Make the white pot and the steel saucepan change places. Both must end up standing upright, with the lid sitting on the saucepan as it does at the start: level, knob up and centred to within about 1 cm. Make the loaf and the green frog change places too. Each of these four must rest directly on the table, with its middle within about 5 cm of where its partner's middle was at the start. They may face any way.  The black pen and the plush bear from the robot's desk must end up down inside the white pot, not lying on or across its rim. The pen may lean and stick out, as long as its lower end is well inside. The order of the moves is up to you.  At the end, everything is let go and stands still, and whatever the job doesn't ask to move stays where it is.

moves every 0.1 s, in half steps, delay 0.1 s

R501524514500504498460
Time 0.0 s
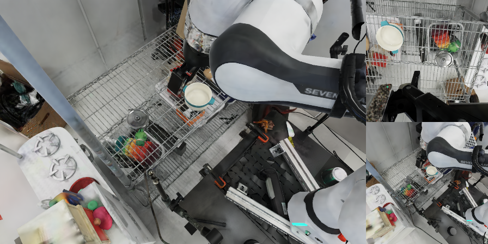C564 R508620337486598513435501424088e617549261

R500546528498508498460
R502570544498512498460
R501584558498514496462
R501586562498516496473
R501586562498516496483
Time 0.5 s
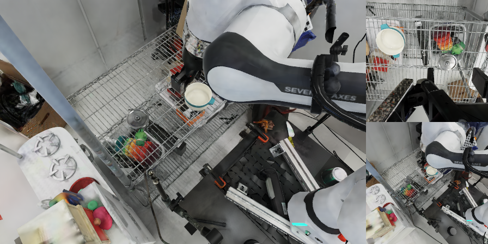C564 R508631342488599512432500427045e613549264

R501584562498516496493
R501582560498516496500
R500558546500512498500
R500558546500512498500
R500560548500514498500
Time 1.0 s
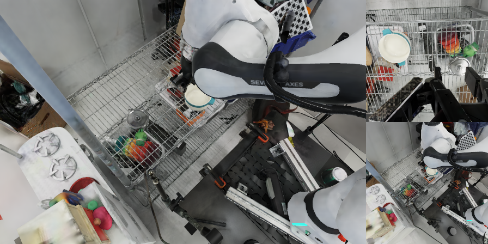C564 R508646351491599510426500432037e606550273

R503570554500516496500
R502554544500512498500
R500560548498512498500
R498562552498514498500
R497570558498516496500
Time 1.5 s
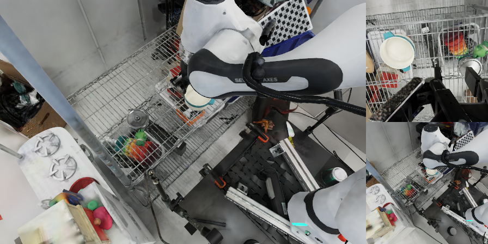C564 R509657357493599508422500437037e601551279

R496552551500512496500
R493556553500512496500
R493560557500514498500
R493570563498516498500
R494554551500512498500
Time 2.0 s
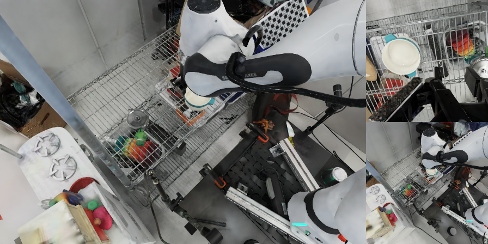C564 R510670365495600507418500443037e594554288

R495560555498512498500
R493562557500512498500
R493570563498514496500
R495554553500512496500
R493560555500512498500
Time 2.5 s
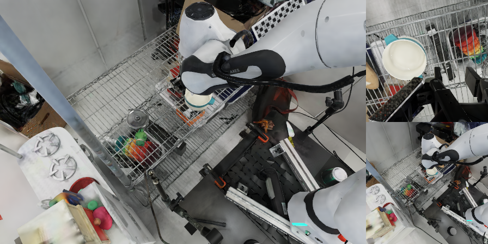C564 R510681371497600505414500448037e589558296

R493564557500514498500
R493572563498514498500
R495556553498512498500
R493560557498512498500
R493564559498514498500
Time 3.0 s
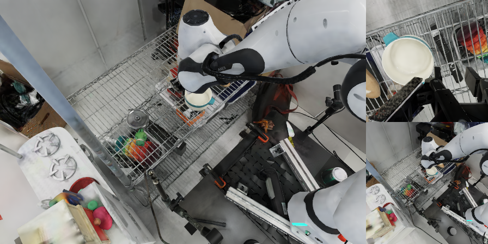C564 R511692379498600503411499454037e583565305

R491568559498514498500
R492558551500512498500
R492552547500512498500
R492544543500510500500
R491536541500510500500
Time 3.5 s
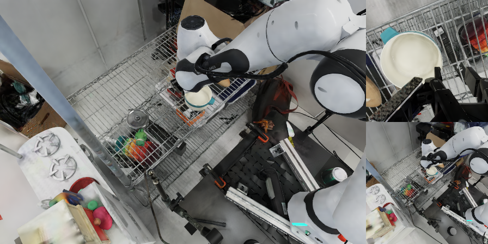C564 R511704385500600501409500459037e578572312

R491530537500508500500
R493526533500508500500
R492522529500508500500
R494518527500508500500
R494516525500508500500
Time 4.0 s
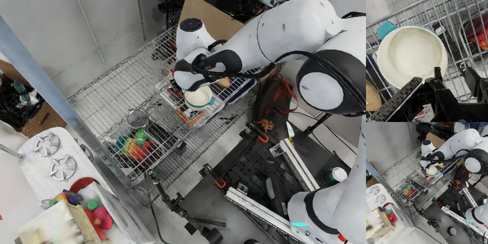C564 R510709389500600500408500462037e576577316

R494516525500506500500
R496516522500506500500
R496510518
R495506514
R495502512
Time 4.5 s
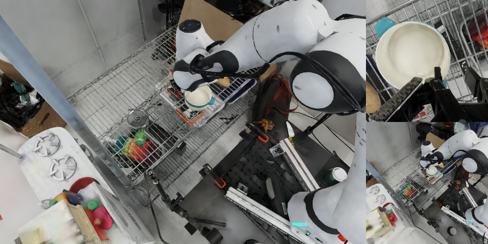C564 R510712391500600500407500463037e575579318

R495498512
R497498510
R497498508
R499500506
hold
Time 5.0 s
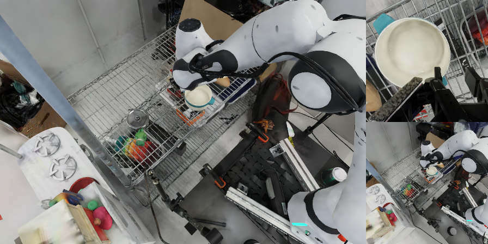C564 R510712393500600501406500465037e575580318

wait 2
R502500496
R502498496
R502498496
R502498496
R502498496
R502498496
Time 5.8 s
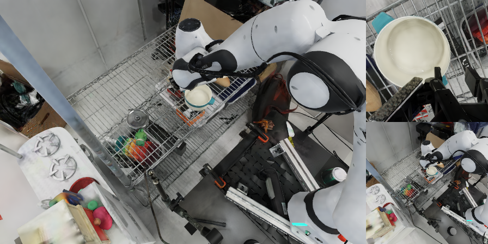C564 R510712393500600500406500465037e574580319

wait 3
R503520492
R507538485
R508554481
R507548485
R503546494
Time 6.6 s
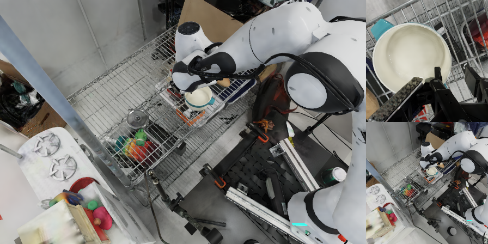C564 R511717390502600498406501465037e574582319

R500540502
R498538504504502504500
R498536504504502504500
R496532504504500504500
R495530506504500504500
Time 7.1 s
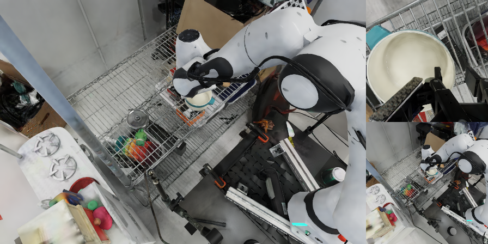C564 R512722389502600497406501465037e572584321

R493528509505500506500
R493528509506500505500
R493524511506500505500
R493520509504500504500
R495514508504500504500
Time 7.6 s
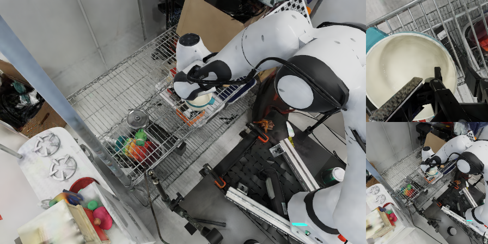C564 R512726389502600498406501465037e572586321

R493510511504500504500
R493508511504500504500
R493508511504500504462
R495508508504500504462
R497508506504500502464
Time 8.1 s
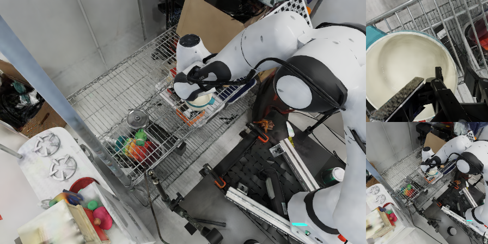C564 R511726389501600499406500465030e572586322

R498504502502500502475
R500502500502500500485
R500498500500500500495
R500500498500500500495
R500500498500500500495
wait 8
R494478495500502500495
R487456491500504500495
R470446482500520500495
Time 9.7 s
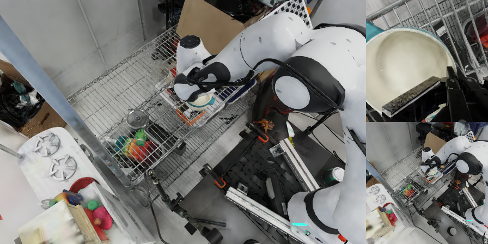C564 R510726390500600500406500465004e571586321

R458442476500534498495
R449450466498544498495
R447458462496548496495
R445468465494550497495
R447476468494552497495
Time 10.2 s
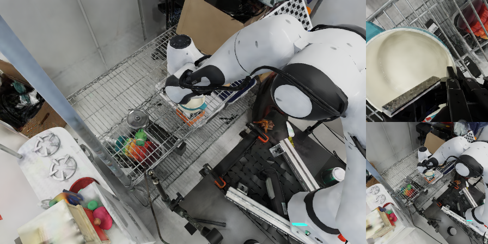C564 R500721386498600502401498486004e568585317

R445484473496554496495
R446492475496554496495
R448506478496550496495
R452514482494544497495
R461518487494538497495
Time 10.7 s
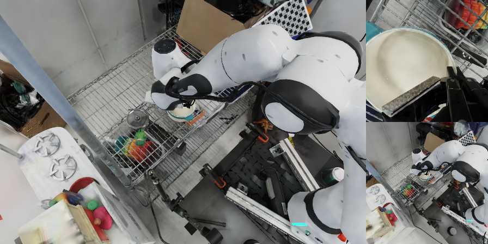C564 R489719379498600502402498518004e562586312

R478512498494526497495
R488514503495516494495
R494514505495510494495
R496514504496506496495
R496514502496504496495
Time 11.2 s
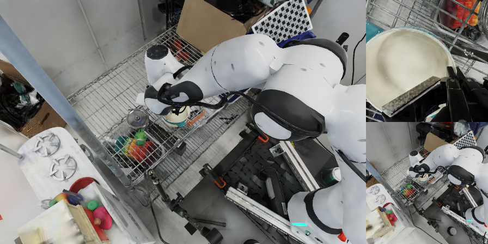C564 R484723377499600502405498531004e558590311

R496514500496504496495
R494514503496504496495
R492514503496504498495
R494508505
R496504504
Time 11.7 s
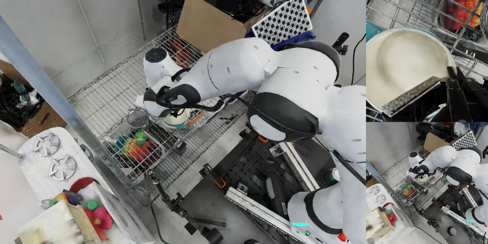C564 R484726377499600502405499532004e557592312

R496506502
R496506502
R496506502496502498525
R496506502496502498525
R496506502496502498525
R500502502496500496515
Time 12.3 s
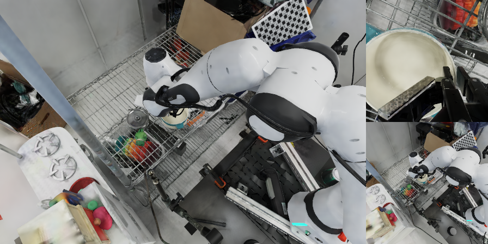C564 R483727377499600501406499534024e557593312

R502496502498500498505
R504492502
R504492500
R506494497
R504494496
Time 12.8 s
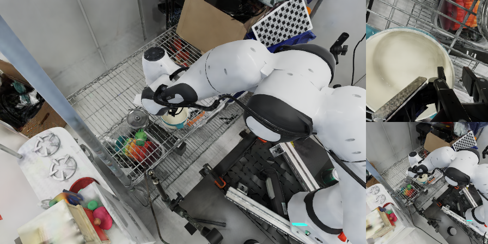C564 R483727378500600500406500534030e556594312

R504494496
R504494496
R504494498
R504494498
R506496497
R506498497
R506498495
R504500496
hold
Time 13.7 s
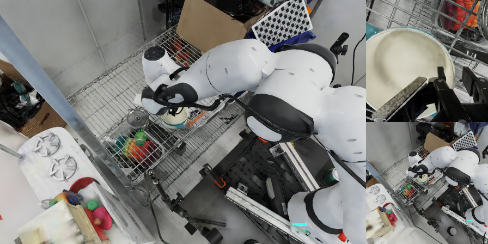C564 R483726377500600500406500534030e556594312

hold
hold
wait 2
R496472502
R494446503
R469418511500510500516
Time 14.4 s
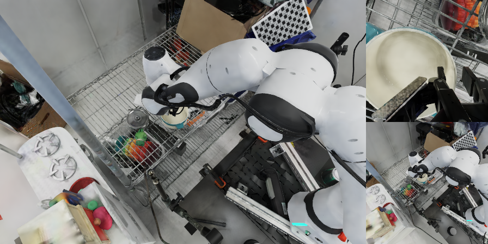C564 R483725378499600500406499534030e557593311

R445402517500522498516
R434426522500526498514
R432458524500524498500
R442492525500520498500
R454516526502518496500
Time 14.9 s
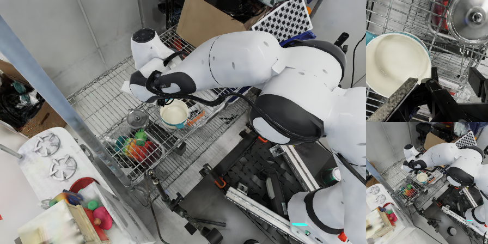C564 R475710378499600499409499541046e557590310

R460526530502516496500
R464528527502514498500
R464522525502512498500
R466518525502512498500
R468516523502512498500
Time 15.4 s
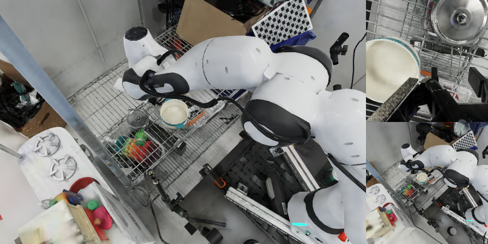C564 R470711380499600499411500546046e554595311

R470514523502512498500
R476516520502510498500
R481516518502508498500
R487516515502508498500
R489516515502508498500
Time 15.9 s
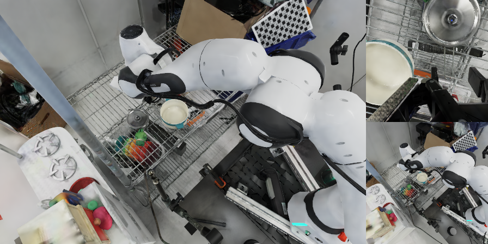C564 R467711382499600499412500548046e553598311

R491516515502508498500
R491514515502508498500
R489512513504506498500
R489506511
R491500507
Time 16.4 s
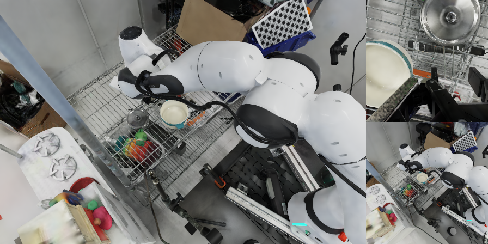C564 R467713383500600499414501551046e552601312

R494496505
R500494504
R504494504
R506498501
R506498499
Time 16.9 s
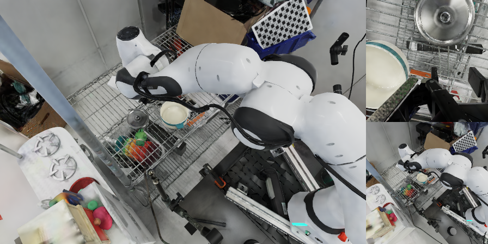C564 R465713383500600500414500551046e551603312

R506500497
R506500497
R506500497
R504500498
R504500496
R504500496
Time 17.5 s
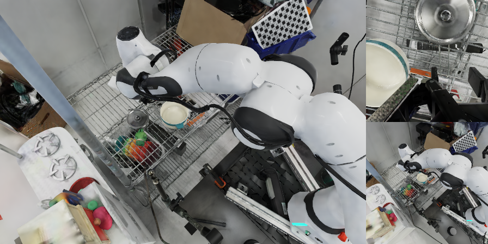C564 R466713384500600501414500551046e551603312

R504498496
R502498498
R500496498
R500494498
R500494498
R500520500
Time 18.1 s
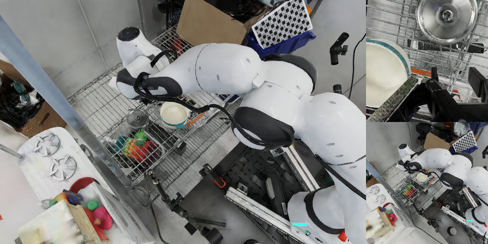C564 R466713383501600500414500551046e551603312

R502546502498498502500
R500570502
R497582506500496502500
R491584511502496504500
R485576513502494504500
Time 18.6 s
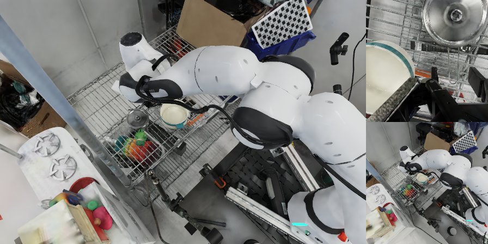C564 R469721382502600499414503551046e551605312

R481554514503494506500
R479544516503494506500
R477536518503494506500
R477534518503496506500
R477536518503496506500
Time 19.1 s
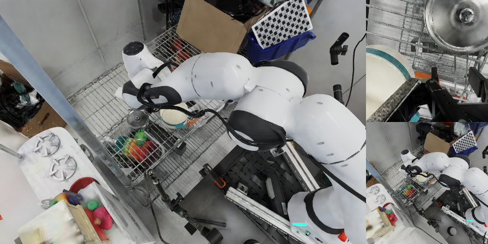C564 R469727381503600499414503551046e550609313

R477538518503496506500
R479538518503496506500
R477538518503496506500
R477532518503496506500
R477526518503496506500
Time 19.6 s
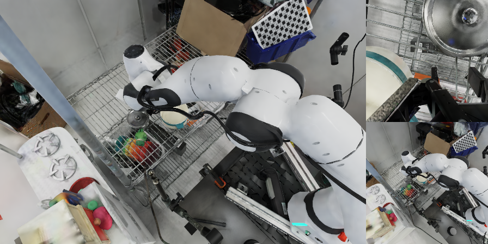C564 R469730382503600499414503551046e549611314

R479524516503496506500
R481524514503496506500
R483522512501496506500
R487514509500496504460
R489506507500498504460
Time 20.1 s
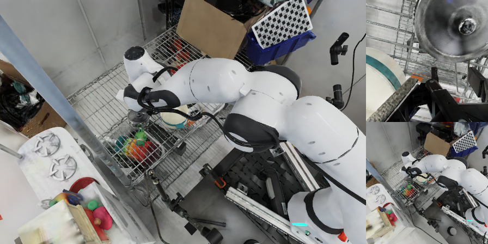C564 R468733383501600500413501550045e549614314

R494500503500498502460
R496494500500500502467
R498488498500500500477
R498488498500500500480
R500490498500500500480
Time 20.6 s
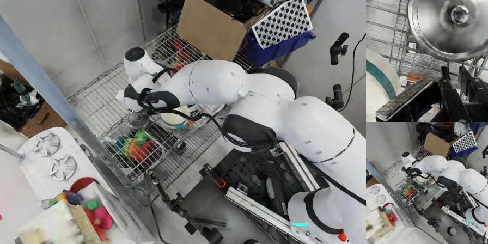C564 R466735384500600500413500549020e549616315

R502492496498500500480
R504494496
R503494494
R504494496
R504494496
R506494495
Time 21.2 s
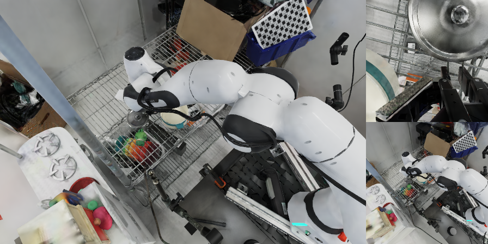C564 R466734384499600500413499549020e549616315

R506496495
R508498495
R508500495
R508500495
R506500495
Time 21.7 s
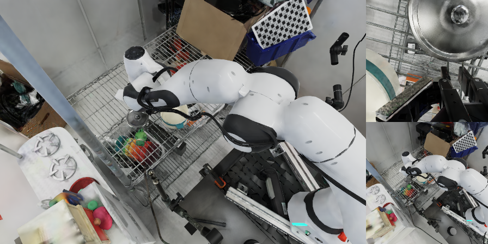C564 R466734384499600500413500549020e549616315

R504500498
hold
hold
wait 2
R498470500
R498440500
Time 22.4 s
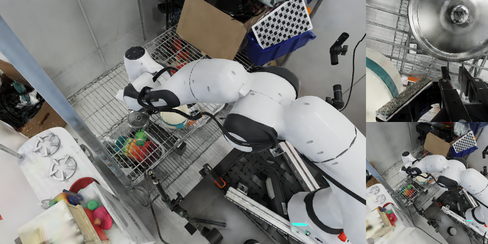C564 R467733384500600499413500549020e550613315

R500394500
R502360500
R529356510502488498490
R558366521502474498490
R585416533502466498490
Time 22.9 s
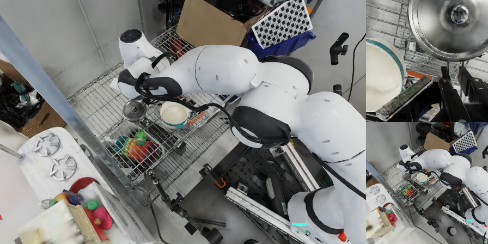C564 R466714385499600499411499546020e552604314

R604460543502462496490
R610492545504462496490
R579508531504472498490
R567508530506472499490
R563504533506468501490
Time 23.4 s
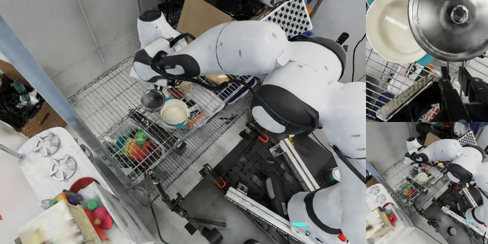C564 R483706391501600497404501527020e560592315

R570502540508464501490
R553498536508474501490
R560498541508474503490
R562498543508470503490
R572498548508464503490
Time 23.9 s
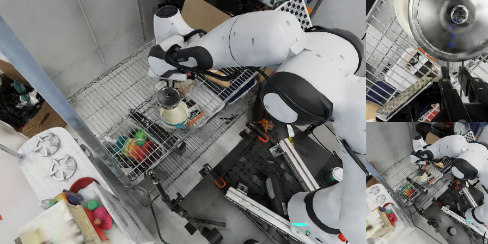C564 R495706396501600496401501510020e565588317

R556498539508472501490
R558498543508472501490
R560498545508470501490
R569500550508464503490
R554500542508474503490
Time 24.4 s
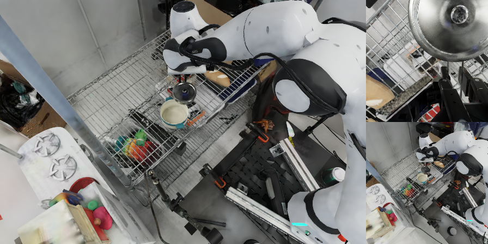C564 R509706403501600496401501489020e572584320

R552520540508474503490
R547540538508472501490
R543554538508470501490
R527576534508478501490
R511588531508486501490
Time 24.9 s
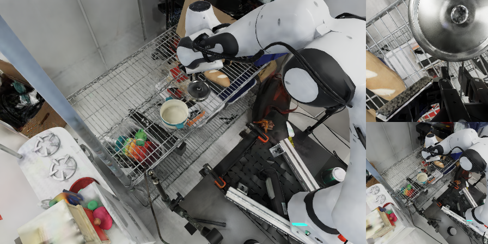C564 R520711406500600496404499473020e576585323

R496594526508492501490
R488588525508494501490
R484566527510496501490
R485554531510498501490
R485544535510498501490
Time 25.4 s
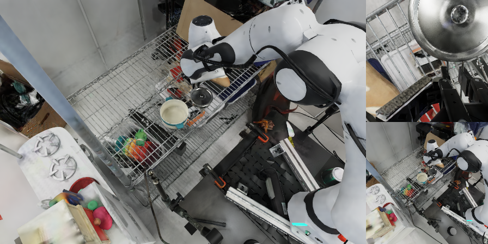C564 R521723405500600496404499471020e575589327

R485540537510498501490
R485538537510498501490
R485538535510498501490
R485536535508498501490
R487536535508498501490
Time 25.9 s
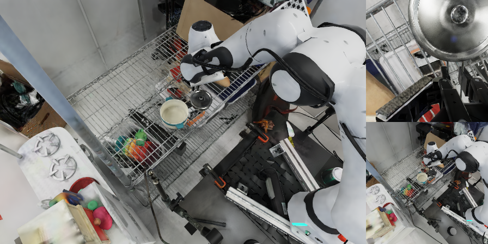C564 R521728405500600496404499470020e574592328

R485536535508498501490
R485530535510498501490
R485526535510498501490
R487520533510498501490
R487516533510500501490
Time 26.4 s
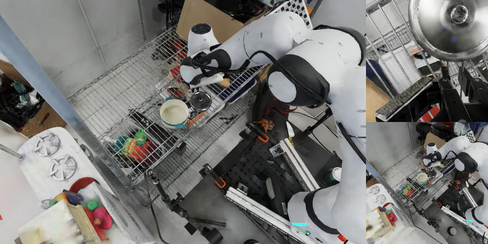C564 R521731406501600496404499470020e573595329

R487514533508500501490
R487514533508500501522
R488516529508500501522
R492514521506500499522
R497510510502502500514
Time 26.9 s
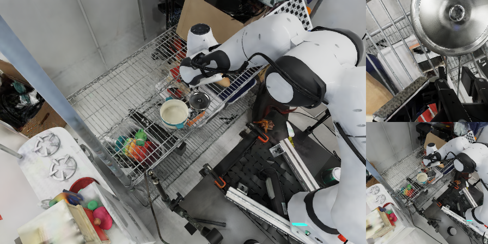C564 R520732409500600499405500469032e573596330

R498504502500502500505
hold
R500496498
R502496496
R502498496
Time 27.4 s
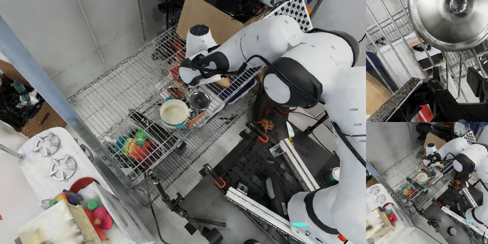C564 R519733410500600500405500470042e573598330

R502498496
R504498496
R504498496
R504498496
R504498496
R504498496
R502498496
R502498496
R502498496
R504498496
R504498496
R502496496
R502496498
R502496498
R502496498
hold
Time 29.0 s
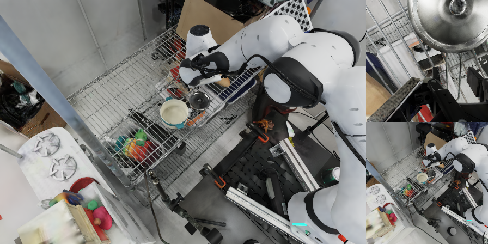C564 R520733410500600500405500470042e573598330

hold
hold
hold
hold
R496470496
R491440493
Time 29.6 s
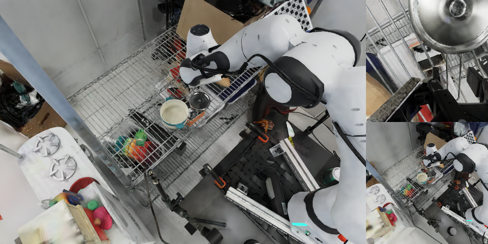C564 R520732410500600500405500470042e573596329

R465418463500502500534
R440406433498502500534
R426428414498504498532
R426454406498504498522
R432480412498504496512
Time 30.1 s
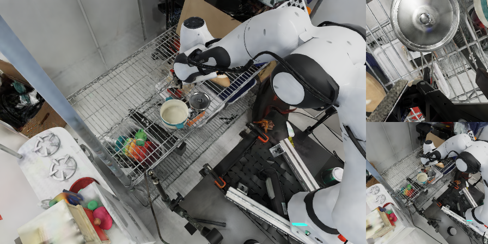C564 R511720403499600500405498470068e572589325

R454496436
R457502443498504498500
R455502446
R445500439498506498500
R451498448
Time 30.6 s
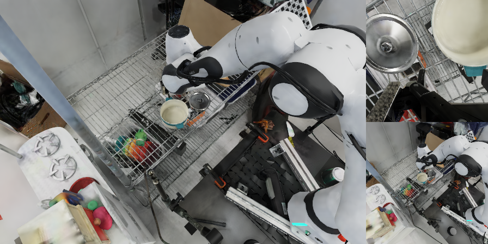C564 R500718389499600498404499471076e568586319

R445496445
R445496441
R440496435498504500500
R451498446
R449498444
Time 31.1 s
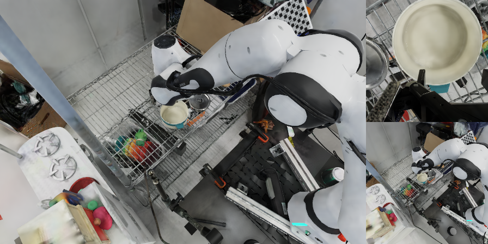C564 R488718377499600497404498471076e564586314

R447498442498506498500
R438498437498506498500
R447498448
R441496447
R437498447
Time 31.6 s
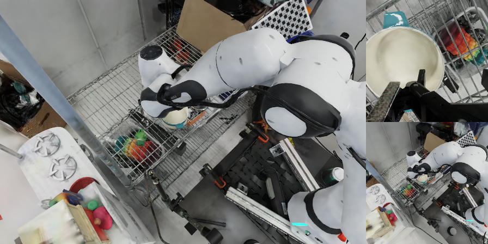C564 R479718365499600497404498473076e560586310

R433498446498506500500
R440500453
R442504459
R449506468
R454510474
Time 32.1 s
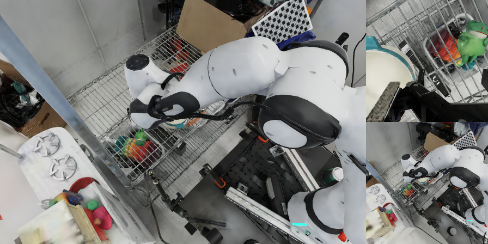C564 R471716356498600496404497473076e558586306

R456512480
R460514483
R463514487
R465514491
R467514491
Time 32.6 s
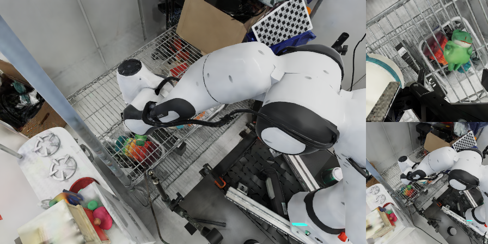C564 R466715351498600496404497474076e556587304

R469514491498504498500
R469514491
R471514494
R474514498
R478516502
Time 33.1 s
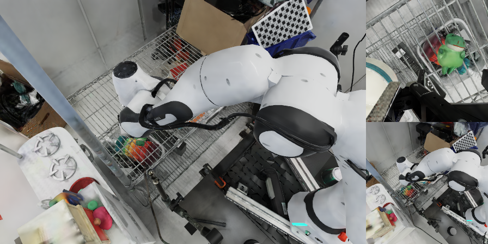C564 R464715349499600496403497474076e555588304

R480516504
R482514504
R482514504
R482512504
R486508503
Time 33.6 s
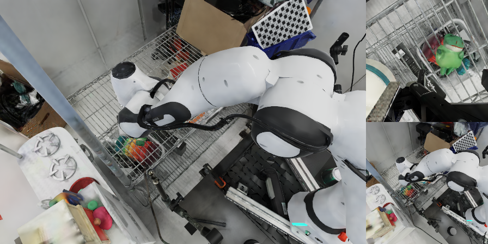C564 R463717349499600495403498475076e554589304

R490504503
R496500502
hold
R504496502
R504496500
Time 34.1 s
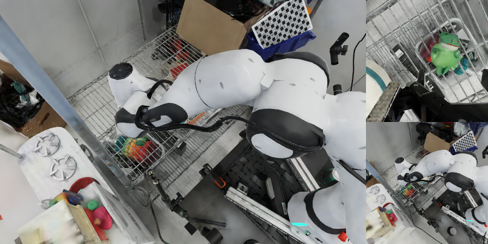C564 R461718349499600495403498475076e553591304

R504498500
R504498498
R504496498
R504496498
R504496498
R504496500
R507516491
R509536483
R508554481
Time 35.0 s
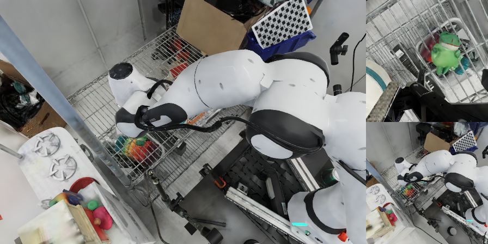C564 R461718349499600495403498476076e552592304

R503566484
R497568492
R492562497503500506500
R490544503503502506500
R488536505503502506500
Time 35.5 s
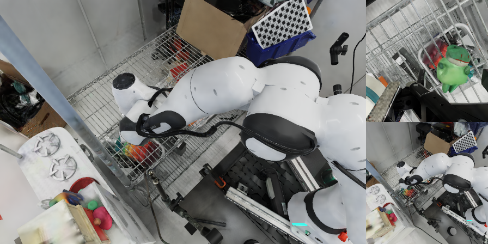C564 R464727345501600494403500475076e551594304

R486530505503502506500
R484530505503500506500
R484532505503500506500
R483534508503500506500
R483534508503500506500
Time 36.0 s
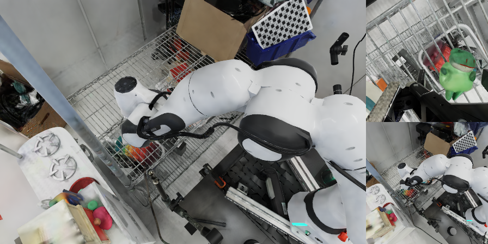C564 R465731345502600494403500475076e550597305

R481532508503500508500
R481526508505500508500
R481520508503500508500
R481516508503500506500
R481512508503500506500
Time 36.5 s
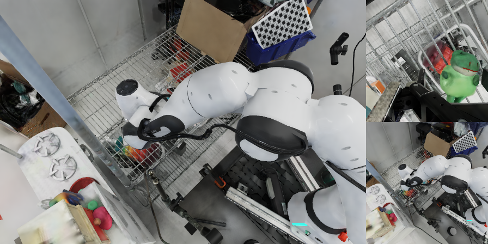C564 R464733345501600494403500475076e549598305

R481512508503500506460
R483512508503500506460
R484514505502500504460
R490512503502500504460
R492506503500500502460
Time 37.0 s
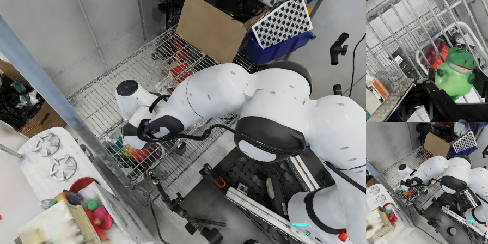C564 R463734346499600495403498476048e549599305

R496502502500500502460
R498498500500500500462
R502498500500500500462
R502498500500500500462
hold
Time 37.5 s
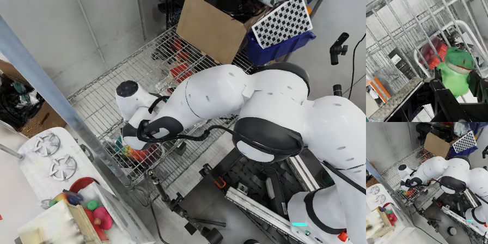C564 R462735346498600495403497476038e549599305

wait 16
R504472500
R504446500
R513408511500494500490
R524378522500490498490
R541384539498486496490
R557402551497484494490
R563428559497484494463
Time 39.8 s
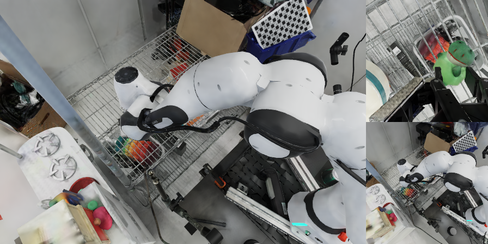C564 R463718353496600497404495472027e553591306

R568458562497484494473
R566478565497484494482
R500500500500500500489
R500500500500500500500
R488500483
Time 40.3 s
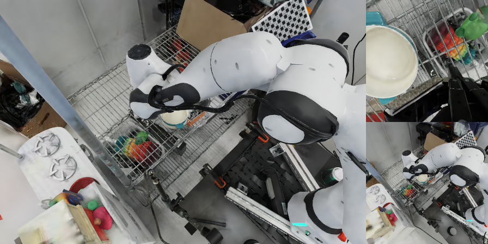C564 R471713363497600497405496469000e559587308

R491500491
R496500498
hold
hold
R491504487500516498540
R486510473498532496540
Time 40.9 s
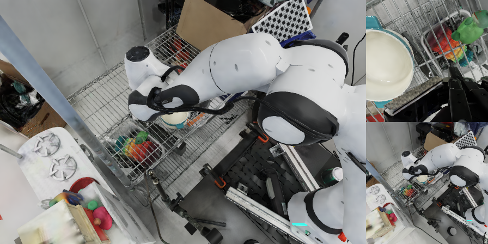C564 R470713362496600497405496470002e558587308

R479516462497544494540
R478522454495550494540
R478528456495554494540
R480532460494556495540
R481536466494556495535
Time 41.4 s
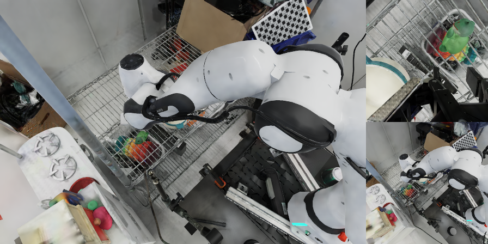C564 R467715355497600496400497495045e556588305

R481538469494556495525
R480544474494556495516
R478546478494556497506
R476554482494546499500
R475556488496536498500
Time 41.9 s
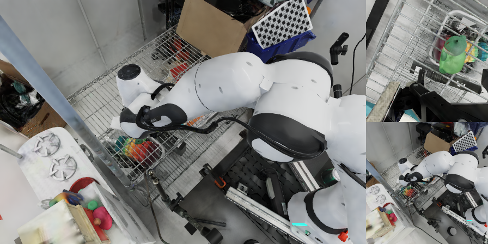C564 R465721348498600492404501529076e552590302

R477548494498524500500
R478544500498516500500
R480540504500508500500
R482536506
R482532506
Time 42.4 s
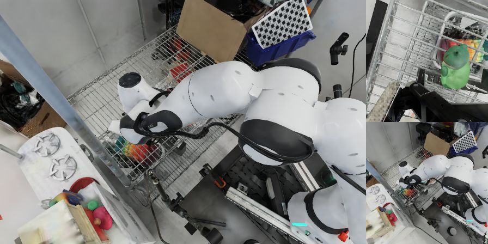C564 R464729345498600491409502540076e549595302

R482530506
R482530504
R482530504
R482528504
R482522504
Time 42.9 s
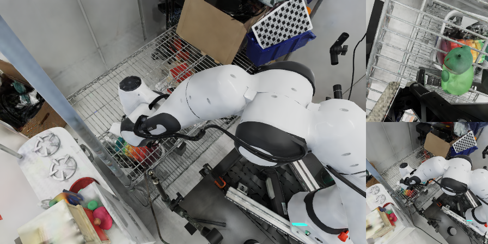C564 R464733345498600491409502540076e548597303

R482516506
R484512505
R484508505
R484508505500504502460
R484508505500504500460
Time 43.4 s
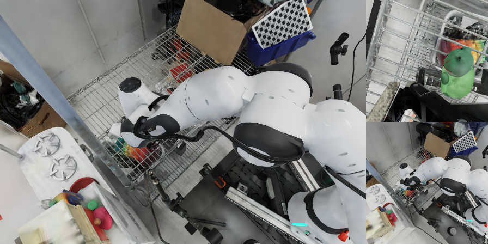C564 R464734345498600491409502541074e548599303

R488508503500502500460
R492508501500500500460
R496506500498500500460
R500502500498500498460
R502498502498500498468
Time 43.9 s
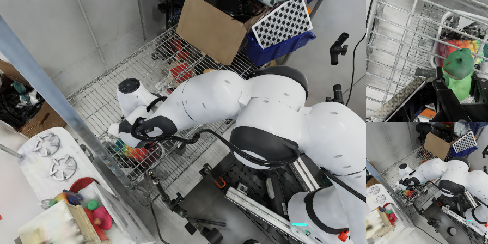C564 R462735346497600491409501542029e547601302

R504496500498500498470
R506496497498500498470
R506496495498500498470
R506498495
R506498497
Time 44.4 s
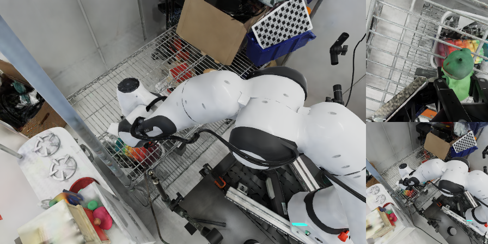C564 R462735346497600491409501542029e546601303

R504496498
R502496500
R502496500
R502496500
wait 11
R502470498500498500490
R502440498500496500490
R506398505502486500490
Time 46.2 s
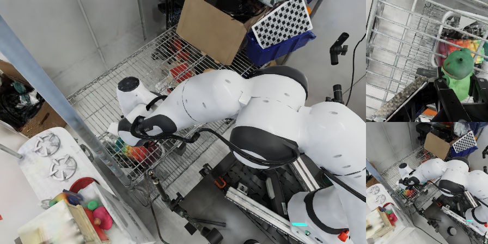C564 R462733346498600491409502542029e548598302

R513364513502476500490
R536362545504470500490
R557372573506466497490
R570416590506468497490
R573456596506470497490
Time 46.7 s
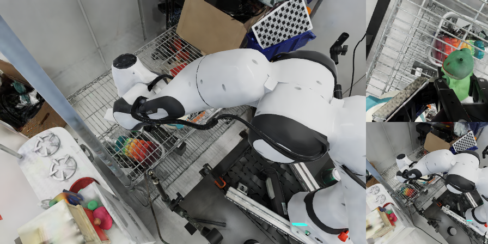C564 R465709354498600491404501528029e554588303

R568486592506472497490
R548502566506478497490
R542506565506480497490
R540506567506478497490
R545504578506476497490
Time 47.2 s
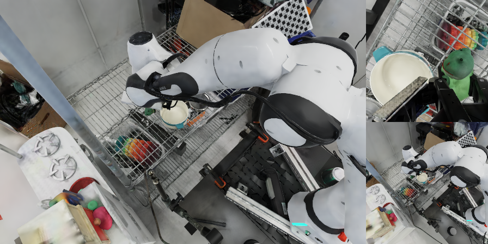C564 R475707366499600491402500518029e559584307

R538504571506480497490
R539504577506480497490
R537502583506478497490
R540502591506476497490
R529504578506480497490
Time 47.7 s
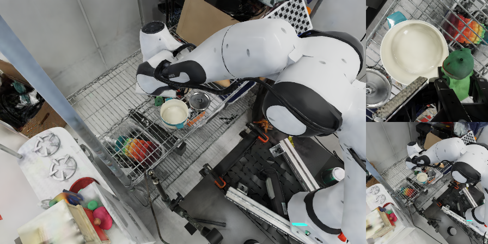C564 R485706379500600492400500506029e563585312

R529512582506480497490
R529518586506478497490
R534522595506476497490
R525522582506480497490
R525538582506480497490
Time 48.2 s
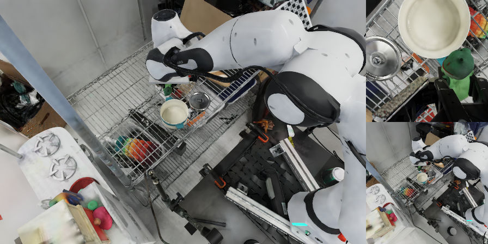C564 R493706392500600493400500496028e566587317

R523554580506478497490
R523568582506474497490
R514560569506480497490
R505574560506480499490
R494582549506480501490
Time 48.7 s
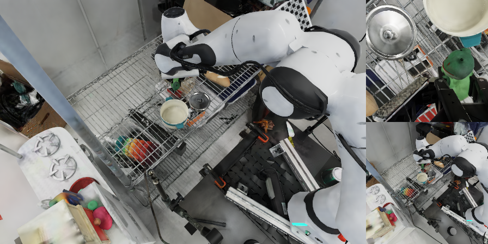C564 R500713401502600493401501486028e566593322

R490586543508478501490
R486584541510480501490
R485566539510484503490
R483556536508488503490
R481548534508490503490
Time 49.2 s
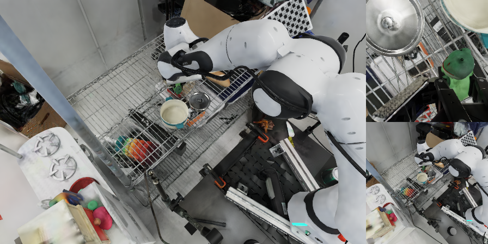C564 R502724403503600493402501478028e565599325

R483544532508492503490
R482542530508492503490
R482542530508494503490
R482540530508494503490
R482538530510494503490
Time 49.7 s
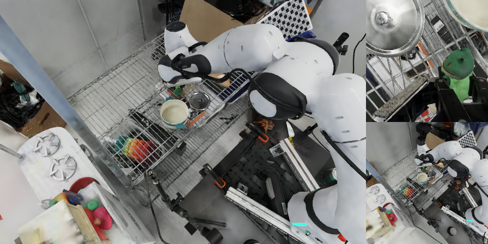C564 R501729403503600493403501477028e565603327

R484538527510492501490
R484534527508494501490
R484528525508494501490
R484522527508494503490
R484518525508494503540
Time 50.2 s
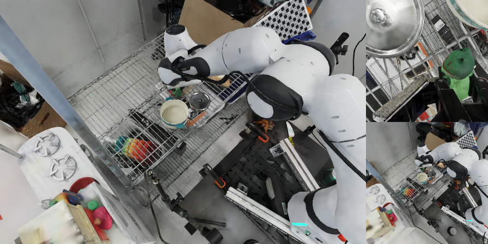C564 R501732403503600493403501476028e564605327

R484518525508494503540
R484518525508494503540
R488518521506496501532
R491514515504498502522
R495508508502498500513
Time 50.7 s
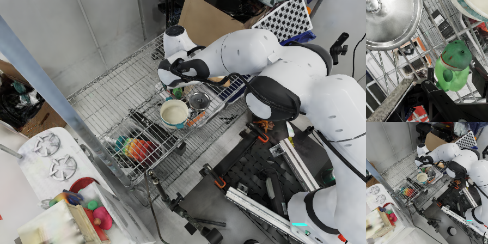C564 R500733406502600496403501474059e564607328

R496502504
hold
R500496498
R504496496
R504496496
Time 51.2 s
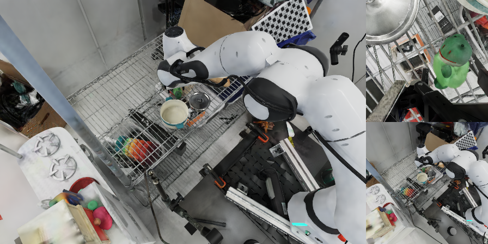C564 R499734407501600497404501473068e564609328

R506498495
R506498495
R506498495
R506498495
R506498495
R506498495
R504498496
R504496496
R502496496
R502496498
R502496498
R502496498
R502496498
R502496498
hold
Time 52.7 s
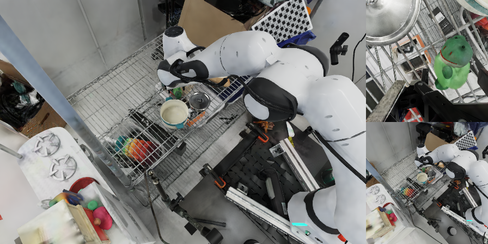C564 R499734407502600497404501473068e564609328

hold
hold
hold
hold
hold
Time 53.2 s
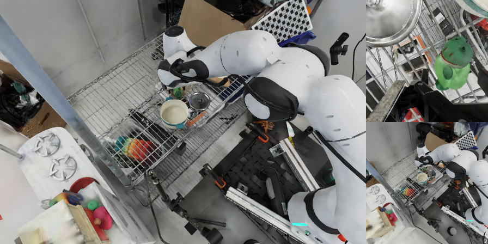C564 R500734407502600496404501473068e564608328

hold
R500472502
R504442504
R529412512502482502520
R556392519502466500520
R583410527502460500518
R599434528500460500508
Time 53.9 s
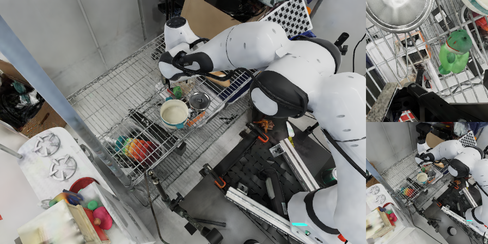C564 R504721410502600499408501462088e568600328

R598460524498462500500
R594482522498464502500
R588492524500464502500
R583496527502464504500
R579496533505462506500
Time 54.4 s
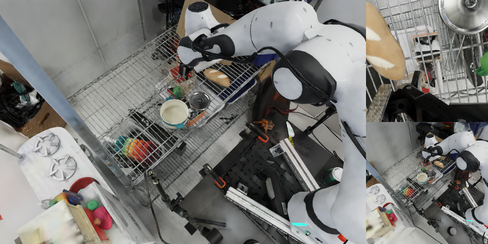C564 R524715416504600497419501442088e577591329

R577496535505462506500
R571496536505464506500
R551496528505474506500
R538496525507478507500
R528498524506480505500
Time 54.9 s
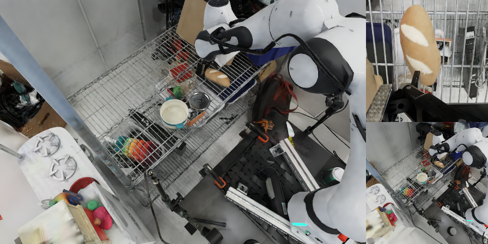C564 R538715420503600497431500428088e584589331

R524498522506482505500
R522498522505484506500
R518498523505488506500
R514498521506490505500
R512498519506490505500
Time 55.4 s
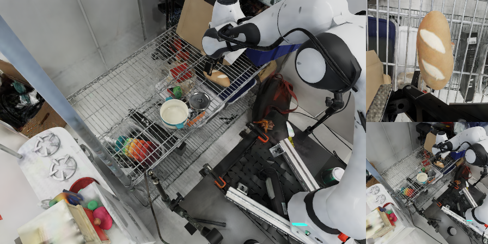C564 R544715423502600497439499421088e588588332

R510500517506492505500
R508500517506492503500
R508498519506492503500
R502498518506494503500
R497498516506496505500
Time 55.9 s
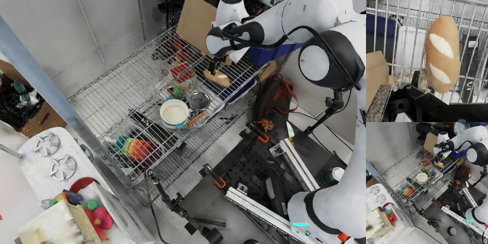C564 R548714424502600498443500418088e589587332

R493500515506498505500
R491500513506500505500
R491500513504500504500
R491500513504500504500
R493500513
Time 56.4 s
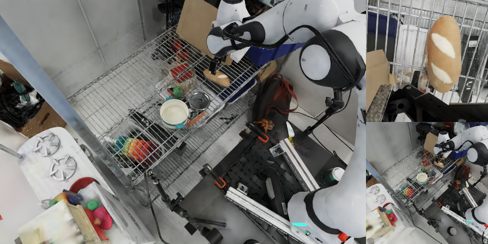C564 R547714424501600499444500417088e590587333

R497502510
R499502506
R500504504
R498504502
R498504500
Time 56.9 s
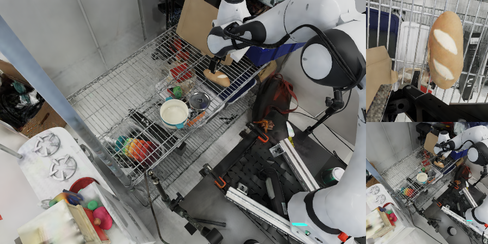C564 R547714425500600500444500417088e590587333

R498504500
R498504502
R500504502
R500504502
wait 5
R506520501
R512538499502504500500
R514558497
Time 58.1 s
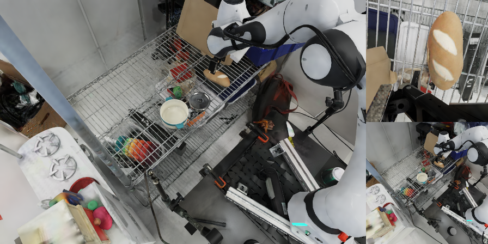C564 R547715425500600500444500417088e590588333

R516566497
R514562495
R512552495
R508530499
R506520501
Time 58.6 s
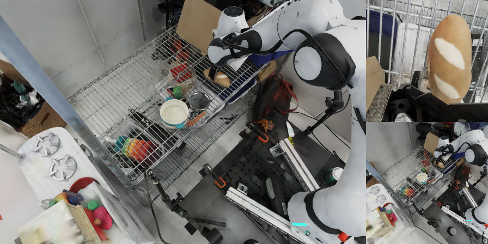C564 R548726425500600500443500418088e590593336

R506516503
R506516503
R506518503
R506520505
R505522506
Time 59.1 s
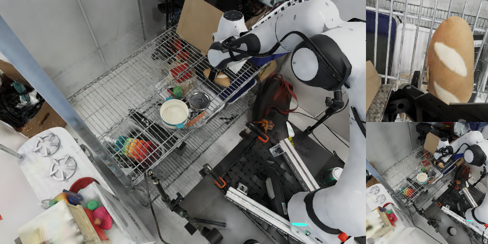C564 R549729424500600500443500418088e590595337

R505518506
R505512506
R505506506
R505502506
R505500506
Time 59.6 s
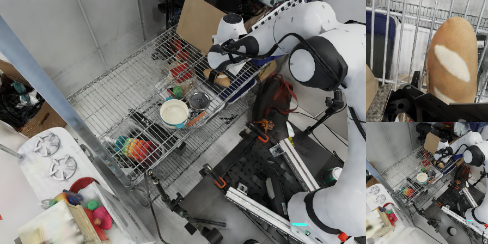C564 R549732424499600500443500418088e589596338

R505500506500504498460
R502502502500504498460
R500502500500502498460
R498502498500502498460
R498500496500500500460
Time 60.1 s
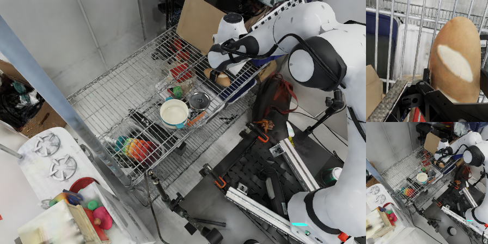C564 R549732425500600501442501419055e589597338

R500500496498500500460
R502500496498500500460
R502500498498500500460
R502500498498500500460
hold
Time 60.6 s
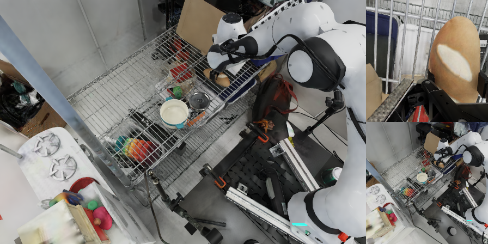C564 R549732425500600501442501419054e589597338

hold
hold
hold
hold
hold
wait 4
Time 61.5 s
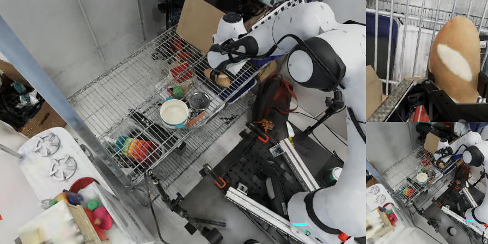C564 R549732425501600500442500419054e589595337

R498470498
R496442496
R481400484500496502490
R465364467
R447372446500494502490
R439394425500494500490
R436424413500494500490
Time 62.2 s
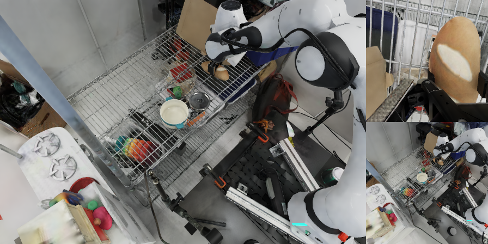C564 R544718424500600501444500417054e589590334

R453456424
R453474424
R453482426500498498490
R443486423
R452484434
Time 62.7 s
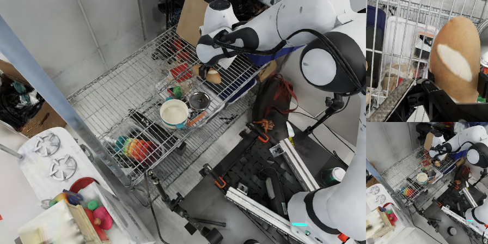C564 R533712413500600499447499416054e586583328

R448482434502498500490
R446482434504496500490
R442482431
R453484442
R451484440506498499490
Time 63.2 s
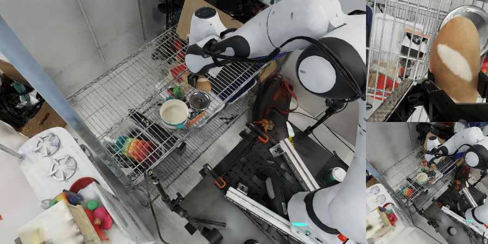C564 R521712402500600498448498414054e581581324

R447484438506496499490
R440484433506496501490
R451484444506496501490
R451484442506496501490
R449486442508496501490
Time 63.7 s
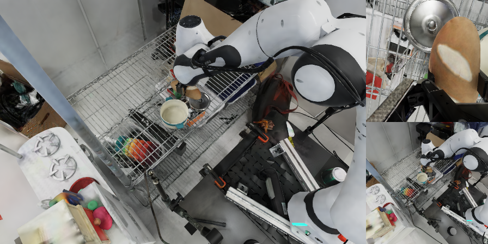C564 R509712392501600497451498413054e577581321

R440486437508496501490
R451486446508498501490
R447486442506498501490
R445486443506498501490
R439486439506496501490
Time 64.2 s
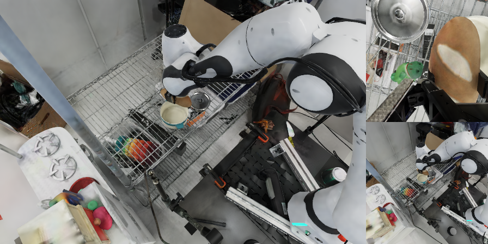C564 R499712382501600497453498412054e573581318

R450488450506496501490
R443488449506496501490
R439488449506498501490
R431488446506498501490
R442490455506498501490
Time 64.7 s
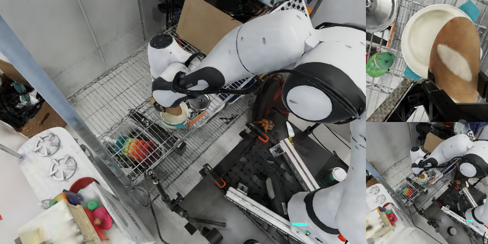C564 R488711371501600498455498411054e569581314

R440494453506496499490
R436498451
R429502446504496500490
R440502455
R440512453
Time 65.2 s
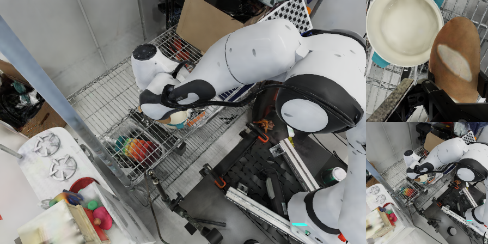C564 R476710360500600499458499409054e564582310

R440520453502496500490
R433528450
R444524461
R451544468504498498490
R460556477504496498490
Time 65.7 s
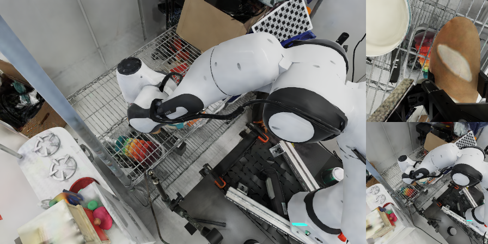C564 R467714352500600498460499408054e559587309

R466562483
R469560487
R473542492
R476534500506498503490
R480528504506500503490
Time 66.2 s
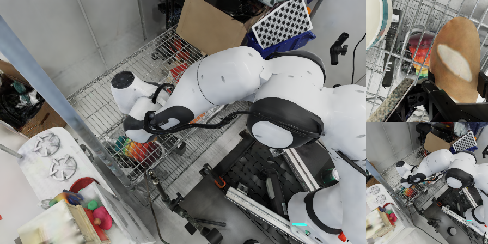C564 R463725347502600497462498408054e554594309

R482526506506500503490
R482524506506500503490
R482522506508500505490
R482520506508500505490
R482520506508500505490
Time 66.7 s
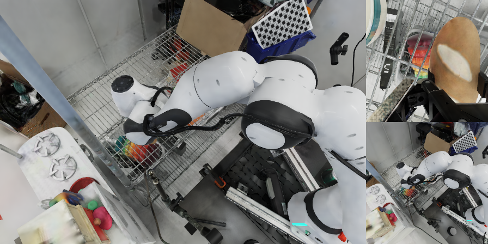C564 R463730347502600497462498408054e552598310

R484520505508500503490
R485514507508500503490
R485508507508500503490
R487504507506500505490
R487504507506500503531
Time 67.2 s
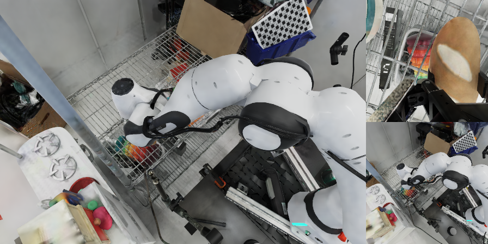C564 R462732347502600497462498408054e551600310

R489504507506500503531
R488504505506500503531
R490504505506500503524
R492502501504500504515
R496498500502500502505
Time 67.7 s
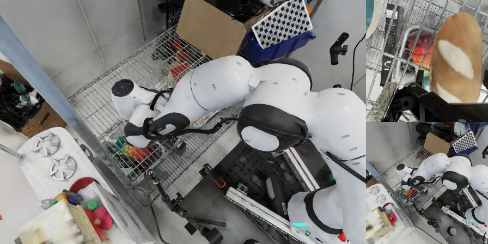C564 R461732348501600500462500408085e551600310

hold
R504496502
R504496502
R504496500
R502496498
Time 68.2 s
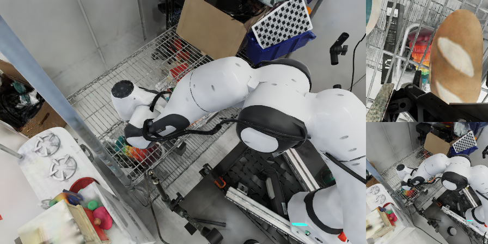C564 R460732348500600500462500408085e551600309

R502496498
R502496498
R502496498
R502496498
R502496498
R502498498
R504498498
R504498498
R504500498
R504500498
R504500498
R504500498
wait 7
R500470500
R500442502
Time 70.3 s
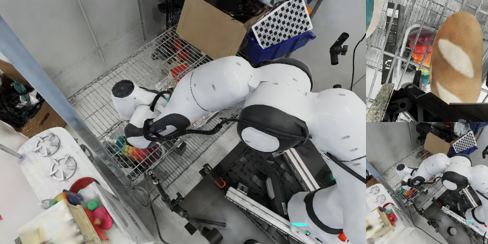C564 R461732348500600500462500408085e551599309

R514404519500516500491
R529378536500530498491
R547392552498538496492
R559418561498538496500
R564446567498536496500
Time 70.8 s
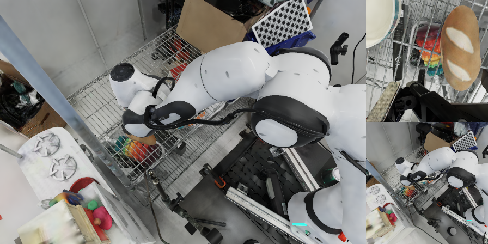C564 R463714356499600502449501414076e556591309

R552476546496528496500
R550492548496528496500
R549498552496530496500
R552500564498532496500
R541498551498526496500
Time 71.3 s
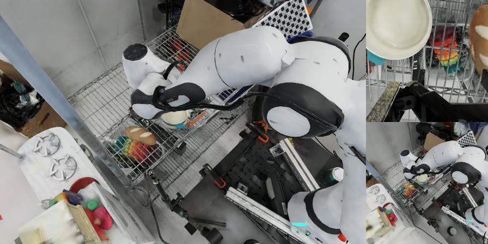C564 R472711367499600502436501423075e561587311

R541496555496526498500
R541496559496528498500
R546496568496532498500
R535496557498526498500
R535496561498528498500
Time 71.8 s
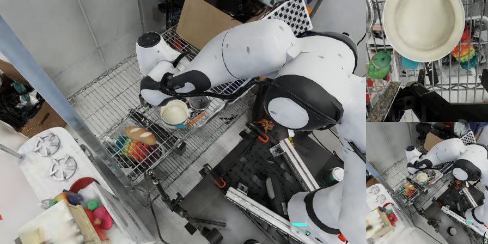C564 R482711380499600502423501436075e564586315

R534496563498530498500
R538498573496532498500
R527500560496526498500
R528506564496526498500
R528514568496528498500
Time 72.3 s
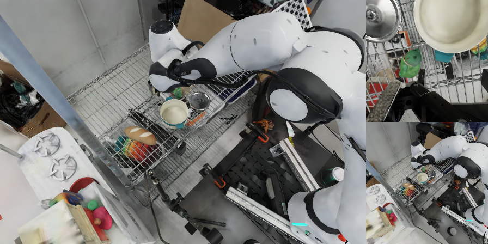C564 R490710390500600502415501448075e566587318

R528520572496530498500
R522522564496526498500
R515528557496524500500
R508530547498520500500
R504532542498518500500
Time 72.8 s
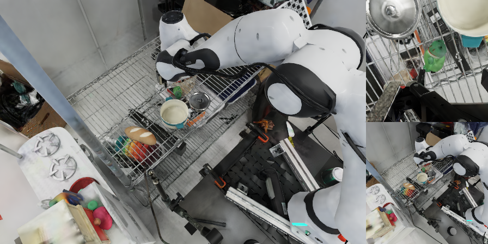C564 R498712402500600501407500462075e568590321

R499530536498516498500
R497528534498514500500
R495524531498512500500
R494522527498510500500
R494520527498510500500
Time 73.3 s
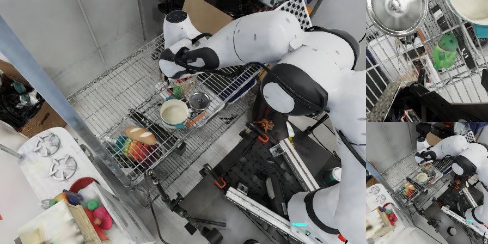C564 R500715406500600501405500469075e568593324

R496520524498510500500
R496520524498510500500
R494518521498508498500
R489514517
R487512513
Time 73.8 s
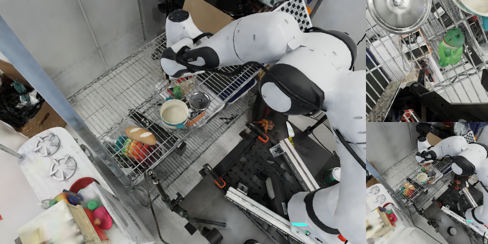C564 R502716408500600502404500473075e568595325

R487510509
R489510507
R489510507
R489508509
R487504509
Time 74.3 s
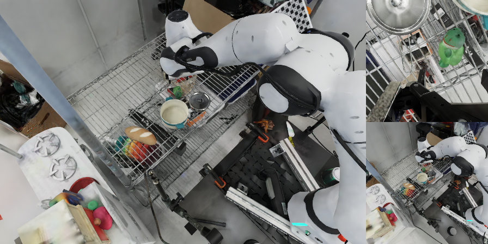C564 R501718408501600500404501474075e567596325

R489500509
R494496505
R498496504
R502496502
R504498500
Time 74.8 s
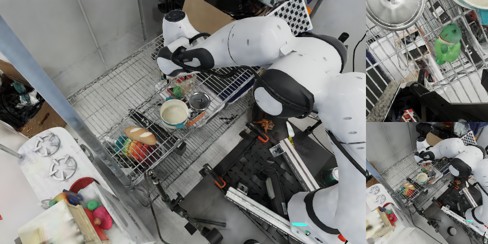C564 R499718410501600501404501474075e566598325

R504498498
R504500496
R504500496
R504500496
R504500496
R504500496
R504500496
R502498498
hold
R500496500
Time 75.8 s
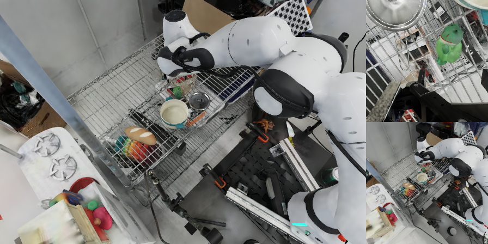C564 R500718410501600500403501474075e566598325

R500496500
R503514488
R504530476
R504550472
R498558476
R492556483
R489552491
R488538497
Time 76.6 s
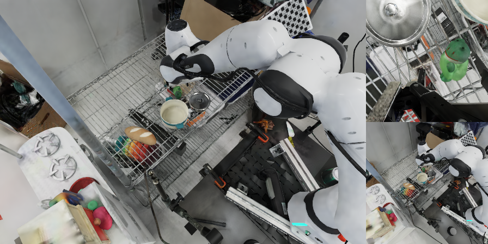C564 R502725405502600499403502474075e565599325

R486534501
R484530505
R484530505
R482532506
R482534506
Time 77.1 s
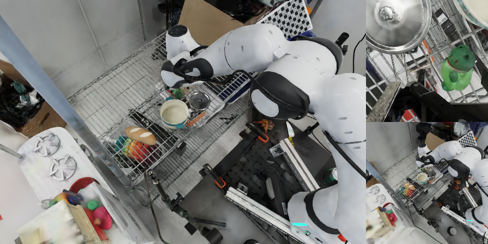C564 R503730404502600499403502474075e565601326

R483534508
R481532508
R481524510
R481518510503500506500
R479514512503498506500
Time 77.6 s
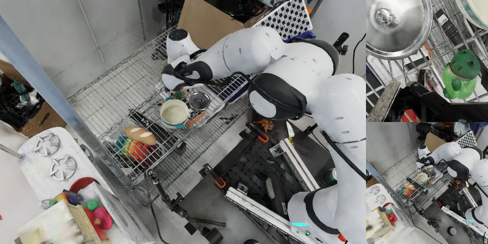C564 R503733403502600499403502474075e564603326

R479512512505498506500
R479512512504498504460
R481512512504498504460
R485512509502498504460
R489510509502498502460
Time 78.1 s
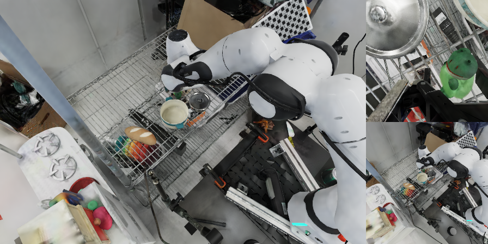C564 R502734404501600500403501474058e564603326

R493506507500500502460
R496502504500500500460
R500498502500500500468
R502498500500500500477
R504498500500500500476
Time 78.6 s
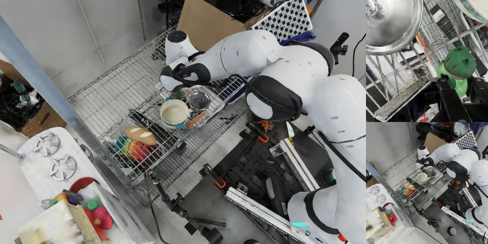C564 R500735405500600501403500474023e564605327

R504498498500500500476
R504498498
R502498498
R502498498
R502498498
R502498498
R502498498
R502498498
R502498498
R502498498
R502498498
R502498498
R502498498
R502498498
R502498498
R502496498
R502496498
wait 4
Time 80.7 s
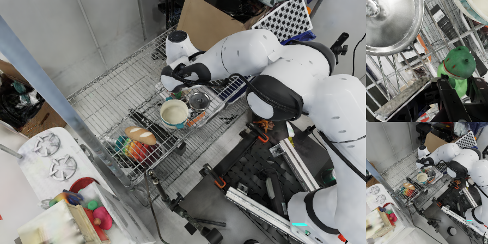C564 R501735405500600501403500474023e564604327

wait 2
R504474502
R506446503
R538422517
R569406526
R595424530
R609446529496498496490
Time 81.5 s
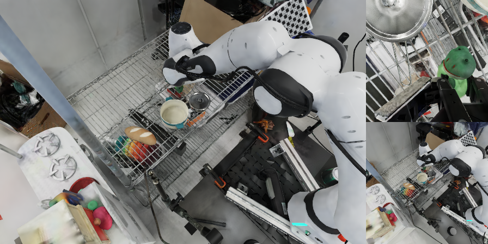C564 R506723410498600503403499474023e568598327

R609470525494498495490
R575488510494498495490
R569496510496498496490
R569498514
R580498523
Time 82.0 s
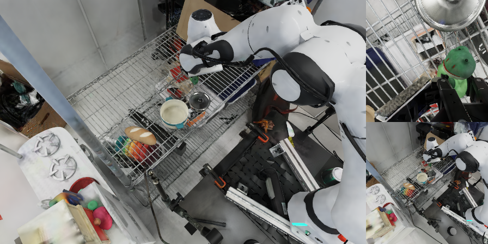C564 R521720415499600501403500474023e575592328

R562496521
R567500526
R569502530
R577506533
R559506527
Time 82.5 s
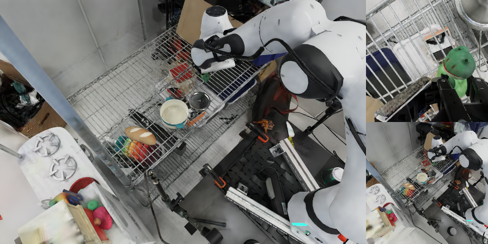C564 R534720419500600500403500474023e580590330

R557520527
R548532526
R544540524
R540544527
R528538524
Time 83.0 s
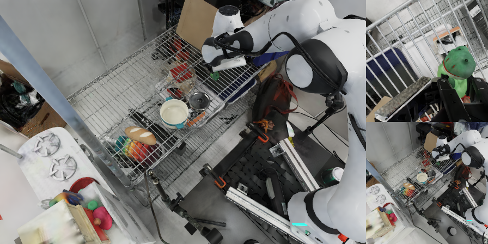C564 R545723423500600500404500474023e584591332

R514540521
R504538518
R497538516
R495536516
R496536518
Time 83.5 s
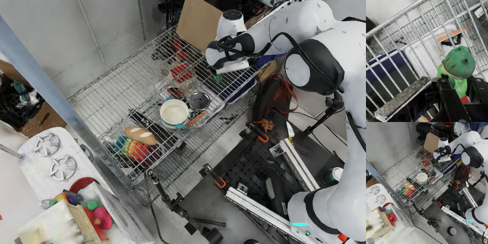C564 R549729423500600500404500474023e585593334

R496534520
R496534522
R496532524
R496526524
R496520524
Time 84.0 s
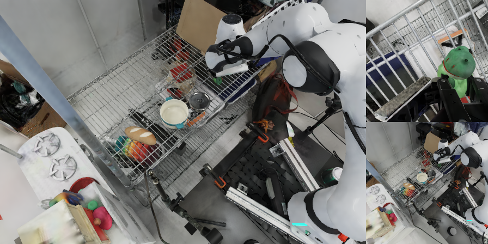C564 R549732423501600500404500474023e585595335

R494516523500500500540
R494514523500500500540
R494514523500500500540
R496512518500500500536
R499510512500500500527
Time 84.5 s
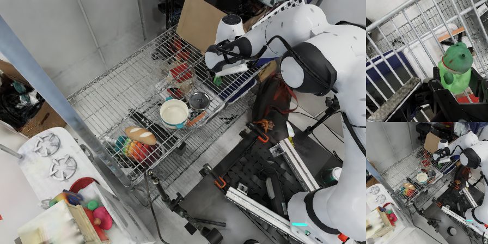C564 R549733425500600500404500474046e584597336

R501504506500500498517
R500498502500500498507
R500496498
R499494494
R501496494
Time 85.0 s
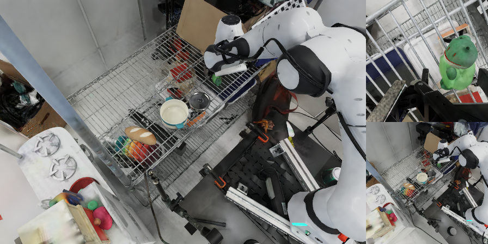C564 R548735426500600501404500473067e584599337

R503496494
R504496496
R504496496
R502496496
R502496496
R502496496
R502496496
R502496496
R502496496
R502496496
R502498496
R502500496
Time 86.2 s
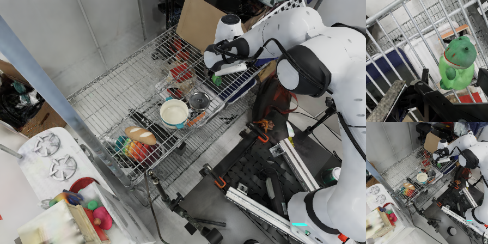C564 R549734426500600501404501473067e583599337

hold
hold
hold
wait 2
R496474498
R494446495
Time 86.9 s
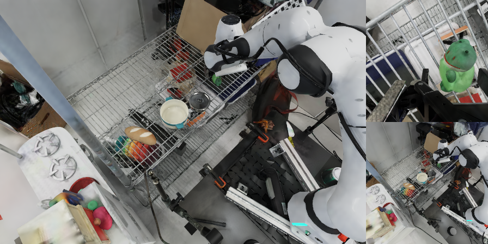C564 R549734425500600500404501474067e583598336

R475420470500504500470
R461402441498510500470
R447416418498512500473
R444438406498512498483
R448458404498512498493
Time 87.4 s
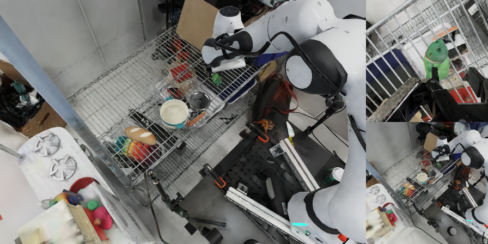C564 R541720419499600501402500479038e583588330

R454476406498512498500
R456484411500512498500
R457486419502512500500
R453486424504512500500
R449486426506512499500
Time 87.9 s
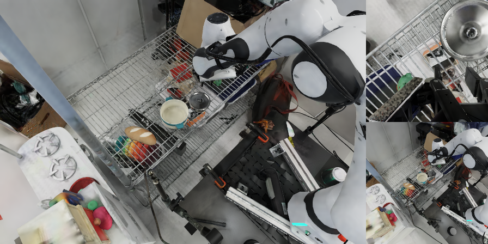C564 R532717403501600498401500485038e579580322

R447484426506510501500
R447484426506510501500
R448484428506510501500
R452484436506510501500
R464488455506508501500
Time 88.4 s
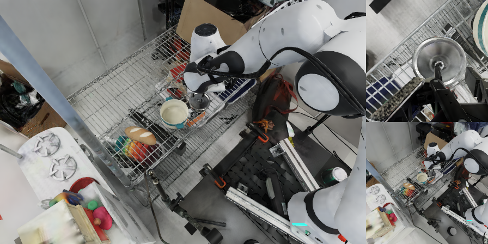C564 R522714387501600498400501492038e576575314

R471490464506508501500
R476492474506506501500
R476492478506506501500
R476494482506504501500
R479494486506504501500
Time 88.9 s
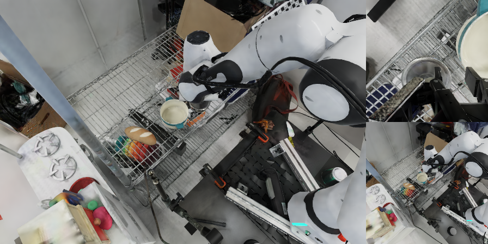C564 R516713378501600498400501497038e575573309

R481494490506502501500
R483496493506502503500
R484496495506502503500
R484496495
R484496495
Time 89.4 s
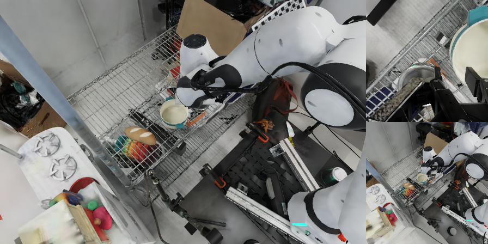C564 R514712374501600498400501499038e574572308

R486496499
R488496505
R491498509
R493498511
R493498509
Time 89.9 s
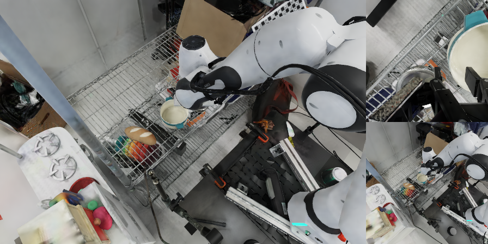C564 R513712373501600498400501499038e574571307

R493498509
R495500506
R496500504
hold
hold
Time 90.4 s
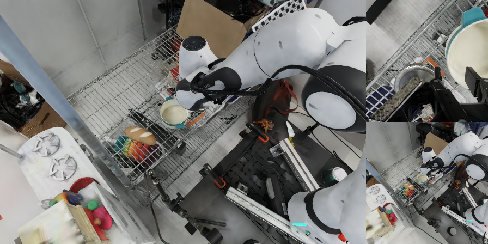C564 R513712374500600501400500499038e573571307

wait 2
R500524496
R499544492
R497558490
R495554492
R494552497
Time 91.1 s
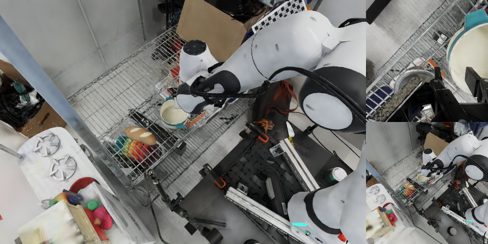C564 R513715373500600501400500499038e573572307

R492546501
R492542505
R490540505
R490538505
R488536505
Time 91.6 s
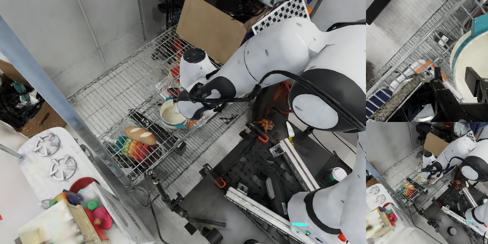C564 R514722372500600501400500499037e570575309

R486534505
R487534507
R485530507
R485524507
R485518507
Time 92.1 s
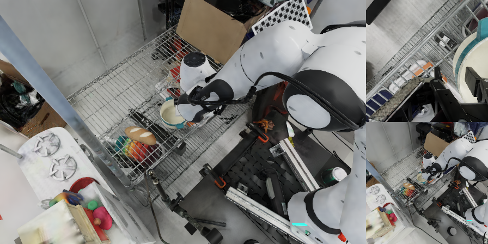C564 R514725372501600501400501499037e569577310

R485516507
R485514507
R485514507498502500462
R486514505498502500462
R488512503496502500464
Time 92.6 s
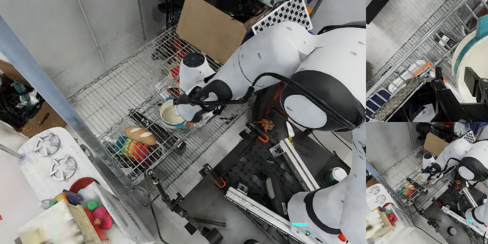C564 R513726372500600502400500499030e568578310

R494508499496500500475
R498502498496500500485
R502498498498500500494
R508500495498500498495
R508500495498500498495
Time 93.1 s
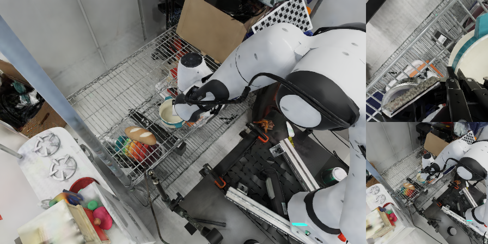C564 R511727373499600501400499500005e568580311

R508500495
R508500495
R508500495
R508500495
R508500495
R508502495
R508502495
R508500495
R508500495
R506500495
R506500495
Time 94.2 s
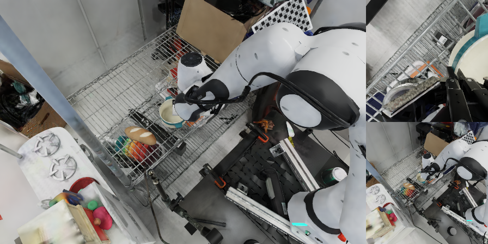C564 R512727373500600500400500500005e568579311

R506500495
R506500497
R504500498
R504500498
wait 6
R486478501
R474454504500496500495
R445446509500492500495
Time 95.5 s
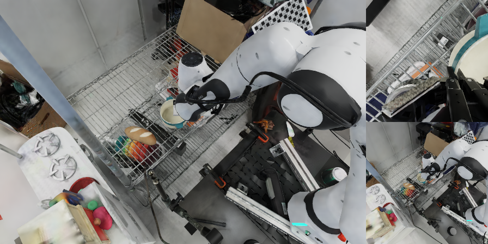C564 R513726372501600499400501500005e568579311

R415444517502488502495
R388446528504486504495
R375456535506484505495
R369472541506484505495
R365486546506484505495
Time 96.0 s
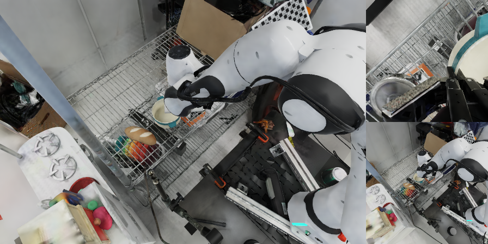C564 R501719371502600497400502491005e566580309

R393496543506488503495
R394506545506488503495
R395510545506488503495
R395510543506488505495
R399508541506490505495
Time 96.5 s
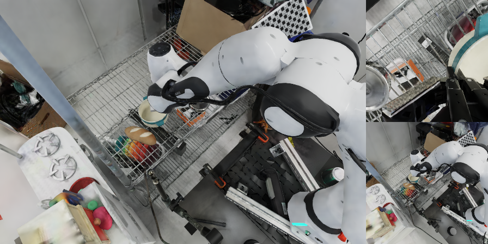C564 R489720373503600497401502484005e561586311

R415504537508492505495
R427508536508494505495
R439510533508496505495
R446510531506498505495
R450510528506498505495
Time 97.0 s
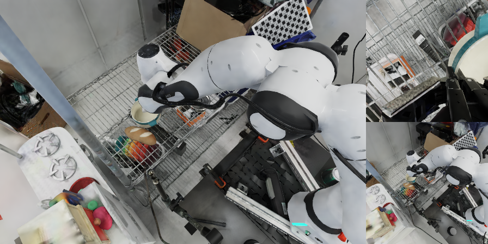C564 R481724375503600497402502480005e557594313

R450508528506498505495
R450506526506498505495
R452506526506500505495
R454508524506500505495
R458508522506500505495
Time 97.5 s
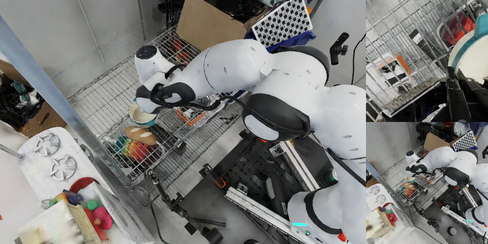C564 R479726376502600498402502479005e556597314

R462508519506500503495
R465506517506500503495
R465506517506500503495
R467506517506500503525
R467506517506500503525
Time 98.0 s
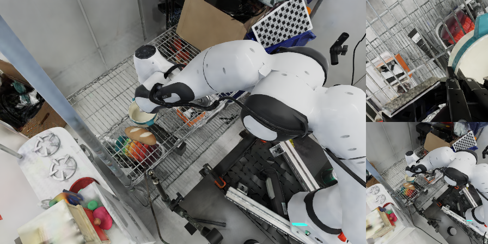C564 R478726377502600498402502478005e555598314

R469506515504500504524
R473498514505502506514
R479488514505504506505
R487484511504504504500
R495486506
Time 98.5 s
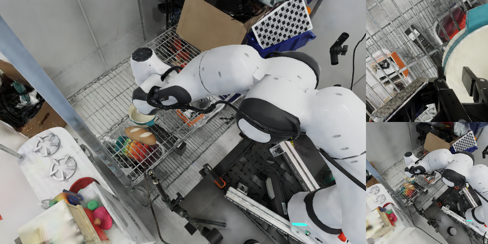C564 R474728378501600499403501478030e554602315

R500490502
R504496498
R504496498
R506496497
R506498497
R506498495
R506498495
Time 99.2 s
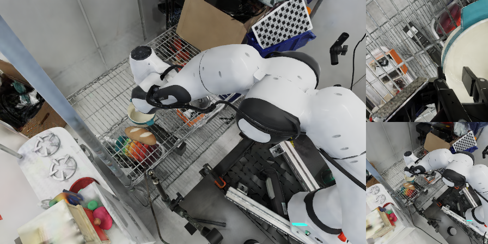C564 R473727379500600501402500479030e554602314

R506498495
R506496497
R504496498
R502496500
R502498500
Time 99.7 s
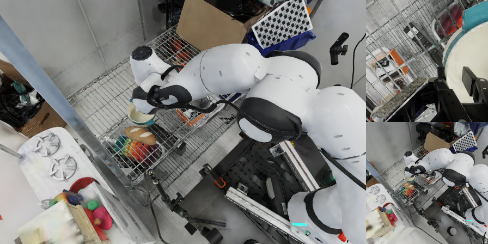C564 R474727379500600501402501479030e554601314

hold
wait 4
R502472502
R504444500
R534412495500482500540
R567392488498468498540
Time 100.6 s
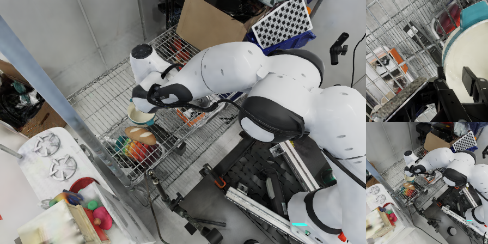C564 R473722379499600502402500478031e556596314

R597408480496460496540
R612432472494458497540
R618456468494458499537
R588478470496468500527
R584488471498468500518
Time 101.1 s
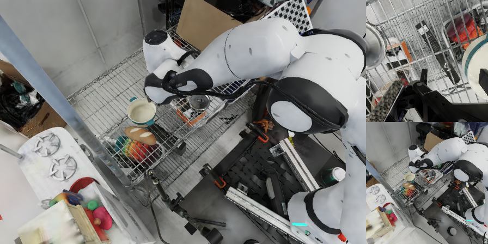C564 R488710379501600501409501459075e565583311

R584492471498466500508
R590494472498464502500
R572492478498470502500
R579490481498470502500
R581488481498468502500
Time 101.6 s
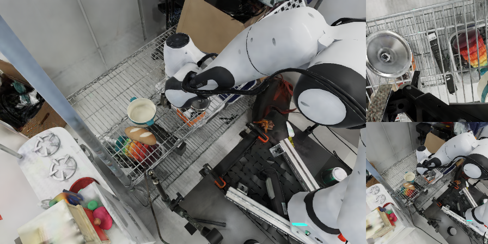C564 R503710375501600501417502444088e573574310

R589488480498464502500
R571488486500470502500
R575486485500470502500
R577486485500468502500
R587488482500464502500
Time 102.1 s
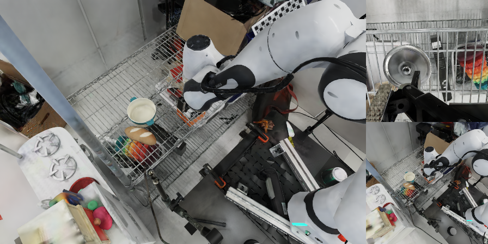C564 R518710372502600500428501430088e580568308

R569488488500470504500
R573488488500470504500
R575486487500468502500
R585486487500464502500
R567486490500472502500
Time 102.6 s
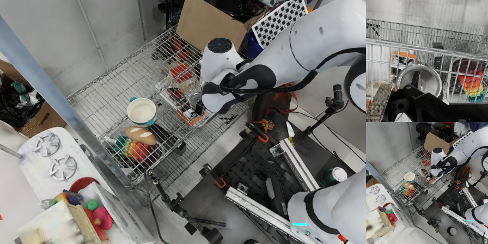C564 R535710369502600500444501417088e588563305

R570486492500470502500
R574486492500468504500
R584486491500464504500
R566488494502472504500
R570486492502472504500
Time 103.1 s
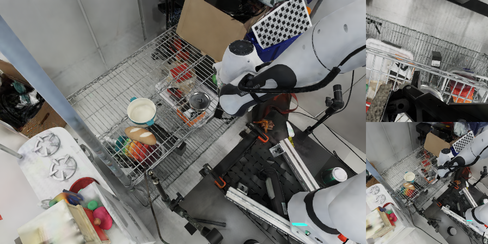C564 R550709367502600500459500409088e595559302

R572486492502468504500
R581486489500464502500
R564486494500472504500
R566484496500472504500
R570484496502470504500
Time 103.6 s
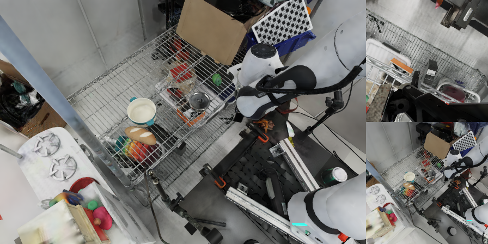C564 R564709364502600499476500403088e600556299

R580484493502466504500
R562486497502474504500
R566484498502474504500
R572484498502472504500
R578486499502468504500
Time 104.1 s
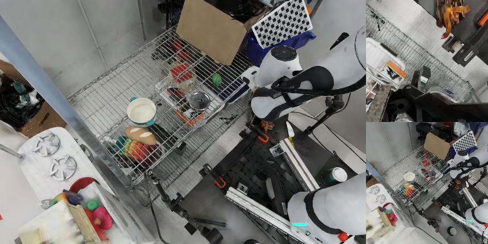C564 R578709361502600499493499400088e605554295

R568486502502474504500
R563486505502478504500
R551486508502480504500
R545486508502482504500
R539486511502484504500
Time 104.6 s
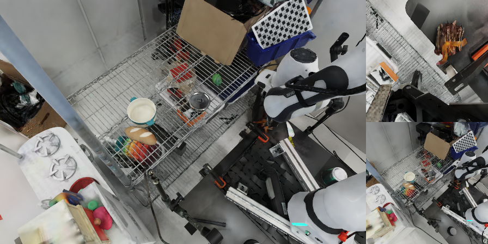C564 R590708359502600499508499400088e608553292

R533488511502486504500
R527488512504488504500
R523488514504490504500
R521488514504492504500
R521488514502492504500
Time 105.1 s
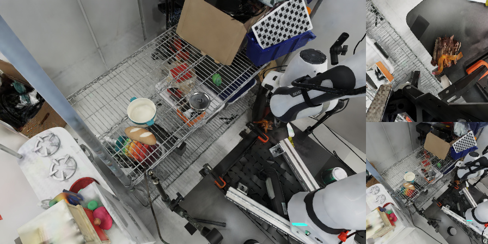C564 R594708358502600499514499401088e610552290

R521488514502492504500
R517490517502494504500
R512490517
R508490517
R504490518
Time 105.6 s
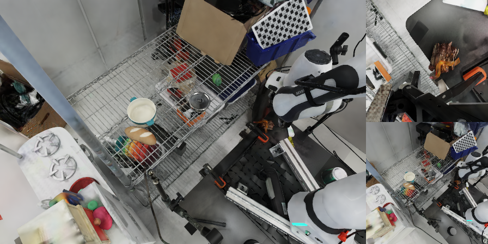C564 R597708358502600499518499402088e610552289

R504490518
R503490516
R503492514
R501496510
R499500508
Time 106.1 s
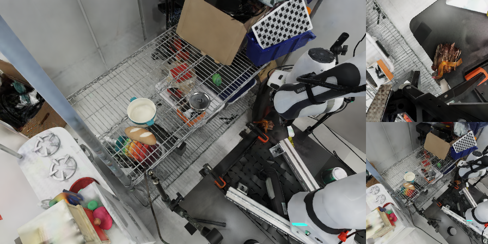C564 R598706359500600501518500402088e611552289

R498502504
hold
R498504498
R500504498
R500504498
R500504498
R500504498
R500504498
hold
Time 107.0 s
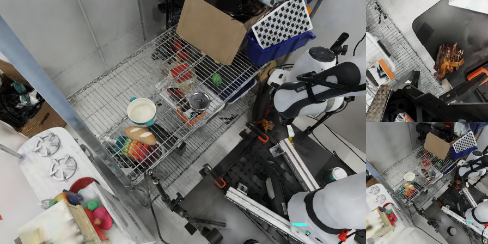C564 R598706360500600501518501402088e611552289

hold
hold
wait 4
R498526496
R495554492
R495552494
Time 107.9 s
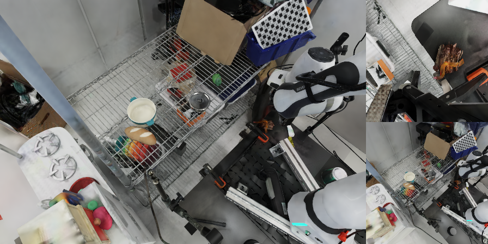C564 R598708359500600499518499402088e610553292

R494564499
R492562505
R493560507
R493554509
R493546509
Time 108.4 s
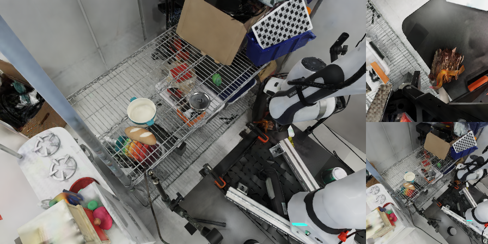C564 R598718358500600498518498402088e609556301

R493538509
R495530510
R495526508506500499500
R495524508506500499500
R495522508506500499500
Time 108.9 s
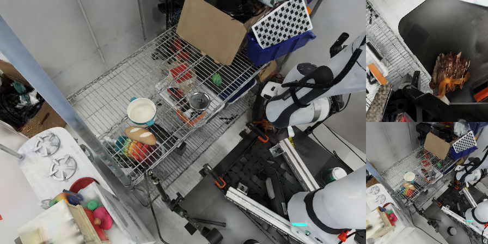C564 R597724358500600498518498402088e608560308

R495520506506500499500
R495514506506500499500
R495510506506500499500
R495504506506500499460
R495502506506500499460
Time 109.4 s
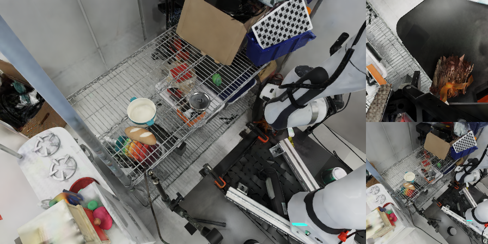C564 R597727358500600498518498402086e607562311

R495500506506500499460
R497500506506500499460
R496500504506502499460
R498500500504502500460
R498500496502502500460
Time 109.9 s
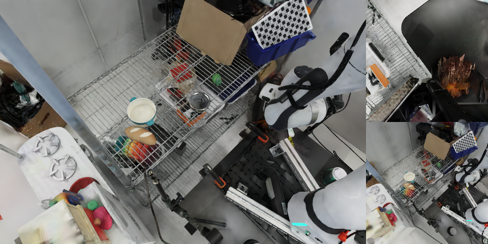C564 R597727359500600500518500402039e607562312

R499500494500500500465
R501500494500500500473
R502498496500500500473
R502498498500500500473
hold
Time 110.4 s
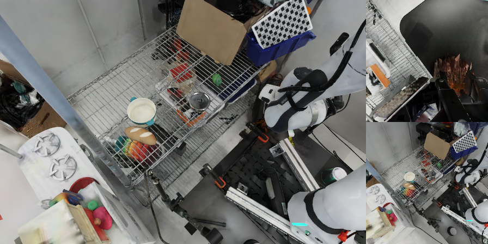C564 R597727359500600500518500402027e606562311

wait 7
R500466500
R500436500
R484394499
R470360497498500502490
R444368497
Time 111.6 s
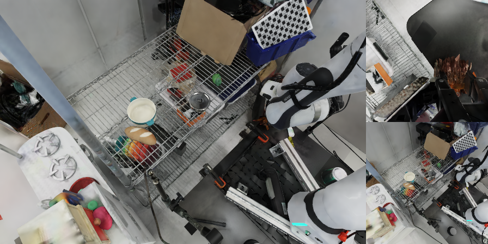C564 R596720360500600501518501402027e607559305

R423388493
R411418490496502504490
R427450486494502505490
R423474491492502503490
R416488499492502503490
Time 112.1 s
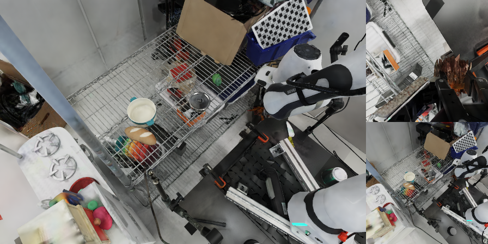C564 R583703361499600503519503402027e608552287

R400494507492502503490
R410498508492502503490
R406504508492502503490
R403508510492502503490
R395510511490502503490
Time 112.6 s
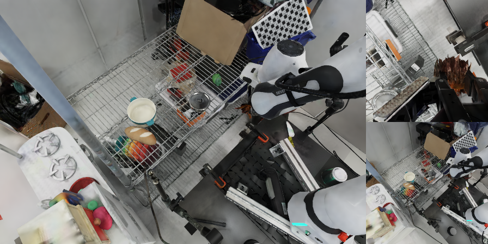C564 R569700362498600504519504402027e605552288

R409512510490502503490
R405512510490502503490
R403512510490502503490
R393512511492502503490
R407512510492500501490
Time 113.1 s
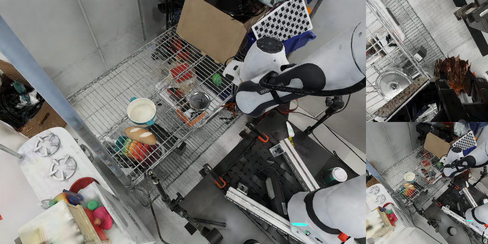C564 R555700364496600503518504402026e601554292

R404512508492500501490
R403514510492500501490
R395512513492500501490
R411514510492500499490
R407514510490500499490
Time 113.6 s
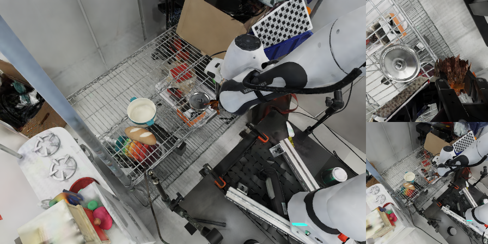C564 R538700366494600503518504402026e596557298

R403514510492500499490
R393514511492500501490
R406514508492500501490
R404516506492500501490
R402516508492502499490
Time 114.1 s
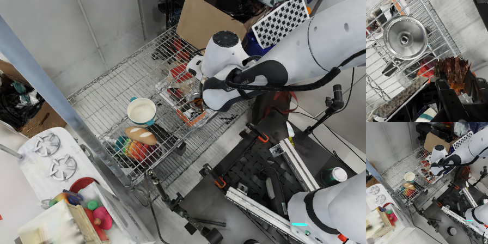C564 R523700368493600503518504402026e591561302

R395516511492502499490
R406514508492500499490
R404516508492500499490
R402516508492500499490
R393516511492500499490
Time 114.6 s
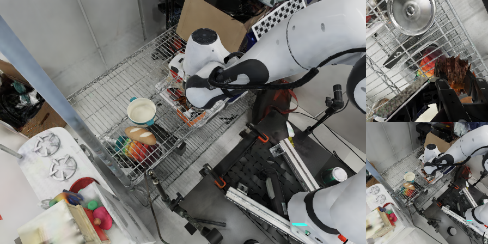C564 R508700370492600502518504402026e584565307

R406516508492500499490
R402518508492500499490
R400520509492500501490
R392522509492500501490
R408522506492500499490
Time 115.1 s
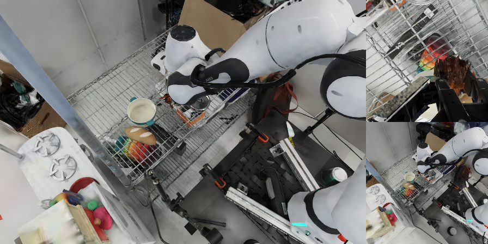C564 R494700372490600502518504402026e579571310

R404528506492500499490
R400532507492500499490
R396536509494500499490
R408536508494502499490
R418542507494502499490
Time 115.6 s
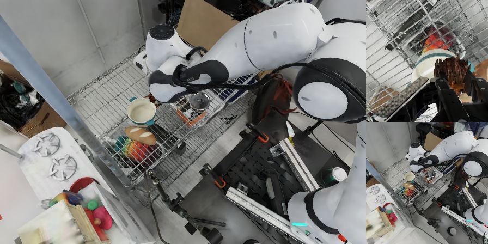C564 R477702374489599501518503402026e571579314

R432546506494502499490
R442546507494500499490
R452542506494500497490
R458538504494500497490
R464532501494500497490
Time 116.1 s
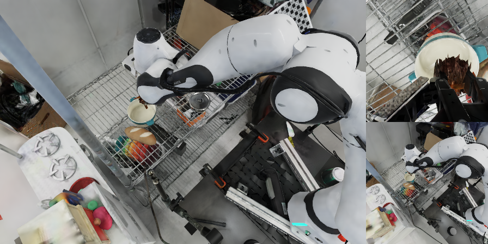C564 R469706375488599501518503402026e565587316

R468530501496500496490
R470528499
R472528498
R474528498496502496490
R478526498494502497490
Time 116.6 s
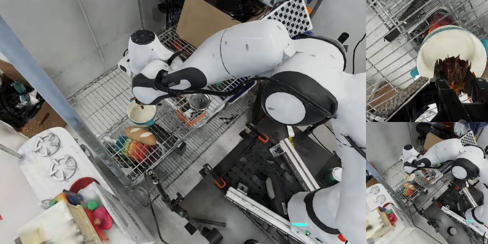C564 R465709376488599501518503402026e563591318

R484524497494502497490
R488520495496500496490
R490518495
R491518493496500496490
R491516493496500496490
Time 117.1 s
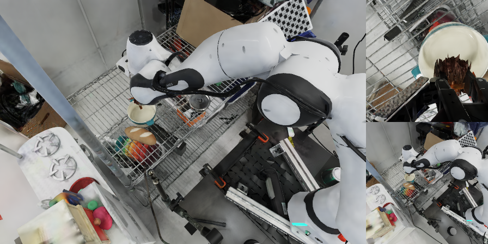C564 R464710376488599500518502402026e562593318

R494516495
R494512497
R496506498
hold
hold
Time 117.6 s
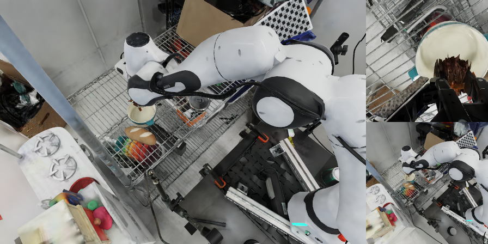C564 R462712376490599499518501402026e560596318

R502496498
R502496498
R504498496
R504498496
R504498496
R504498498
R504498498
R504498498
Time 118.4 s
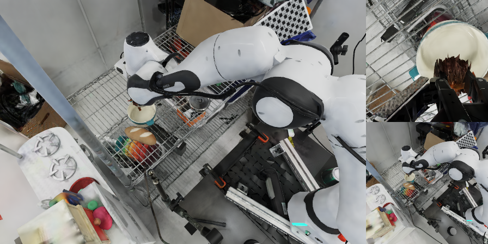C564 R462712376489599499518501402026e560596318

R508518495
R513540493
R513560493
R508568495
R498568500
R492560503
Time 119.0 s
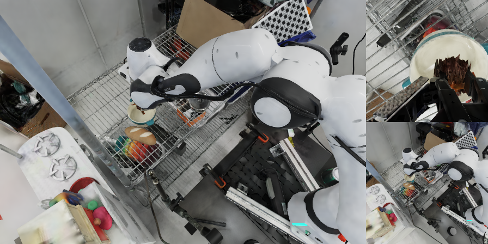C564 R466719374492600497517498402026e560598319

R488542505503500506490
R487534507505498506490
R487528509505498506490
R485526511505498506490
R485528511505498506490
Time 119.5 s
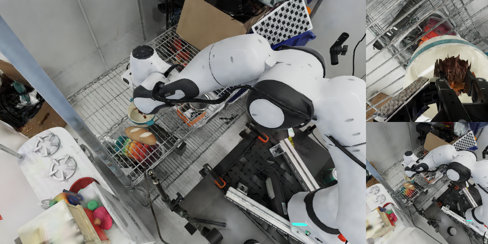C564 R466725373491600496517498402026e559600320

R485530511505498506490
R483530512505498506490
R483528512505498506490
R481522514505498506490
R481516514505498506490
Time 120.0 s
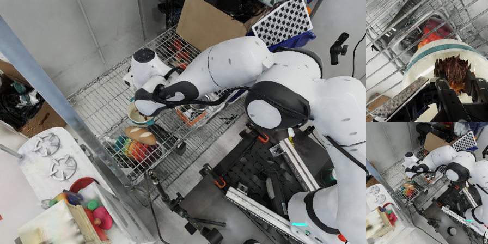C564 R467728373491600496517497401026e558602320

R481512514505498506520
R481510514506498505520
R481510514506498505520
R481510514505498506513
R485510509504498504500
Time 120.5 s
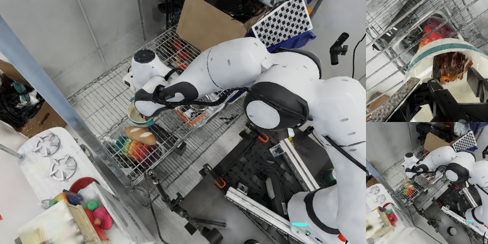C564 R466729374490599497517499401047e558603321

R491508509
R495506506
R498502504
hold
hold
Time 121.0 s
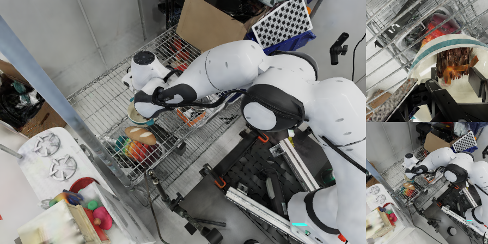C564 R464730375489599498517500401046e557605321

hold
hold
hold
R502498498
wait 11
R504468498
R504440498
R514404481498500498487
R529378461495502494487
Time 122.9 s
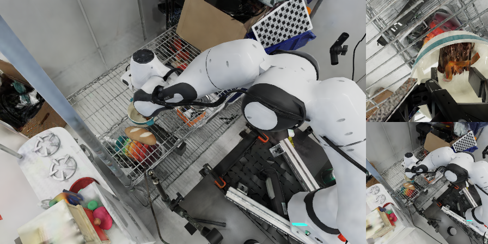C564 R463727376488599500518502402045e558603320

R548400432493506493489
R563430410491510491500
R573464395491514491500
R565488412491512493500
R563494412492514495500
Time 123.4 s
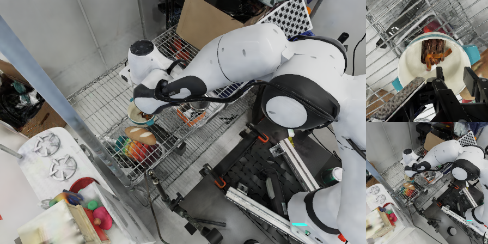C564 R471713365494600498517499401033e563588315

R559494415494514497500
R558492409494516497500
R546490424496514498500
R545486420496514498500
R549486417496516500500
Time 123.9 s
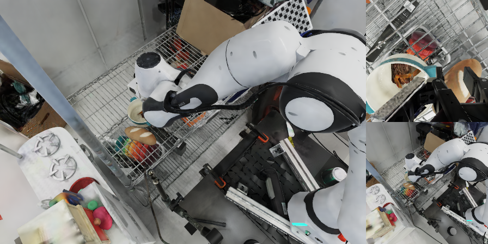C564 R480713353499600496512496401033e566579309

R554488409494516499500
R544488424496514500500
R545486422496516498500
R547486420496516498500
R553488411494516499500
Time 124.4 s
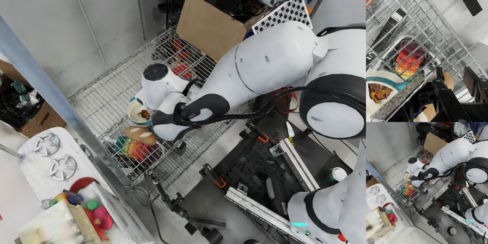C564 R489713341502600493507493400033e570573304

R542488426496514500500
R544488424496514500500
R545486422496516500500
R551486413496518498500
R542486428496516500500
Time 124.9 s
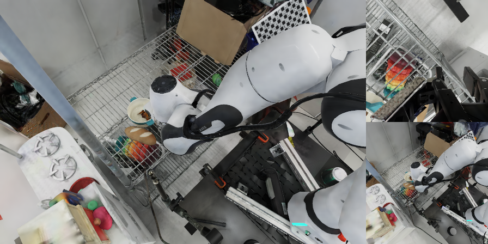C564 R496713329504599491502490400033e573568300

R544486426496514500500
R545486422496516500500
R551486415496516498500
R540488430498514498500
R542486428498514498500
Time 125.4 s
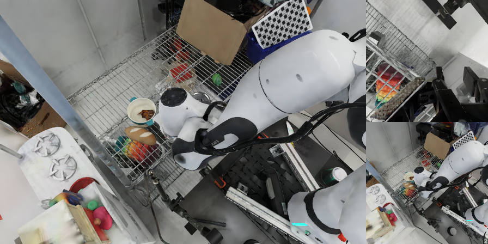C564 R505712316507599487497487401033e577563294

R544486424498516500500
R549488415496518498500
R540488430498514500500
R542486430498514500500
R542486428498516500500
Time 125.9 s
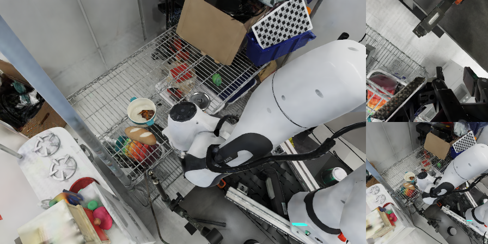C564 R513712303510598484492485402033e581559289

R549486419498518498500
R539488434500514500500
R540486432500514500500
R544486430500516498500
R548488426498516498500
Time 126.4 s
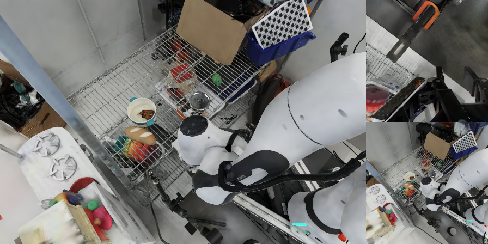C564 R522711290512597480485482403033e585556283

R539488436500514500500
R535488445500514500500
R528488453502514500500
R525490460502512500500
R521490466502512502500
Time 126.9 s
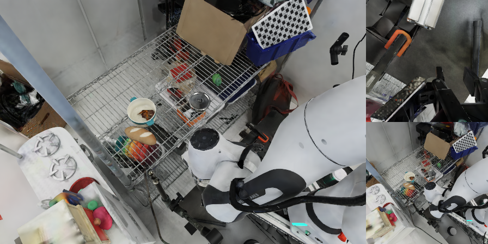C564 R529711279514596477481480404033e589554277

R516490471502510502500
R512492475502510502500
R510492479502510502500
R508492479502510502500
R508492481502510502500
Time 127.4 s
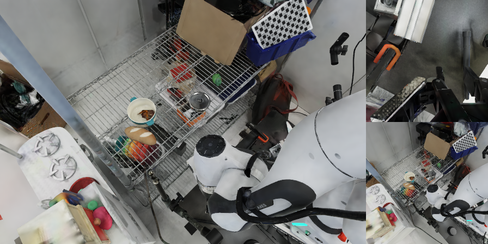C564 R532710275514596476479479404033e591553275

R506492481502508502500
R505492486502508502500
R501494490502508502500
R497494492502508504500
R497494494502506504500
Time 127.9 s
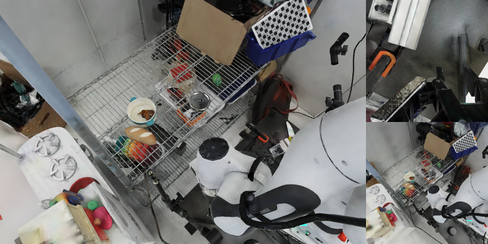C564 R534710273514596475477479405033e592552273

R495494494502506504500
R496494496502506504500
R496494498
R498496500
hold
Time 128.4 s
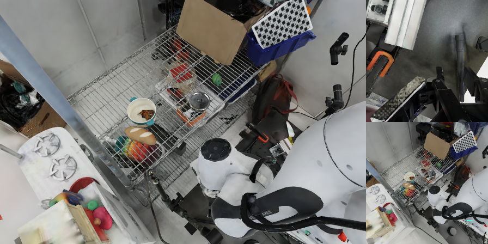C564 R533709272512596476476479405033e593552272

hold
hold
hold
hold
hold
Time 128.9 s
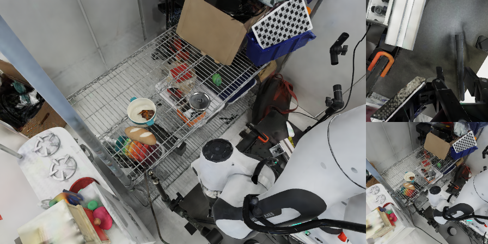C564 R534709272512596476475480405033e593552272

hold
hold
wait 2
R505518488500496502500
R510532477503496506500
R509548467503494510500
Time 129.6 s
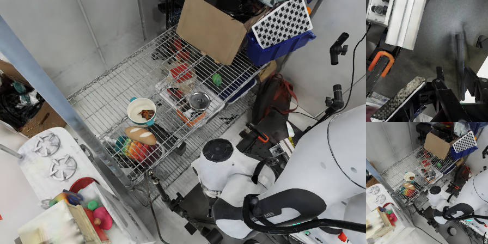C564 R534710272511597477475480405033e592552272

R509558459501492510500
R501562460499490510500
R495560462499490508500
R491552471499492506500
R492546475498494504500
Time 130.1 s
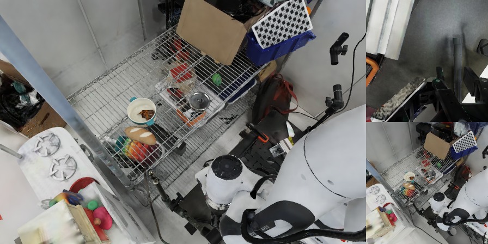C564 R534719266505598479478481404033e585555275

R488538477498494502500
R486532479
R484528481
R485526487
R487526491
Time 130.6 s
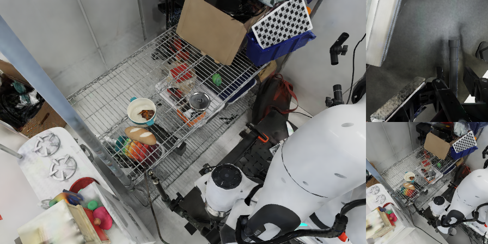C564 R533723263504598479480480404033e578558278

R487526493
R487526493
R490522495
R492518497
R494514499
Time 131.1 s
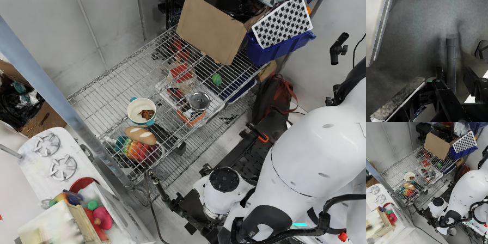C564 R532725261504598479480480404033e575560279

R494512501
R494510501
R496508500
R498504500
R498504500
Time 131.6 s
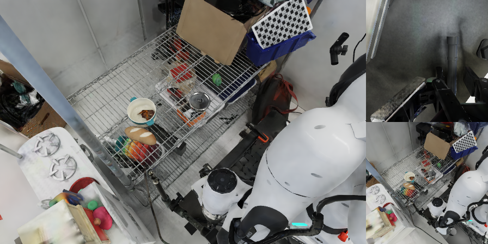C564 R532726261505598479481480404033e573561280

R498504500
R498504500
R498504500
R498504500
R498504500
R498504500
R498504500
R498504500
R498506500498500500467
R498506500498500500467
R500506500498500500468
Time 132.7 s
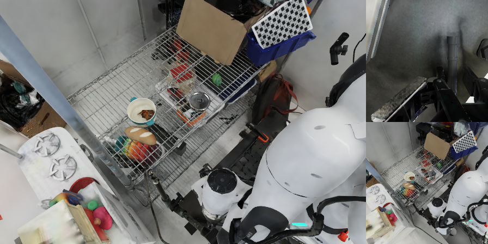C564 R532727261505598479481480404020e573561280

R502500500498500500479
R502498502498500500488
R502498502498500500488
R502498502498500500488
hold
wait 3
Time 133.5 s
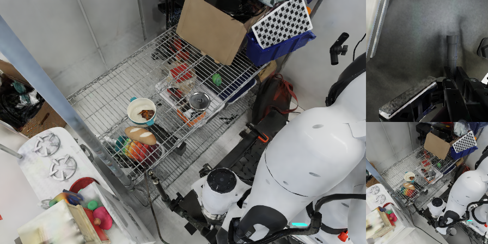C564 R531727262505598479480480404012e573561280

hold
R504498498
R504498498
R504500498
R504500498
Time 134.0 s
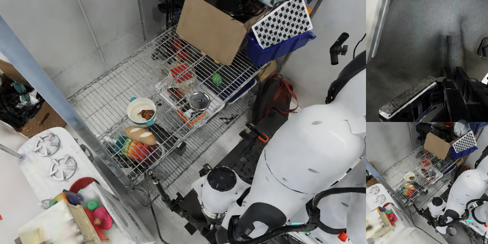C564 R531727262504597478481479404012e573561281

hold
hold
R502480520
R499462540
R488438575506492503490
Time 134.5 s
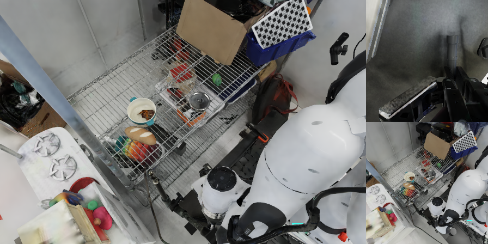C564 R531727262504597478481479404012e574561281

R477416602511484507490
R465416609513478511490
R461424606515476513490
R458436598515474513490
R472456567511480507490
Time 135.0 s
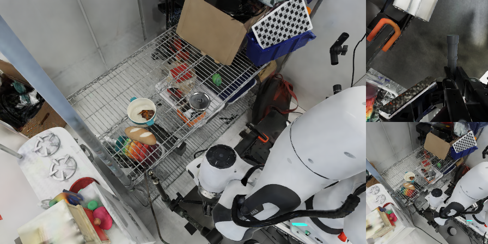C564 R525715280499599484493484401012e584556279

R465468561509482507490
R455476564509480509490
R442478575511478511490
R451482562509482509490
R445488563509482509490
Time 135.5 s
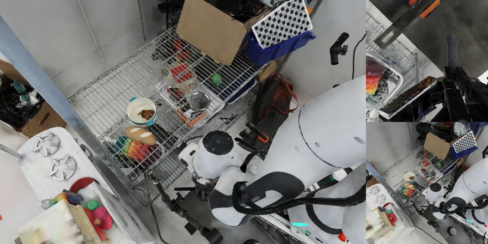C564 R517711290493599490505490401012e586555280

R439494563507482511490
R428498572509478513490
R441502559507484511490
R437504564507484511490
R431504566507482513490
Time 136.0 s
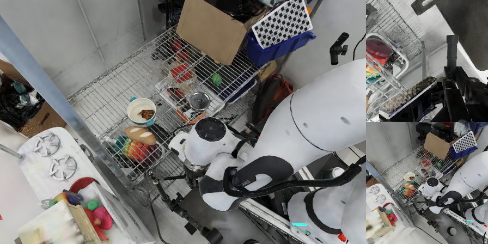C564 R509709299488599492515494401012e585556283

R422500575507478515490
R437502562507484513490
R435502564507484513490
R433502566507482515490
R424500573508480517490
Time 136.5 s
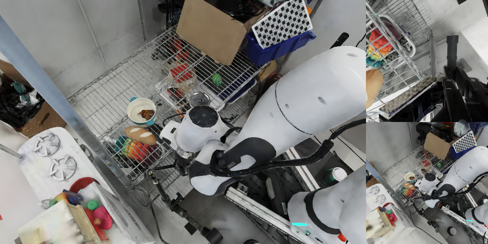C564 R500709309481598494525499403012e581559290

R437500558505484514490
R437502562505484514490
R433502566503482516490
R426498575506480518490
R441500561503484516490
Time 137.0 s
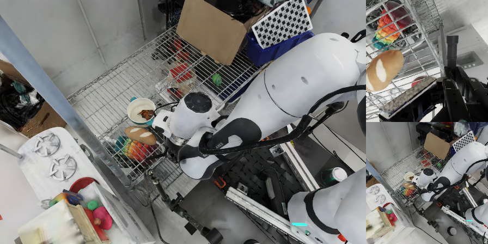C564 R489708321473596494536504407012e579564298

R442500567503484516490
R440500569503482516490
R433498580504480520490
R445500565503484516490
R446502569501484516490
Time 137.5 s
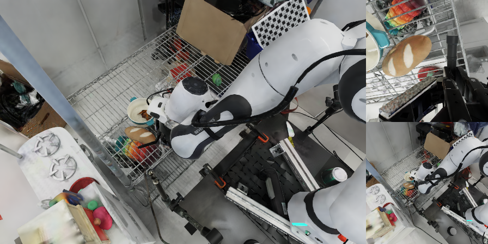C564 R482707332466594493543509410012e580568308

R446502573501484516490
R439500582500480518490
R451500564499484514490
R452502568499484512490
R450502571497482512490
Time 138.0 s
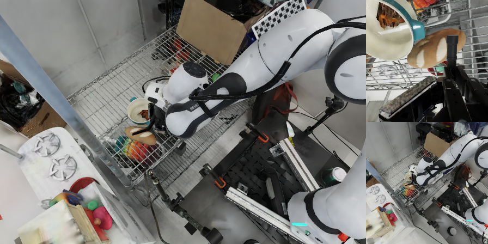C564 R475706345457590491549514414012e582575319

R442500577497480514490
R453502560497484512490
R454504566497484512490
R452506568497482512490
R448502573495480514490
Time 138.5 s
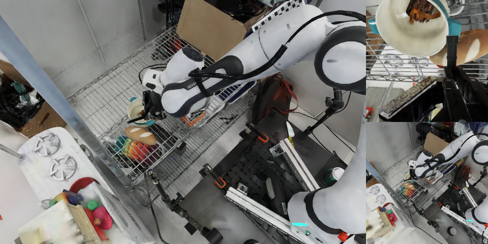C564 R468706359451586486556519419012e585585329

R455502562497484512490
R459506558497486510490
R464508549497486508490
R465508541497486506490
R469506535496488504490
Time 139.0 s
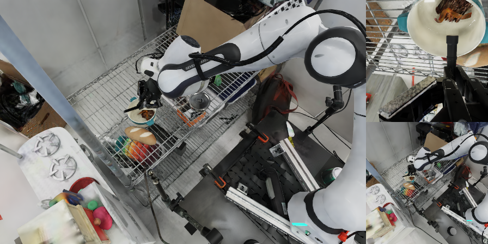C564 R462705369445581480560521423012e586594335

R475506530498490504490
R478506526498492502490
R482508522498492502490
R484508519498492500490
R486508519500492500490
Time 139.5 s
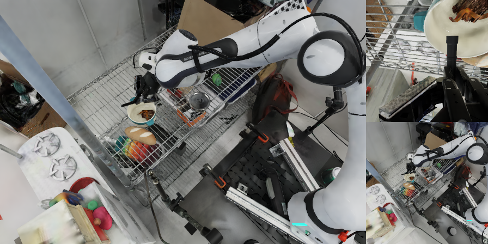C564 R459704373443579478561522424012e586599338

R487508517500492500490
R491508511500492500490
R492510505500494498490
R496510502
R496510500
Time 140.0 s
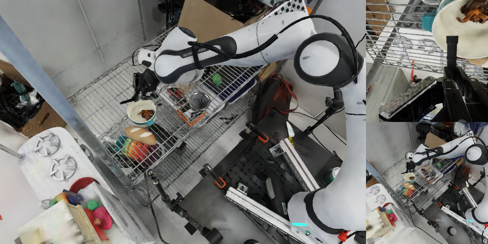C564 R457704376442578476562523425012e586602339

R498508498502494496490
R498508498502494496490
R498508500
R496506500
R496504500
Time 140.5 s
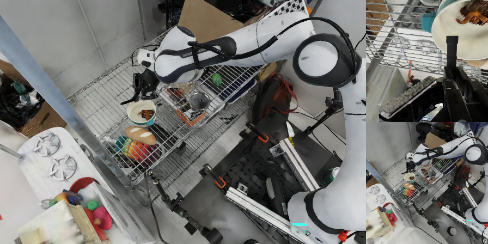C564 R457705376444579475564523427012e585603339

R496502500
hold
hold
hold
R504502502
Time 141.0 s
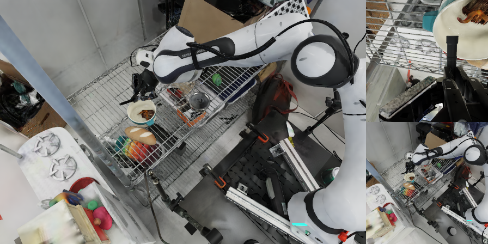C564 R456705376444579475564523427012e585604339

R504502502
R504502500
R504502500
R504502500
hold
hold
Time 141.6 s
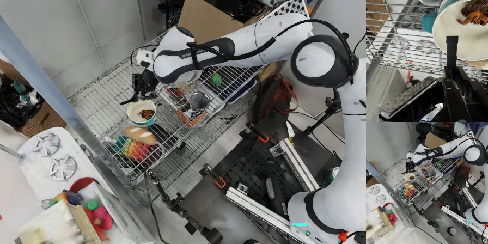C564 R457706376444579475564522427012e585604339

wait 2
R500522498
R498544496
R498542496
R494550497
R490550503
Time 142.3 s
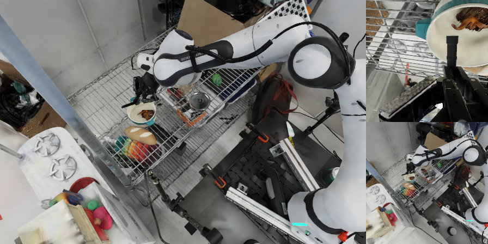C564 R458710375446580474565521427012e584605339

R487548507503502506490
R485544509503502508490
R483538510503502508490
R483532512503502508490
R485528511505502508490
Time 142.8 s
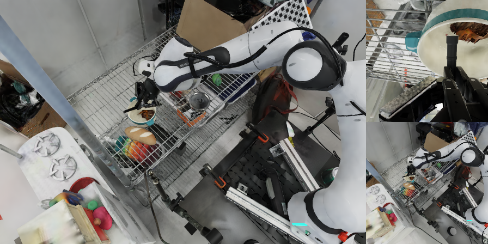C564 R458718374447580474565519426012e583609340

R485524511505500508490
R485524511505500508490
R485524511505500508490
R485520511505500508490
R485516511505500508490
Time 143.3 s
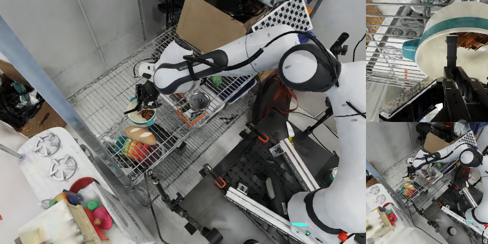C564 R458721374446580474564519426012e582612341

R487510511505500508490
R487508511507500507516
R487506511507498507516
R487506509505498508516
R489506507505500506508
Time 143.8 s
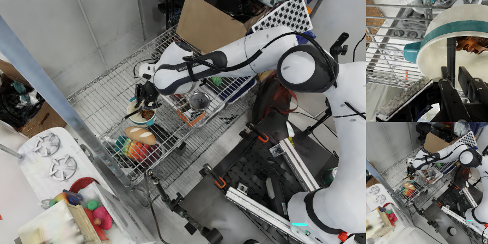C564 R457722375446580475564521426028e581613341

R492504505
R494502501
hold
R498496498
R500494498
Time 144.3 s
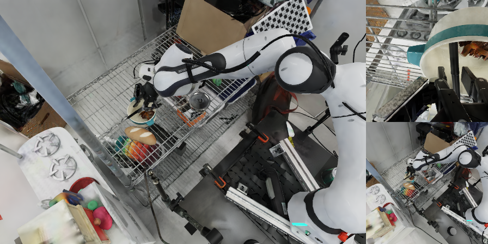C564 R456723375444579476564523427028e581614341

R500496498
R500496498
R500496498
R500496498
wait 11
R508470499
R512442501
R522404504499494488500
R534376503502488476500
R542358502503484460500
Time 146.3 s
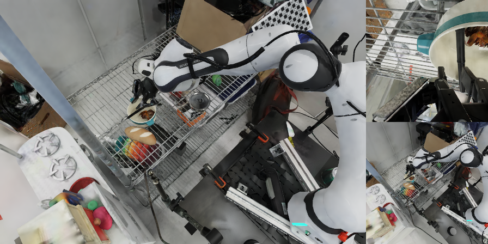C564 R456713377445579475565522427028e582609339

R547350504506482449500
R547358512509482443500
R544370518511486441500
R532418519510492457500
R522462520508498471500
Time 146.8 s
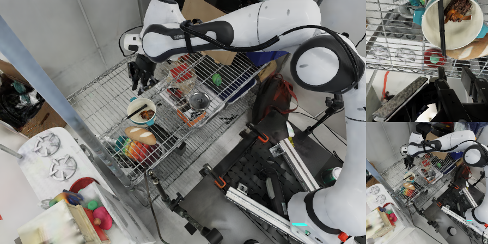C564 R462688376468590470576505436028e579595333

R516500519507500483500
R518518519505502488500
R515520517503502490500
R511516513503502492500
R505510510503500494500
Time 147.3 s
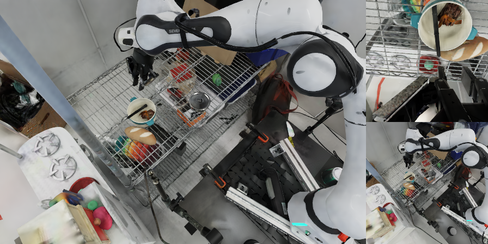C564 R464685377476593472577501436028e576593330

R499504506
R496500502
hold
hold
hold
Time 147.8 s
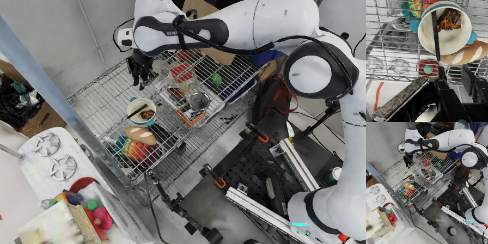C564 R464685378478594473577500436028e575594330

hold
hold
hold
hold
hold
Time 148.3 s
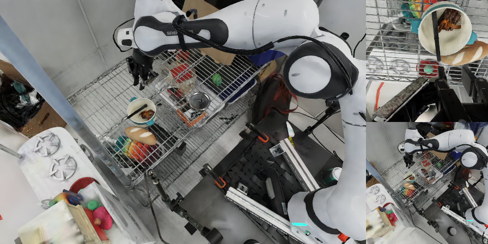C564 R464685378478594473577500436028e575594330

hold
hold
hold
hold
hold
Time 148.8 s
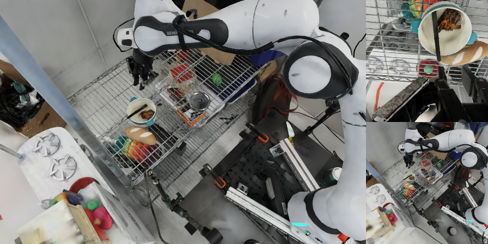C564 R464685378478594473577500436028e575594330

hold
hold
hold
hold
hold
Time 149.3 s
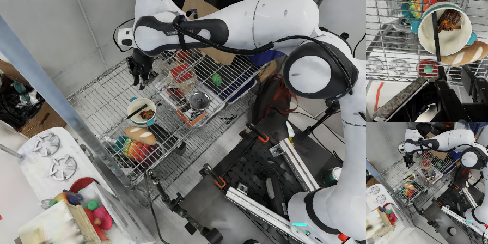C564 R464685378478594473577500436028e575594330

done
